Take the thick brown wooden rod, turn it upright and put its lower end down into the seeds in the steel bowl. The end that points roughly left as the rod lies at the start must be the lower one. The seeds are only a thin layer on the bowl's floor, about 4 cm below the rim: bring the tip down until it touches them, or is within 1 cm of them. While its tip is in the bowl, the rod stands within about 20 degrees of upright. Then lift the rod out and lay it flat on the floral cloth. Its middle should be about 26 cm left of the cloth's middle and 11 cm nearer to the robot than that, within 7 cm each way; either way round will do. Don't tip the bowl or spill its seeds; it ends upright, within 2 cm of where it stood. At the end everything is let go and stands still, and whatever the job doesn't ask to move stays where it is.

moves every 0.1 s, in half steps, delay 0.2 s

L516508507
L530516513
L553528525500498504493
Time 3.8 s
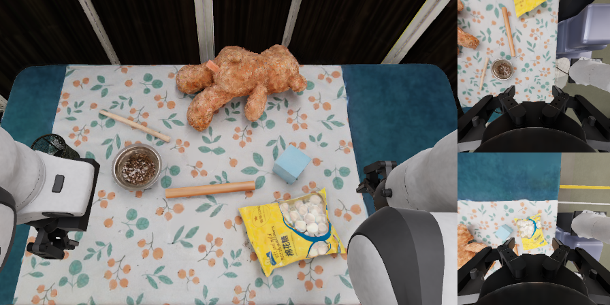C569 R558633271500600500497500400085e553549152 L435636274500600496495496400085e428549158

L574542534499496507493
L591552538499496510500
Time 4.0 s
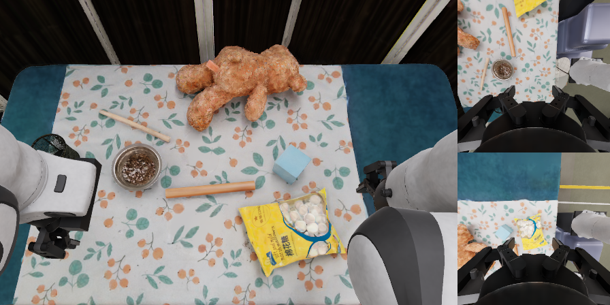C569 R558633271500600500497500400085e553549152 L436636274499600497495496400083e428548159

L594556541497494511500
L595556542497494511500
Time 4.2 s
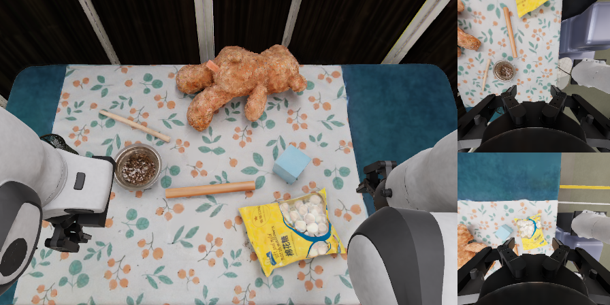C569 R558633271500600500497500400085e553549152 L441638276496600498495497400078e429547161

L593554546497492511500
L572544537498494508500
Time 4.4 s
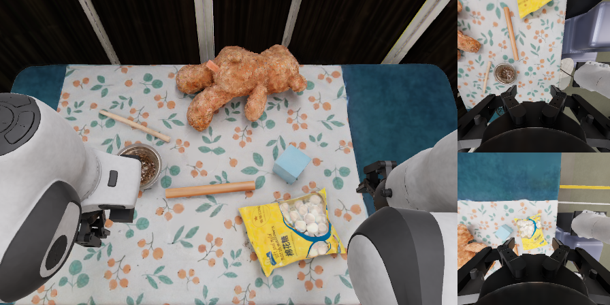C569 R558633271500600500497500400085e553549152 L447642278493600498496497400078e430546166

L568544539499494510494
L569546541498494513494
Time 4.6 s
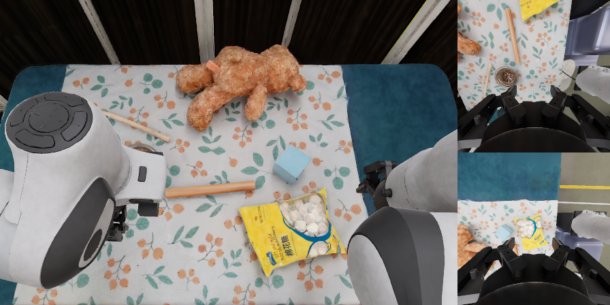C569 R558633271500600500497500400085e553549152 L453645281490599498497497400078e432544171

L574552545499494514500
L561544539498496513500
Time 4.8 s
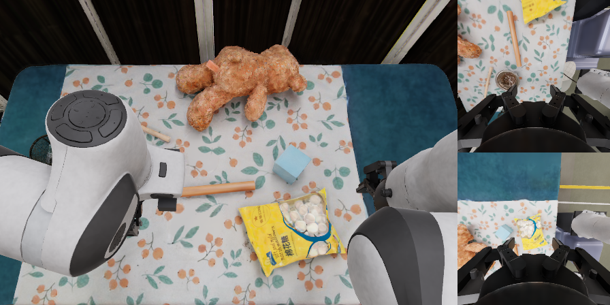C569 R558633271500600500497500400085e553549152 L458648283488599497498497400074e433543177

L564550540498496513500
L565552541499494514500
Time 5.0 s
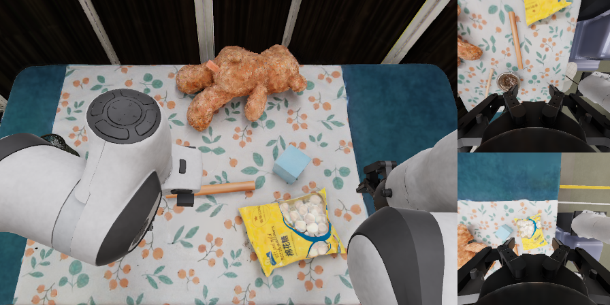C569 R558633271500600500497500400085e553549152 L464652285484599497500497400072e435542184

L574558545502494515500
L563550538500494512500
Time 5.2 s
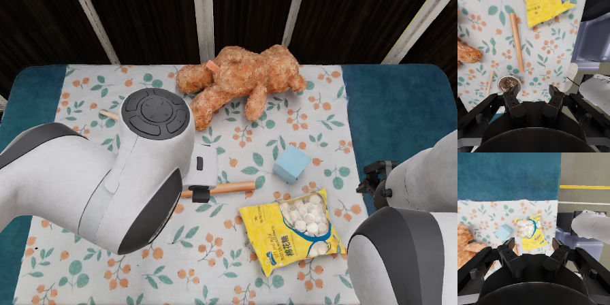C569 R558633271500600500497500400085e553549152 L468654287481598497501497400072e437541190

L566554539500494512493
L567558540500494512493
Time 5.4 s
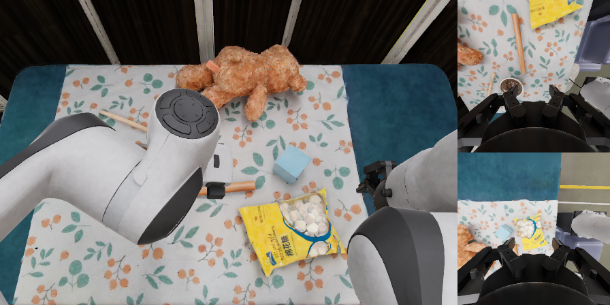C569 R558633271500600500497500400085e553549152 L473658289477597497502498400072e438542196

L573564544499494514500
L562554536500496512500
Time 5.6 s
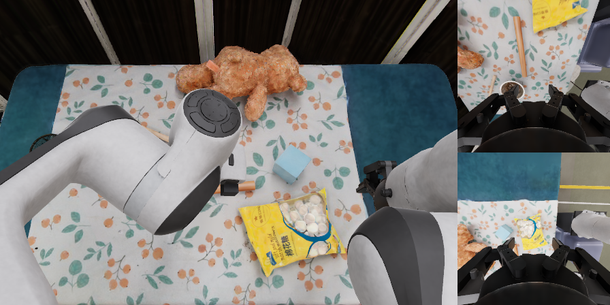C569 R558633271500600500497500400085e553549152 L476660291476597497503498400067e439542201

L564560535498496513500
L563564533497494515500
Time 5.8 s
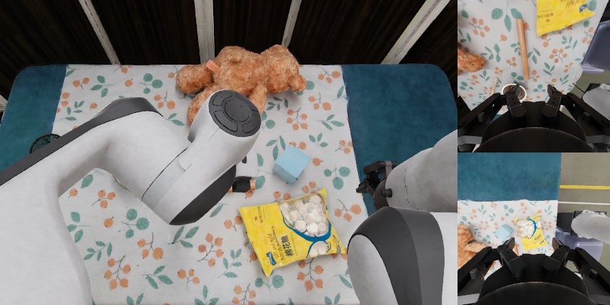C569 R558633271500600500497500400085e553549152 L480664294473596498503499400065e440543207

L566568536498492517500
L556558530499494514500
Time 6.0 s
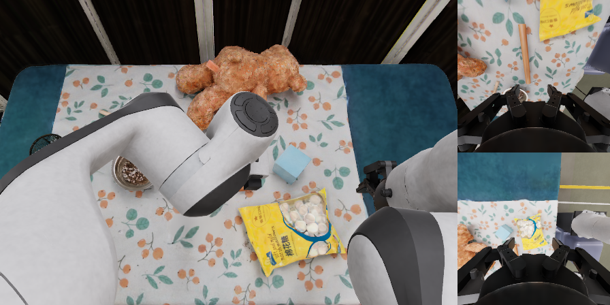C569 R558633271500600500497500400085e553549152 L485668296470595498504499400065e442545216

L558564529497494515494
L552566530497494515494
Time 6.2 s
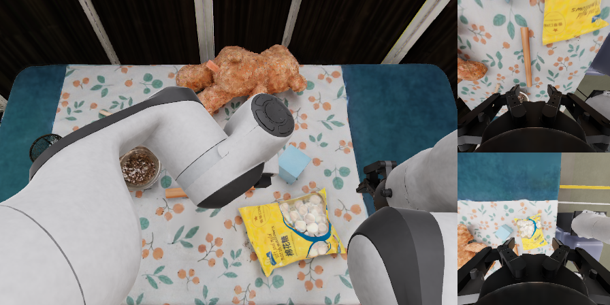C569 R558633271500600500497500400085e553549152 L489671297467595498505499400065e444547221

L549564530499494514500
L544562528500494512500
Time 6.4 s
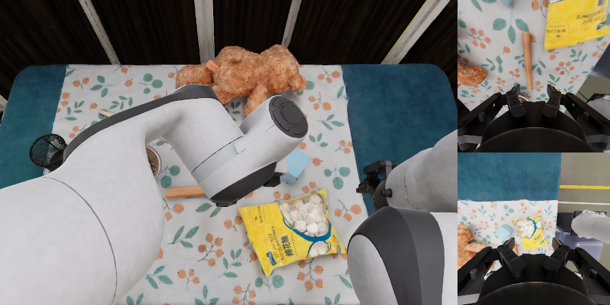C569 R558633271500600500497500400085e553549152 L493676299464593497506499400058e446551228

L533550525500496512500
L524542523499496510500
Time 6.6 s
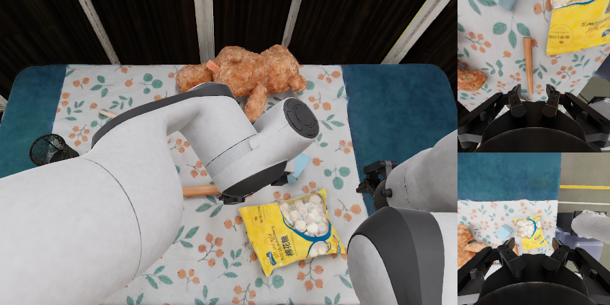C569 R558633271500600500497500400085e553549152 L496679300463593497507499400058e448554232

L516536521500498509500
L514532520502498508500
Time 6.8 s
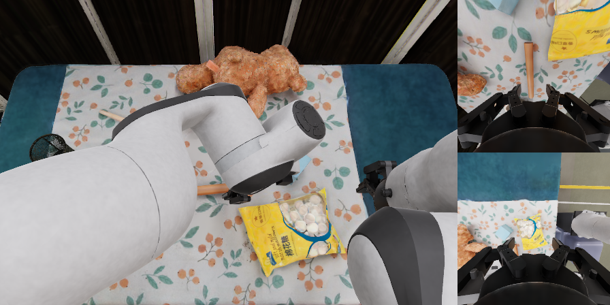C569 R558633271500600500497500400085e553549152 L499683301461592496508499400058e450557236

L511528515501498506500
L510526513501498506500
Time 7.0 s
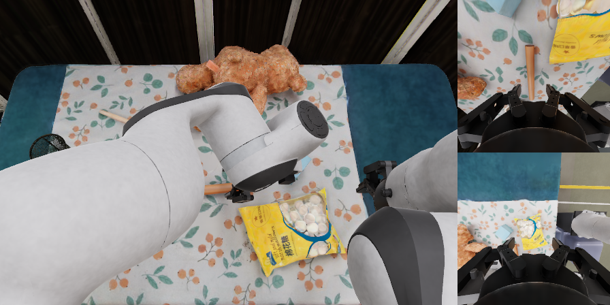C569 R558633271500600500497500400085e553549152 L500685302461592496508499400058e451559239

L510524513501498506500
L510524513502498508500
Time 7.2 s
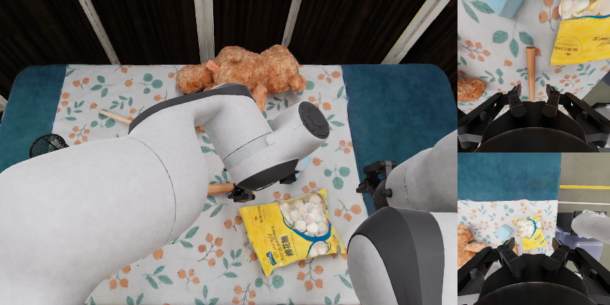C569 R558633271500600500497500400085e553549152 L501687303461592495508498400058e452560240

L509522511501498506500
L506518510501498506500
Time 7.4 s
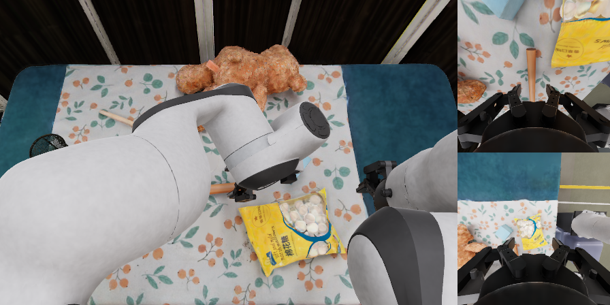C569 R558633271500600500497500400085e553549152 L502688303460592495508498400058e452561241

L502514508501498506500
L500510509501500506500
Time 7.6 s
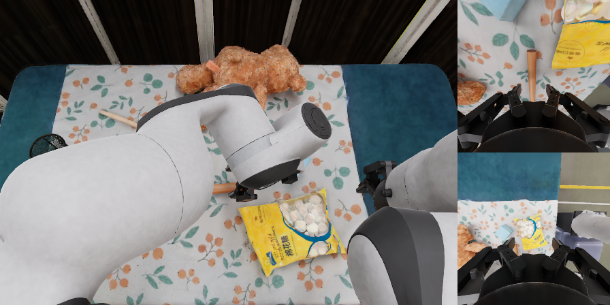C569 R558633271500600500497500400085e553549152 L502689303460592495509498400058e453562242

L499508507501500506500
L499508507503500505500
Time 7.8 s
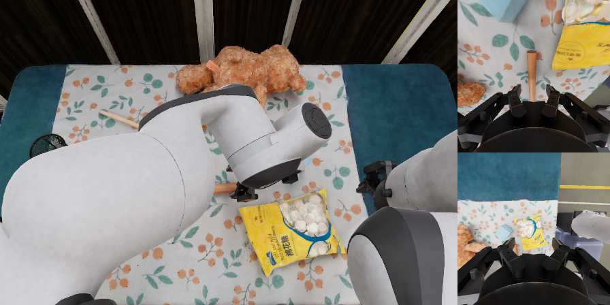C569 R558633271500600500497500400085e553549152 L502689303460592495509498400058e453562242

L501508506
L502506503
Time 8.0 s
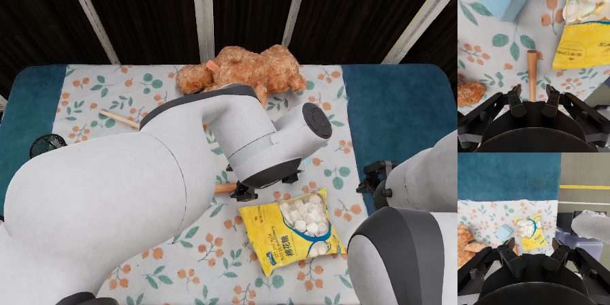C569 R558633271500600500497500400085e553549152 L502689304459591495509499400058e454562242

hold
hold
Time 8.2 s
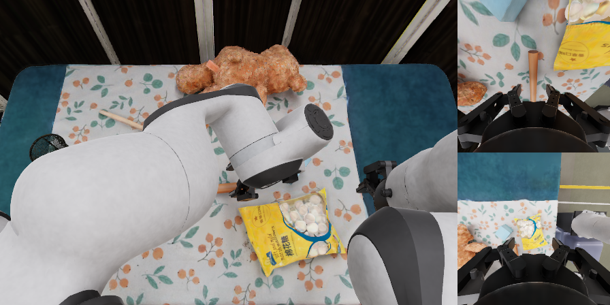C569 R558633271500600500497500400085e553549152 L503690304458591496509499400058e454563243

hold
hold
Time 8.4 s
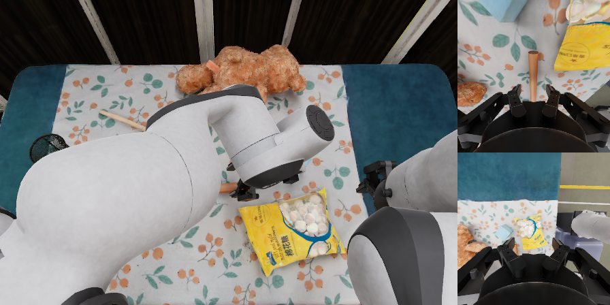C569 R558633271500600500497500400085e553549152 L503690304458591496509500400058e455563243

hold
hold
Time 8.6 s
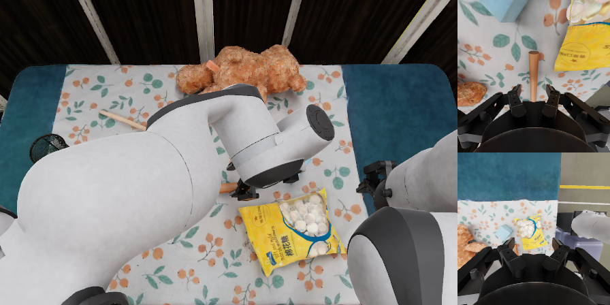C569 R558633271500600500497500400085e553549152 L503690304458591496509500400058e455563243

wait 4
L486522496
L477540497
L471556493
L480550493
L484548493
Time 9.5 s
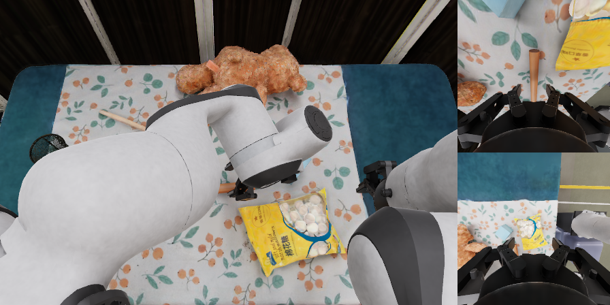C569 R558633271500600500497500400085e553549152 L501692305457590496509500400058e455564243

L490542494
L491538496
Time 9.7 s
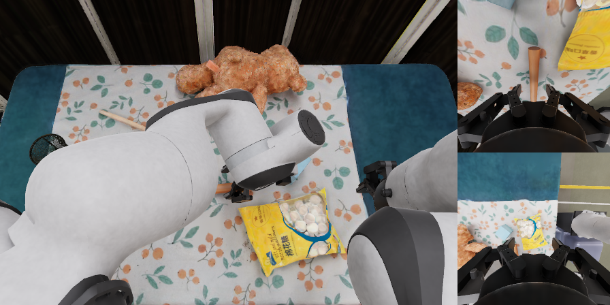C569 R558633271500600500497500400085e553549152 L499696304456590495509499400058e455565245

L491534496
L492532498
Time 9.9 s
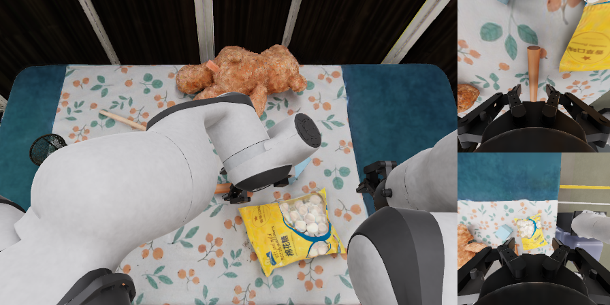C569 R558633271500600500497500400085e553549152 L498699304456590495509499400058e455566246

L494528497
L494526497
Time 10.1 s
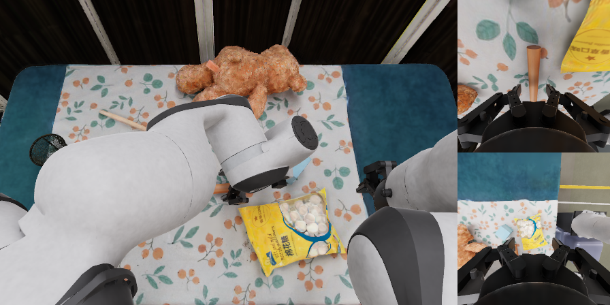C569 R558633271500600500497500400085e553549152 L497700304456590495509499400058e455566246

L494526497
L494526497
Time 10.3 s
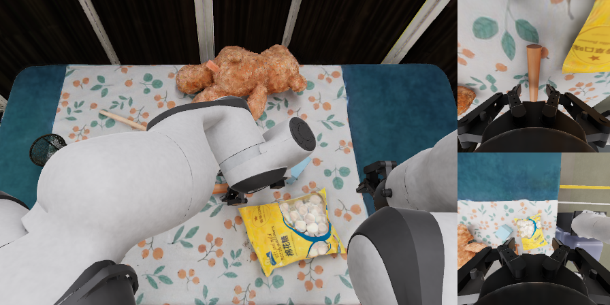C569 R558633271500600500497500400085e553549152 L496701304456590495509499400058e455567247

L496522498
L498518497
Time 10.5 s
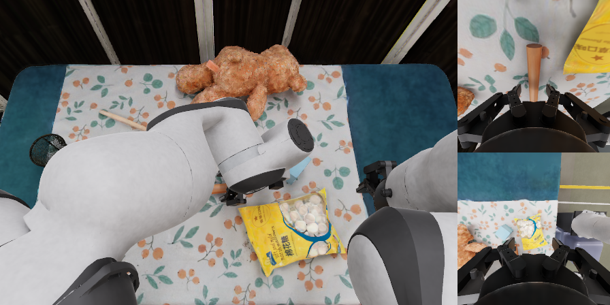C569 R558633271500600500497500400085e553549152 L496702304456590495509499400058e455567247

L501514497
L502510496
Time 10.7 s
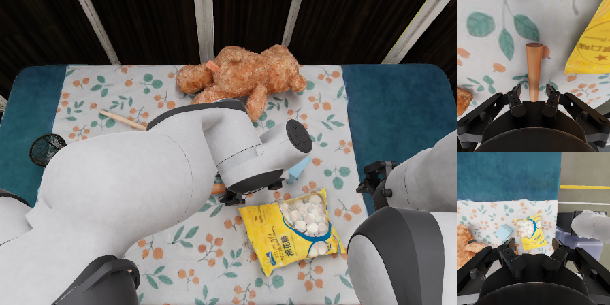C569 R558633271500600500497500400085e553549152 L495703304456590495509499400058e455567247

L502510496501502497460
L502510496501502497460
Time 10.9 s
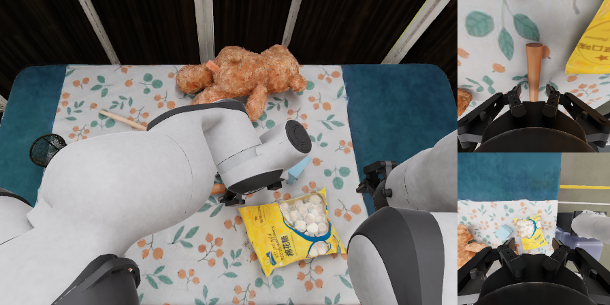C569 R558633271500600500497500400085e553549152 L495704304456590495509499400058e455568247

L501508497501502497460
L501506497501500497460
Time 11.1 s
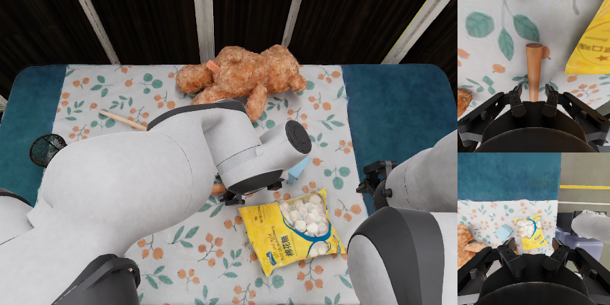C569 R558633271500600500497500400085e553549152 L495704304457590496508499400045e455568247

L499504498501500497465
L498500501500500500475
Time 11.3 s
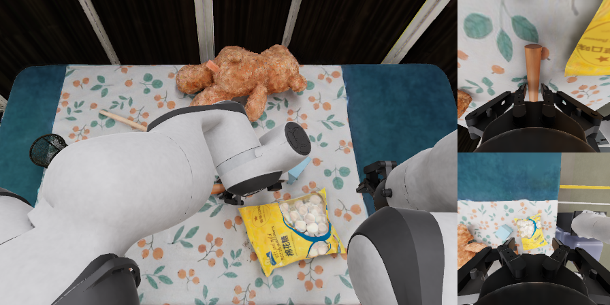C569 R558633271500600500497500400085e553549152 L496705304457590496508499400030e455568247

L498500501500500500475
L497500499500500500475
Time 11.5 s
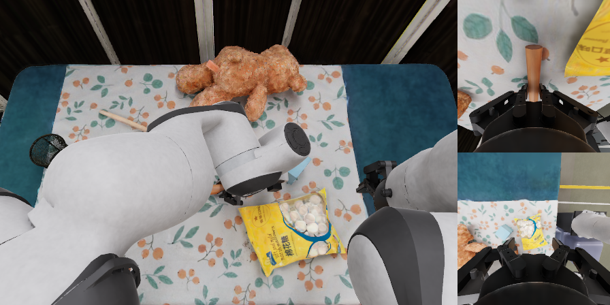C569 R558633271500600500497500400085e553549152 L496705304457590496508499400025e455568247

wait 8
L498484501
L500466500
L498430501501500486490
L497396499502500471490
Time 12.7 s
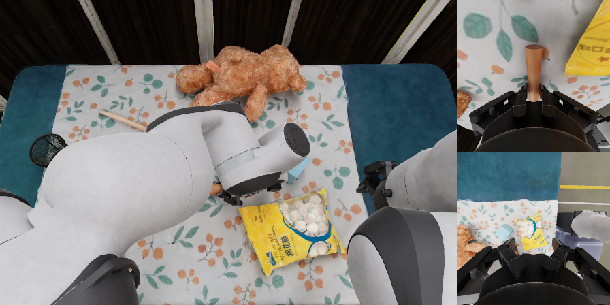C569 R558633271500600500497500400085e553549152 L495705304457590496508500400025e455567247

L491368496501500458490
L482352492502502451490
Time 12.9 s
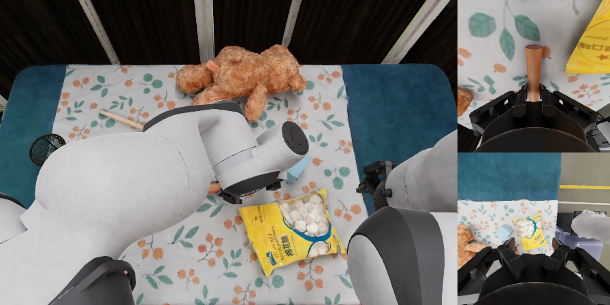C569 R558633271500600500497500400085e553549152 L496703305460592497508501400025e453565246

L469352490503502448490
L463360487503504448490
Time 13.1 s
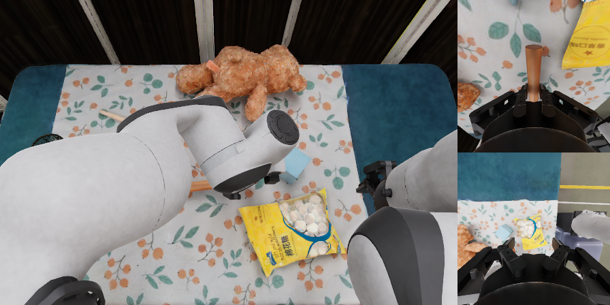C569 R558633271500600500497500400085e553549152 L496695306471596498509500400025e448560241

L455372486504504447490
L452380488504504447490
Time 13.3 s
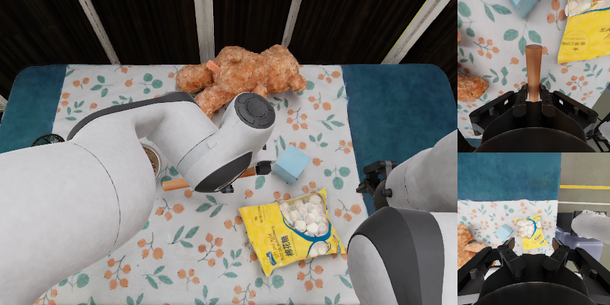C569 R558633271500600500497500400085e553549152 L493682307488599498510500400025e442552231

L445390492506504446490
L442398496506506446490
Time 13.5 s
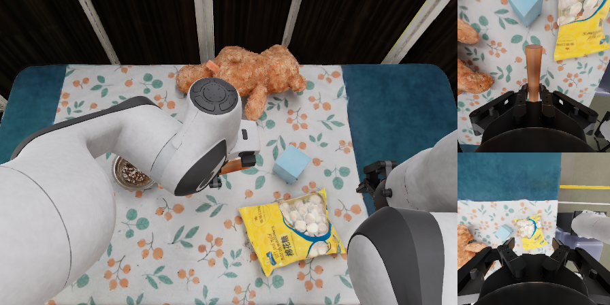C569 R558633271500600500497500400085e553549152 L490676308499600499510499401025e439548224

L439410502508506445490
L438418508508506445490
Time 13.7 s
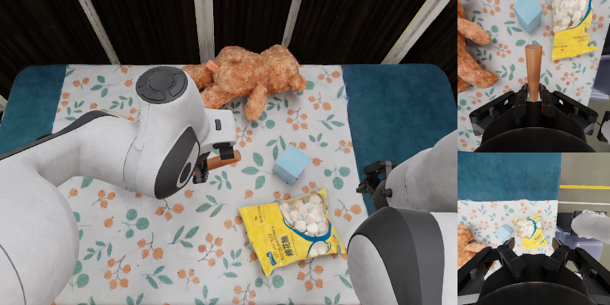C569 R558633271500600500497500400085e553549152 L483667308517599500511498401025e437544214

L439428507505508444490
L443434509505510444490
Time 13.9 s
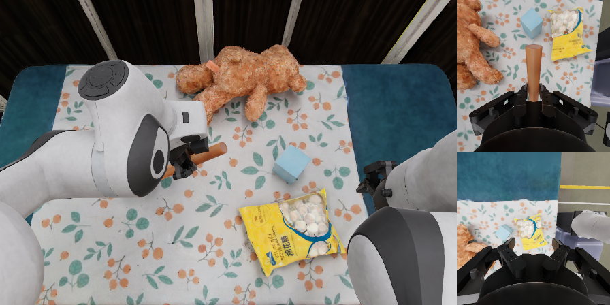C569 R558633271500600500497500400085e553549152 L476662310529596503512500401025e436543208

L471448505505510456490
L474454510506510453490
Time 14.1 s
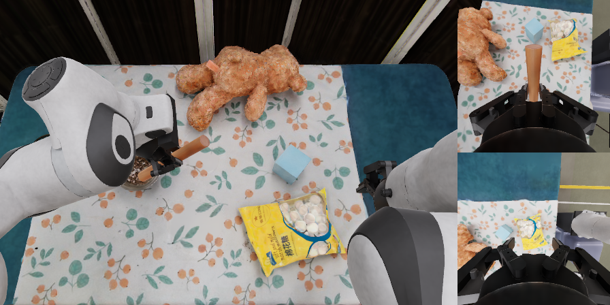C569 R558633271500600500497500400085e553549152 L468658311541591504512499401025e434542206

L475454512505510449490
L489456513505510456490
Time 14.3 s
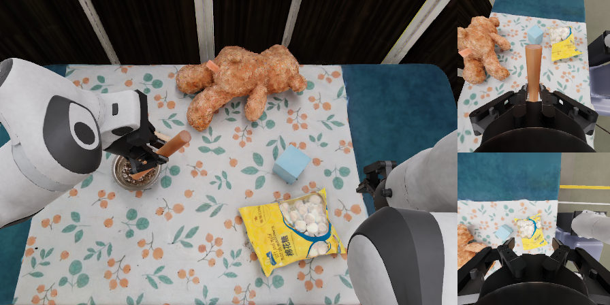C569 R558633271500600500497500400085e553549152 L464657311547588505512499401025e433542205

L476458523506508453490
L472460532508510449490
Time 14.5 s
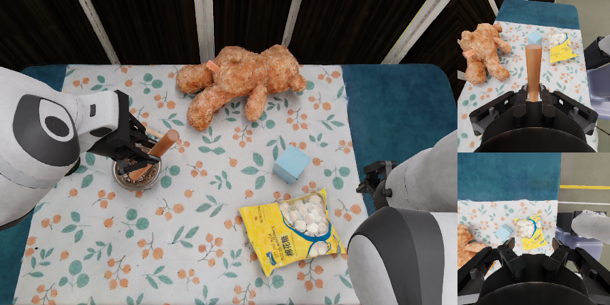C569 R558633271500600500497500400085e553549152 L459655311555583505512498401025e432542205

L485464534508510454490
L480470537509508456490
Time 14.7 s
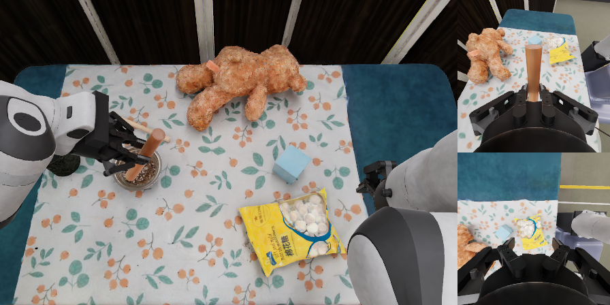C569 R558633271500600500497500400085e553549152 L455654311562579506512498401025e430542206

L485474538508508457490
L491474537509510458490
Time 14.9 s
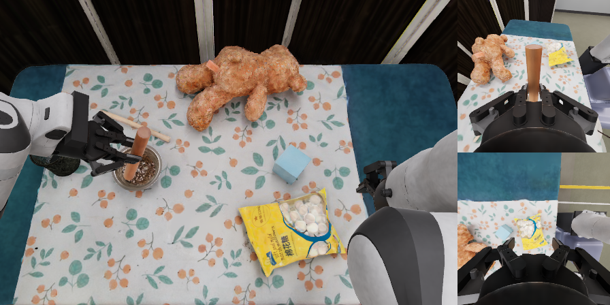C569 R558633271500600500497500400085e553549152 L450654311568573506512498401025e428543209

L494474538509508463490
L503472537510508469490
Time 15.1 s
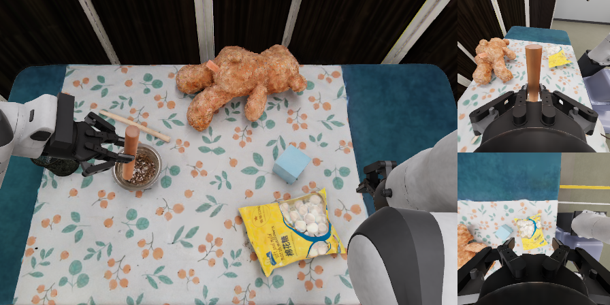C569 R558633271500600500497500400085e553549152 L447654312573568506511497401025e426543212

L509472536509508472490
L514470536510508473490
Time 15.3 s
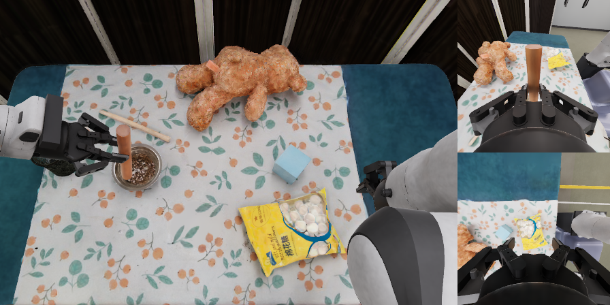C569 R558633271500600500497500400085e553549152 L444655312577563506511496401025e423544215

L514472536511508475490
L513472534509508476490
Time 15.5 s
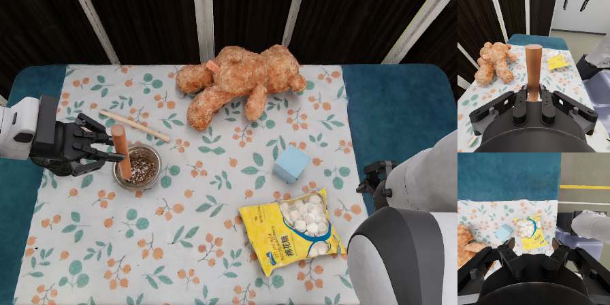C569 R558633271500600500497500400085e553549152 L442655313579561506511496401025e422545217

L510474534509506476490
L510474534509506476490
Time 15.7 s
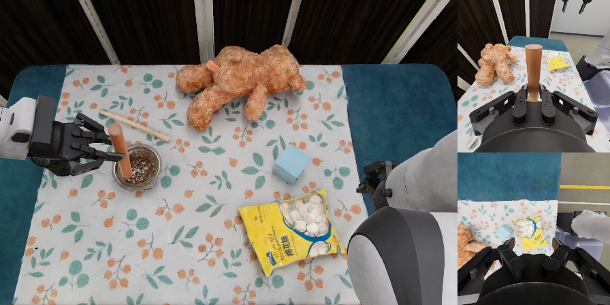C569 R558633271500600500497500400085e553549152 L441656313581558506511496401025e421546219

L513472532510506478490
L518468531510506481490
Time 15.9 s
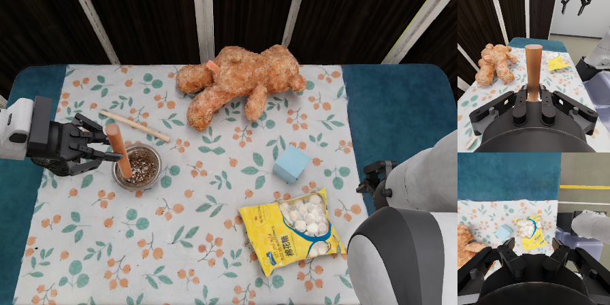C569 R558633271500600500497500400085e553549152 L440656314582556506511496401025e420547221

L522466531511506482490
L524462530512506484490
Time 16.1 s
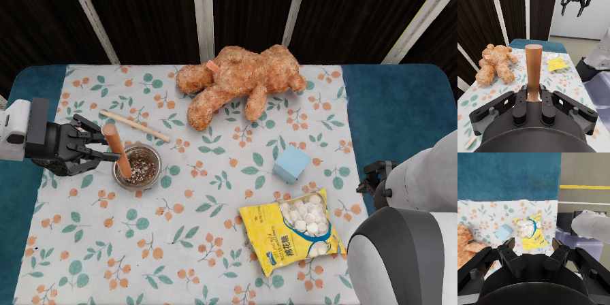C569 R558633271500600500497500400085e553549152 L439657314583555506511496401025e419547221

L526462529510506485490
L525462527510506485490
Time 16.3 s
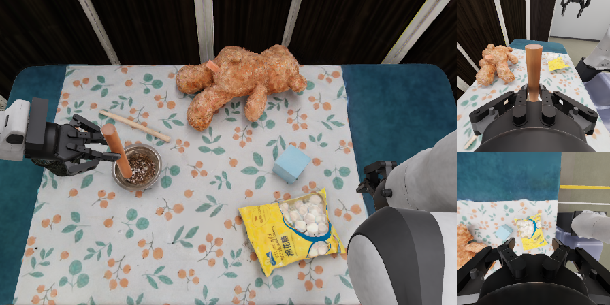C569 R558633271500600500497500400085e553549152 L439657314584555506511496401025e419547222

L520470523507506489490
L516484516505504493490
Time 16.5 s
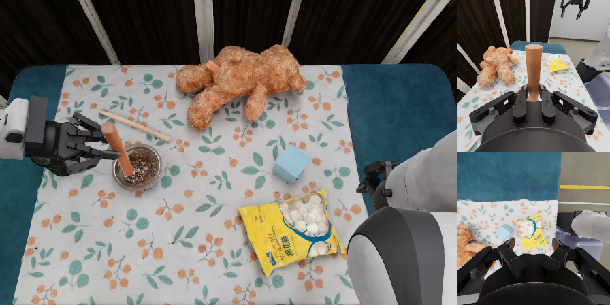C569 R558633271500600500497500400085e553549152 L440655316585552507510498400025e419547222

L511494507
L508500502
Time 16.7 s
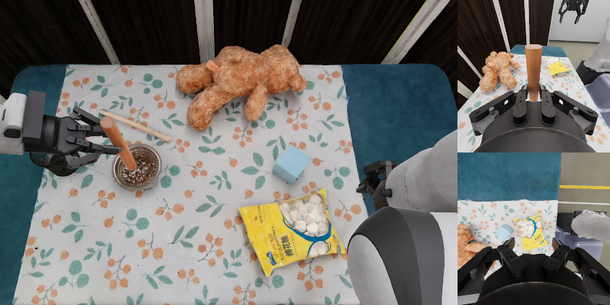C569 R558633271500600500497500400085e553549152 L441652317587550507508499400025e418548223

L506502499
hold
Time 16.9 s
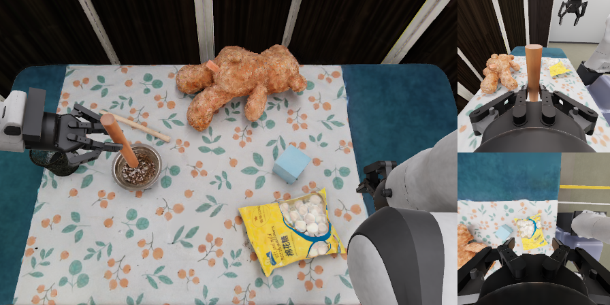C569 R558633271500600500497500400085e553549152 L442652318587549507508500400025e418548224

hold
hold
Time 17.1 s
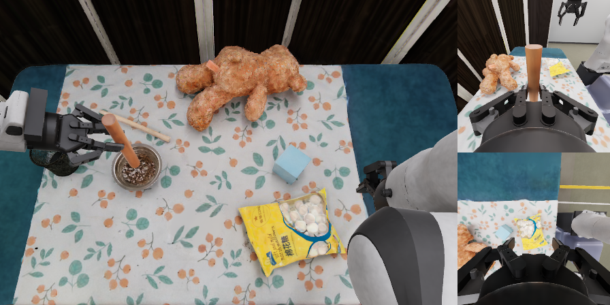C569 R558633271500600500497500400085e553549152 L442653318587548506508499400025e418548224

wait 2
L499522498
L502544499
L502546499
L500556500
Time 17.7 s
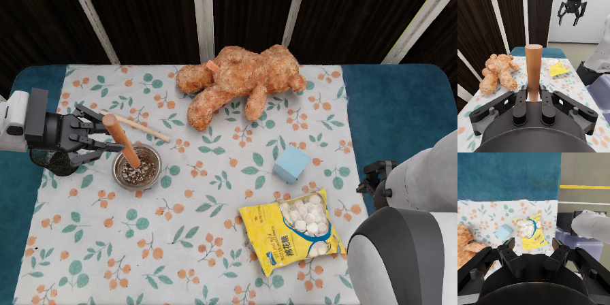C569 R558633271500600500497500400085e553549152 L442653318587548506507499400025e418548224

L500558500
L498554501
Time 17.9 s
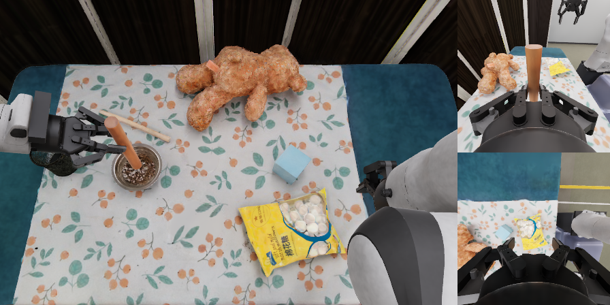C569 R558633271500600500497500400085e553549152 L443656317587548506507499400025e417549226

L498548501
L498542501
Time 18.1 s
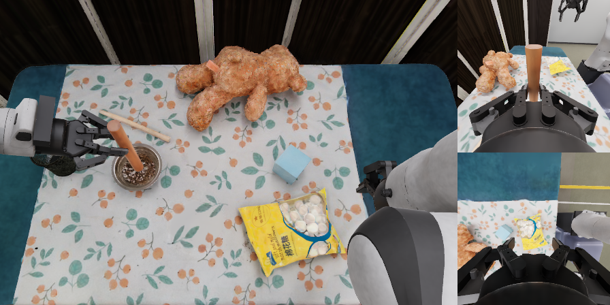C569 R558633271500600500497500400085e553549152 L443659317588548506507499400025e417550228

L499534503
L499530503
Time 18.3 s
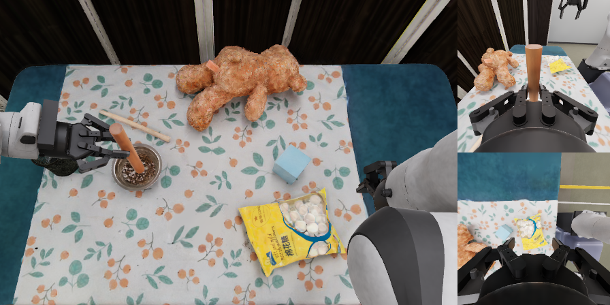C569 R558633271500600500497500400085e553549152 L443662317588548506507499400025e416551230

L499528503
L498528504
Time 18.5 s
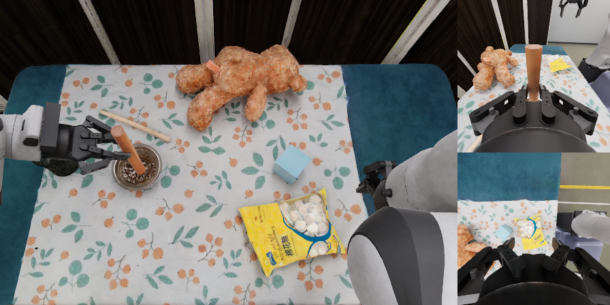C569 R558633271500600500497500400085e553549152 L443664317588548506507499400025e416552231

L498528504
L498524504
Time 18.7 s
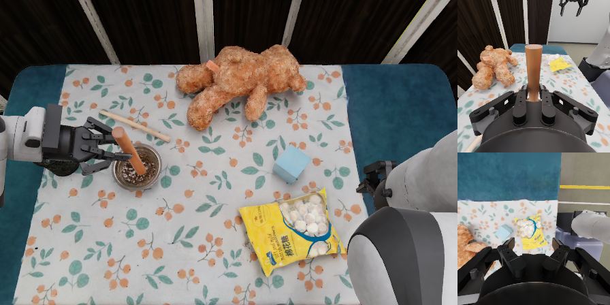C569 R558633271500600500497500400085e553549152 L443666317588548506507499400025e415552231

L498518504
L498512505
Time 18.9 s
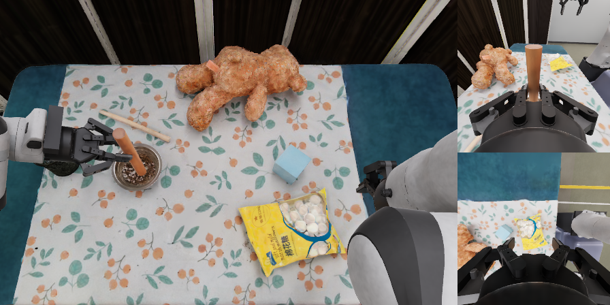C569 R558633271500600500497500400085e553549152 L443667317588548506507499400025e415553232

L498510505
L500508504
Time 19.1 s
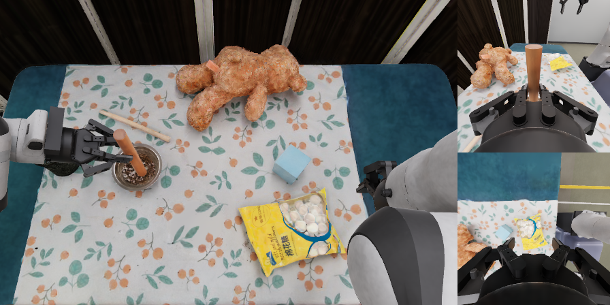C569 R558633271500600500497500400085e553549152 L443668317588548506507499400025e415553233

L499506503
hold
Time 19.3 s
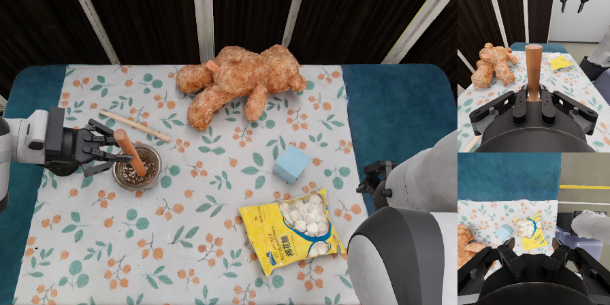C569 R558633271500600500497500400085e553549152 L443668317587549506508499400025e415553233

hold
hold
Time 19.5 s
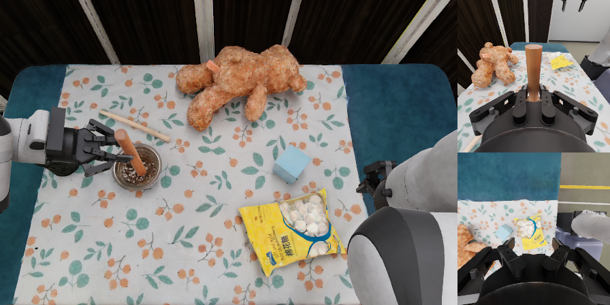C569 R558633271500600500497500400085e553549152 L443669317587549507508499400025e415553233

hold
hold
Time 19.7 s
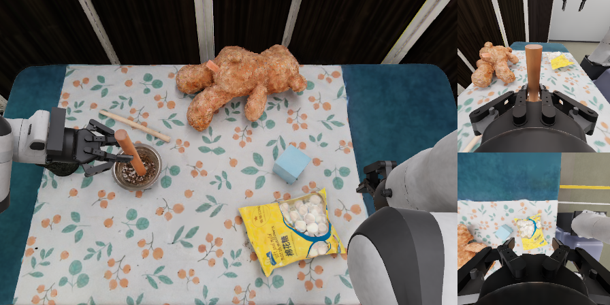C569 R558633271500600500497500400085e553549152 L443669318587549507508499400025e415553233

L500480500
L500462500
L506426499499500507490
L515392494498500513490
L521388481495502528490
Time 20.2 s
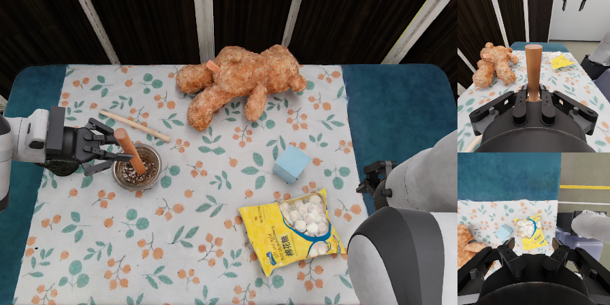C569 R558633271500600500497500400085e553549152 L442668318587549507508500400025e415553232

L525400467494504542490
L517436449492502555490
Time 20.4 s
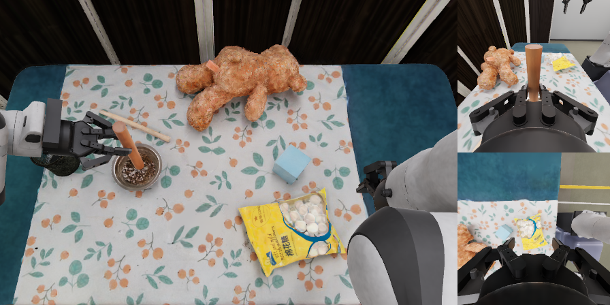C569 R558633271500600500497500400085e553549152 L443662320586551508508501400025e417551229

L508464438492500560490
L497494430492500560490
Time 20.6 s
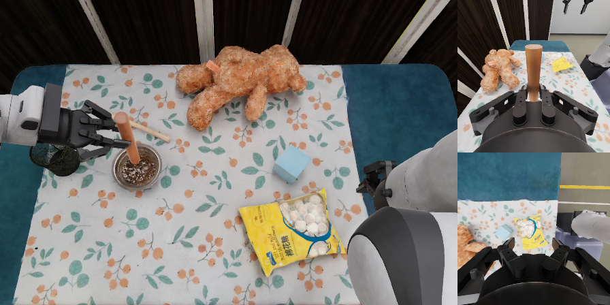C569 R558633271500600500497500400085e553549152 L445654321581559507507502400025e421547222

L486514427492498560490
L478530429492498560490
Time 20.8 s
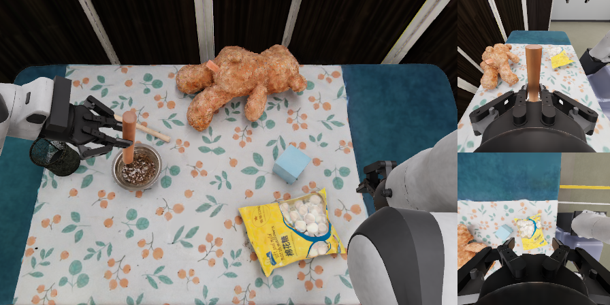C569 R558633271500600500497500400085e553549152 L447651318569572505506502400025e426544214

L475540431493498561490
L473546432493498561490
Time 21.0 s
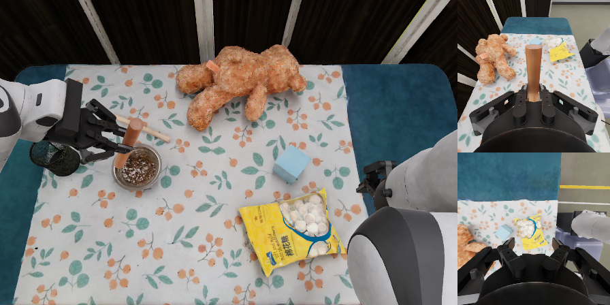C569 R558633271500600500497500400085e553549152 L447652315561579505505502400025e428543210

L470548434495498560490
L466550436495498560490
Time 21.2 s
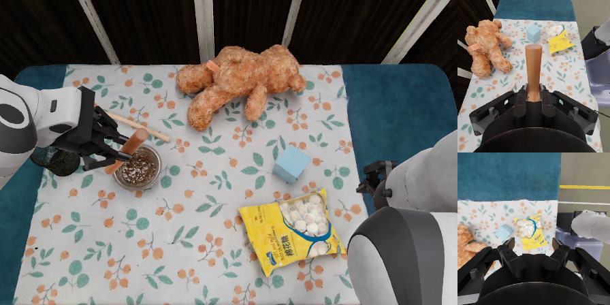C569 R558633271500600500497500400085e553549152 L446655312549587503505501400025e430542206

L462552437497498559490
L456556438498498561490
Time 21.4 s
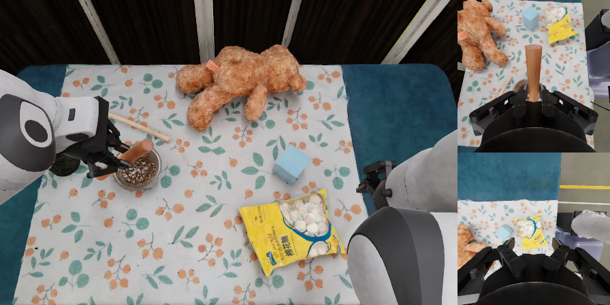C569 R558633271500600500497500400085e553549152 L445659308536593502504500400025e431542204

L451558438498498561490
L445562439498496561490
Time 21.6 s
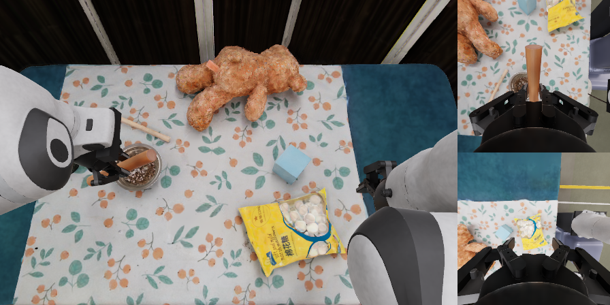C569 R558633271500600500497500400085e553549152 L443664305523597500504500400025e433542203

L437566442500496560490
L433570446500496557490
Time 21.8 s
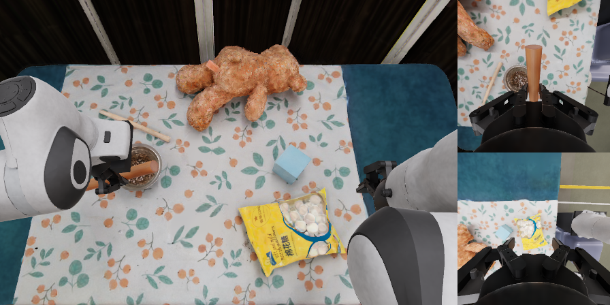C569 R558633271500600500497500400085e553549152 L441668302508600499503499400025e434542202

L432576449499498556490
L446562462500498541490
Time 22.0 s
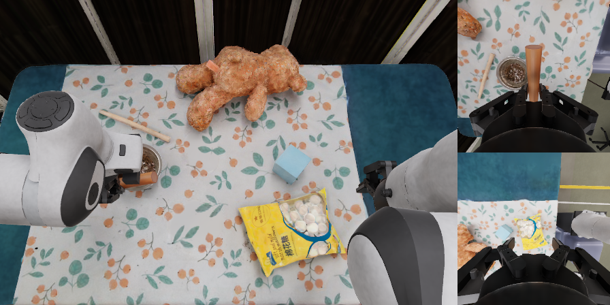C569 R558633271500600500497500400085e553549152 L437673298493600499503499400025e435542203

L449566467500498537490
L446570469500498537490
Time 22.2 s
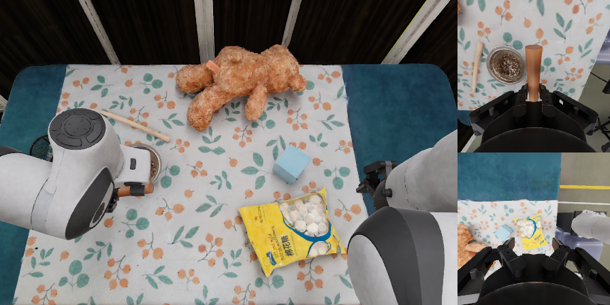C569 R558633271500600500497500400085e553549152 L433679294477597498503499400025e435542206

L445568472499496535490
L446572469499496526490
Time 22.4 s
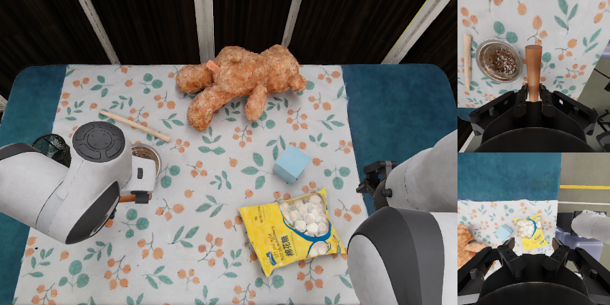C569 R558633271500600500497500400085e553549152 L431682292471596499503499400025e434543208

L447568471498496517490
L447560475500496512490
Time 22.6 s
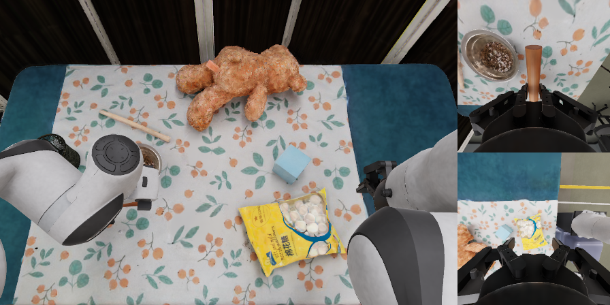C569 R558633271500600500497500400085e553549152 L427689290462593499503500400025e431544214

L449550479500496509490
L458534487501496506490
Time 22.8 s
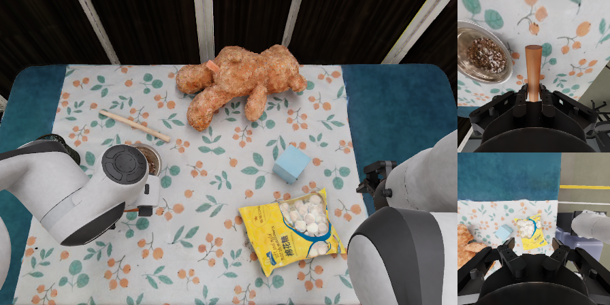C569 R558633271500600500497500400085e553549152 L425693288460591498503499400025e429545218

L468530493
L476526498
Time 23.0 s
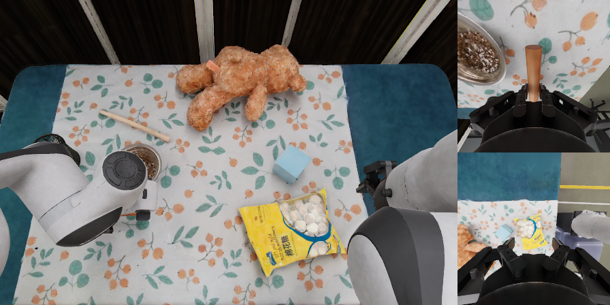C569 R558633271500600500497500400085e553549152 L423696287459591497503498400025e428546221

L479526500
L480526502
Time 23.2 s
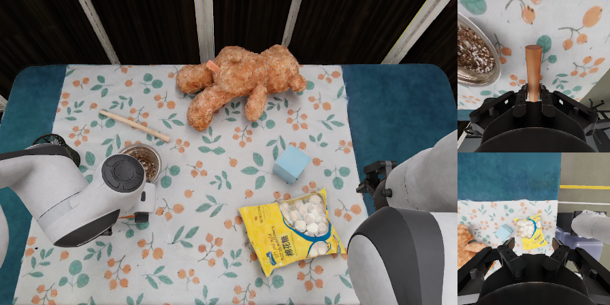C569 R558633271500600500497500400085e553549152 L422698286459591497504498400025e426547223

L480524502
L481522504
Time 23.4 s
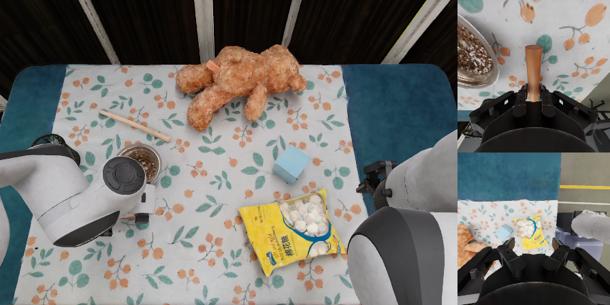C569 R558633271500600500497500400085e553549152 L422700286458591497504498400025e426547224

L483522503
L483522503
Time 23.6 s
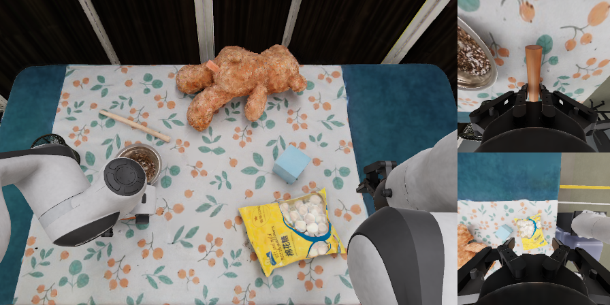C569 R558633271500600500497500400085e553549152 L422701286459591497504498400025e425548226

L483518503
L483512503
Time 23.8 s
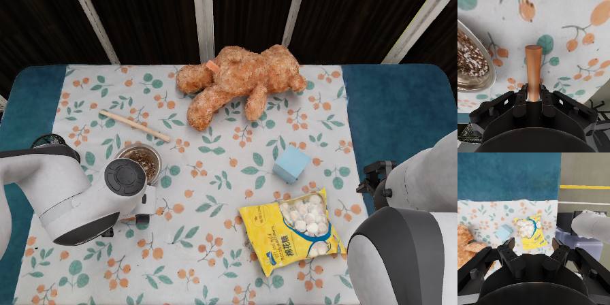C569 R558633271500600500497500400085e553549152 L421703286459591497504498400025e424549227

L484506504
L484502504
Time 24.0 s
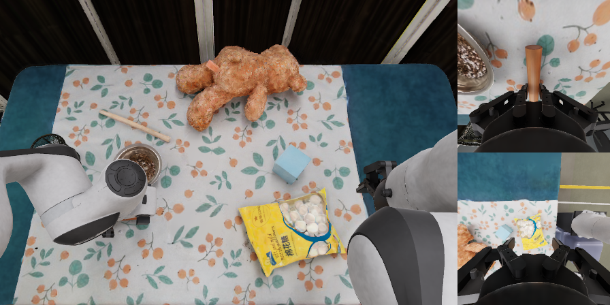C569 R558633271500600500497500400085e553549152 L421704286459591496504498400025e423550228

L484502504
L485502502
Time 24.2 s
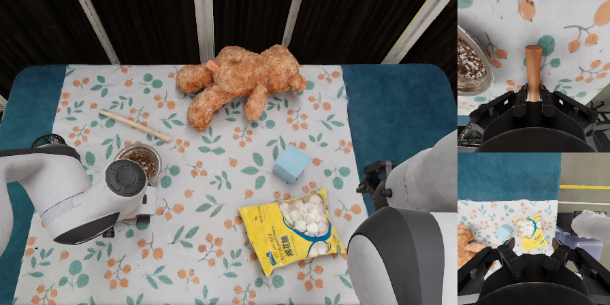C569 R558633271500600500497500400085e553549152 L421704286459591496505498400025e423550229

L487502501
L493502499
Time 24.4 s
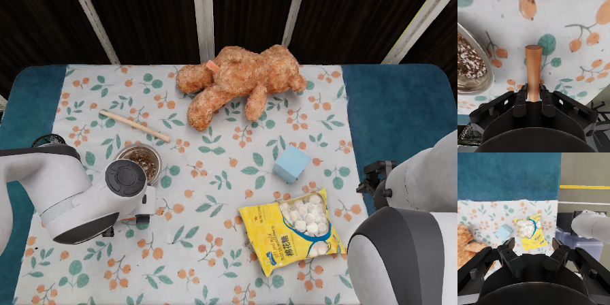C569 R558633271500600500497500400085e553549152 L420704286458591497504499400025e423550229

hold
hold
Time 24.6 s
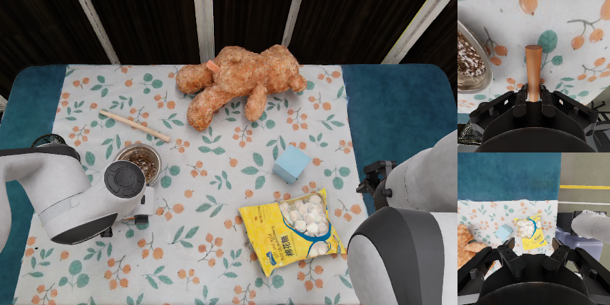C569 R558633271500600500497500400085e553549152 L419704286458590497505499400025e423550229

hold
L500498500500502500530
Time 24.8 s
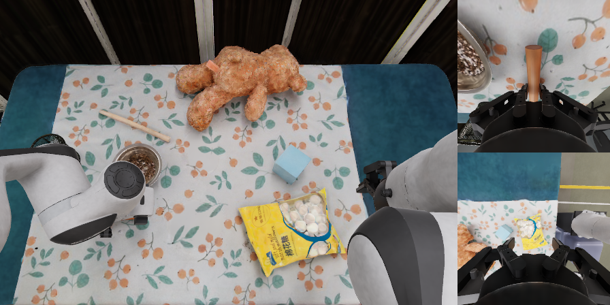C569 R558633271500600500497500400085e553549152 L419705286457590497505499400025e423550229

L498496501500500500530
L498490501500500500530
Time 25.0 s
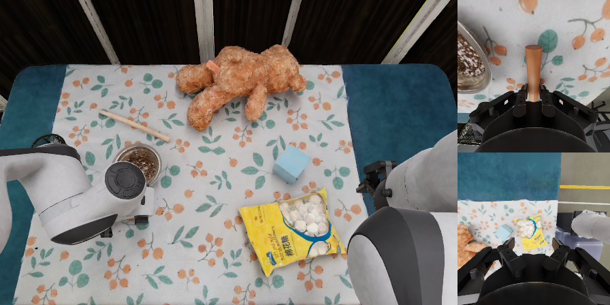C569 R558633271500600500497500400085e553549152 L420705286457590498505500400025e423550229

L497482499500500500521
L499446498500500500527
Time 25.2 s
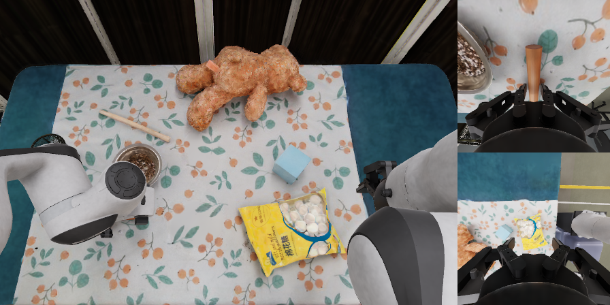C569 R558633271500600500497500400085e553549152 L420704286457590498505500400038e423550229

L498410497500500500518
L499376494498502501530
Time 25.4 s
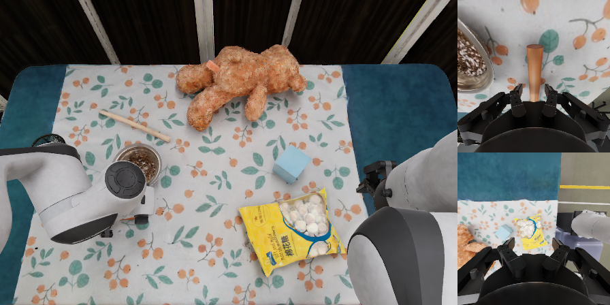C569 R558633271500600500497500400085e553549152 L420704287457590498505500400053e423550229

L497354486499502503523
L493370476498502505513
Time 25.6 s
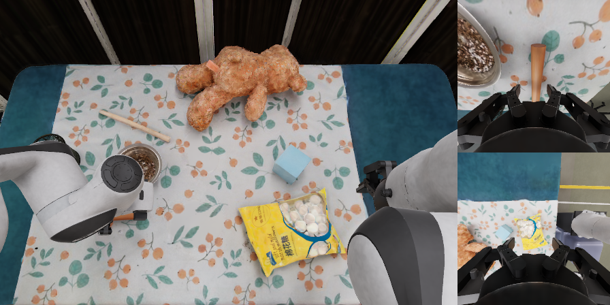C569 R558633271500600500497500400085e553549152 L420698289459591498506500400071e426547223

L491394468498502505500
L493436463
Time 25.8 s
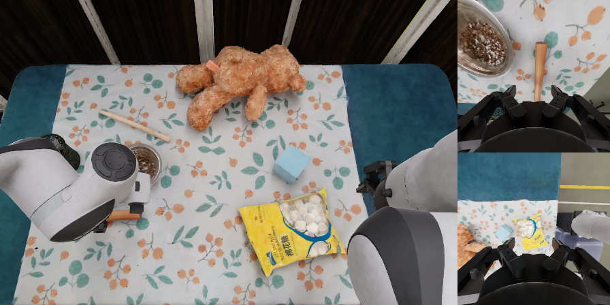C569 R558633271500600500497500400085e553549152 L420690291459591498506500400083e429545217

L497468463
L498490464494502501500
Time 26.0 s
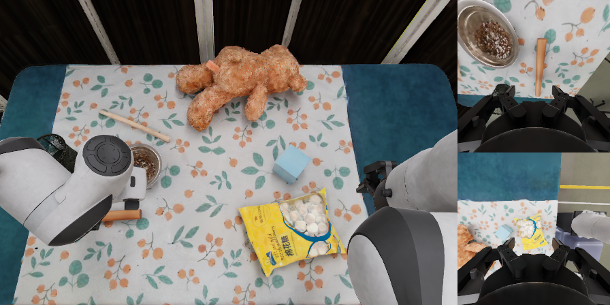C569 R558633271500600500497500400085e553549152 L420681291458591500505502400084e433542207

L500500468493500499500
L501502469493500499500
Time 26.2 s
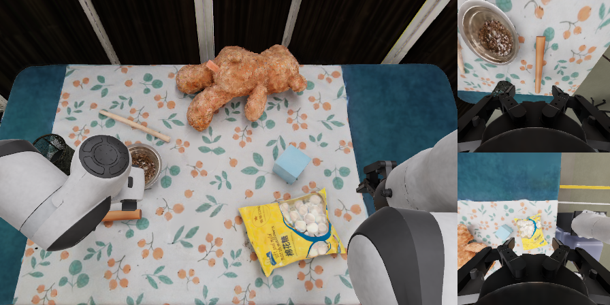C569 R558633271500600500497500400085e553549152 L419679290457590501504503400084e434542205

L501500474493500499500
L499498478
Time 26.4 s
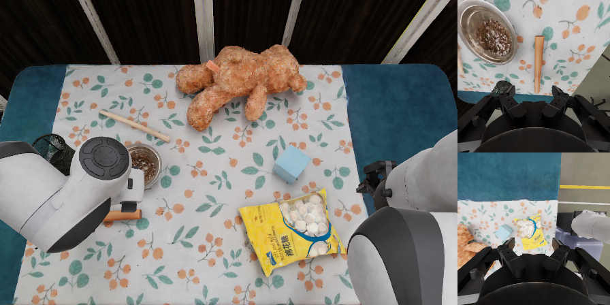C569 R558633271500600500497500400085e553549152 L419680289457590500504502400084e435542204

L499494487
L498494492
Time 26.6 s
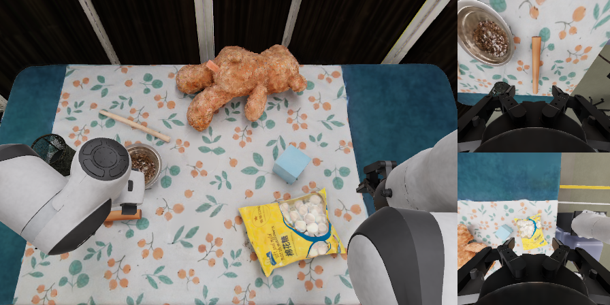C569 R558633271500600500497500400085e553549152 L420680288458591498504500400084e435542204

L496496498
hold
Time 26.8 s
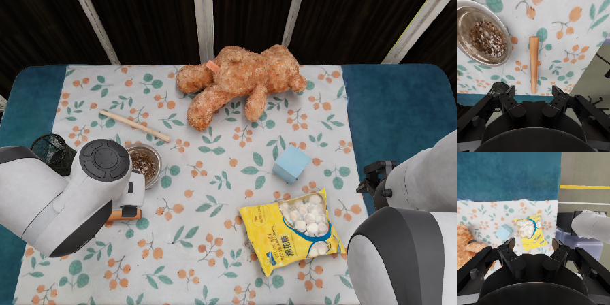C569 R558633271500600500497500400085e553549152 L420679286457590498504499400084e436542202

hold
L498502501
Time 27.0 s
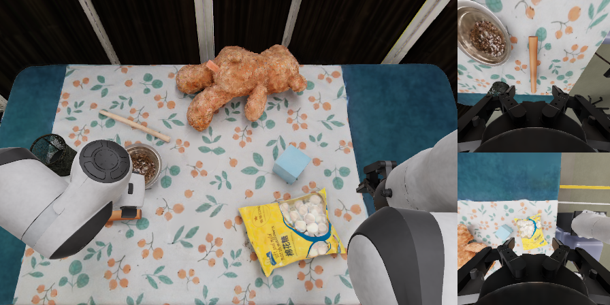C569 R558633271500600500497500400085e553549152 L420679286457590498504500400084e436542202

L499504503
L501504502
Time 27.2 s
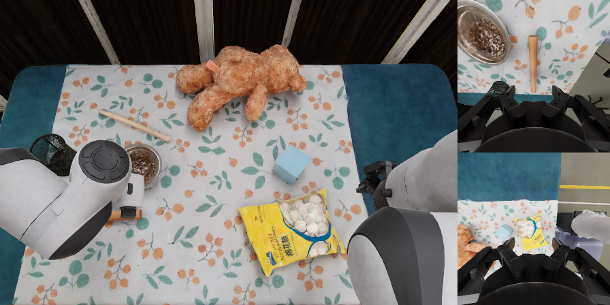C569 R558633271500600500497500400085e553549152 L419679286457590498504500400084e436542202

L501504502
L502504503
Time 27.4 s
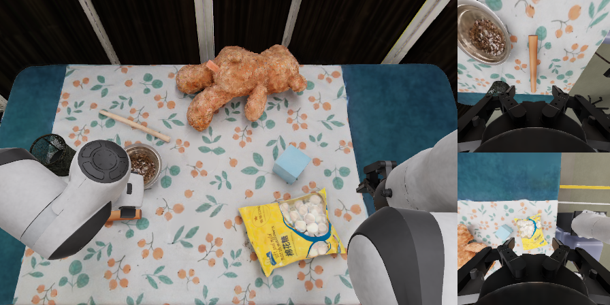C569 R558633271500600500497500400085e553549152 L419679286457590498504499400084e436542202

L502504503
L502504503
L502504503
L502502503
hold
L500500504
L500500504
L500500504
L500500504
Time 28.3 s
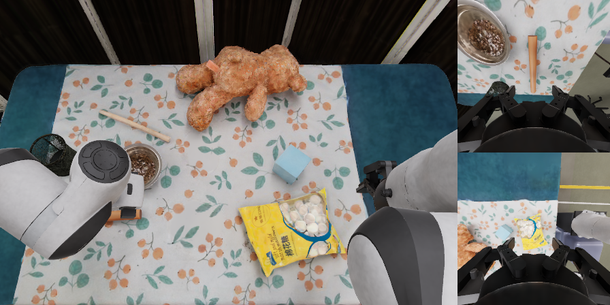C569 R558633271500600500497500400085e553549152 L419679286457590497504499400084e436542202

L500500504
hold
hold
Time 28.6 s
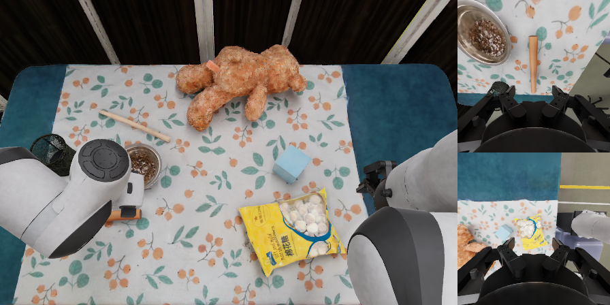C569 R558633271500600500497500400085e553549152 L419679286457590497504499400084e436542202

done
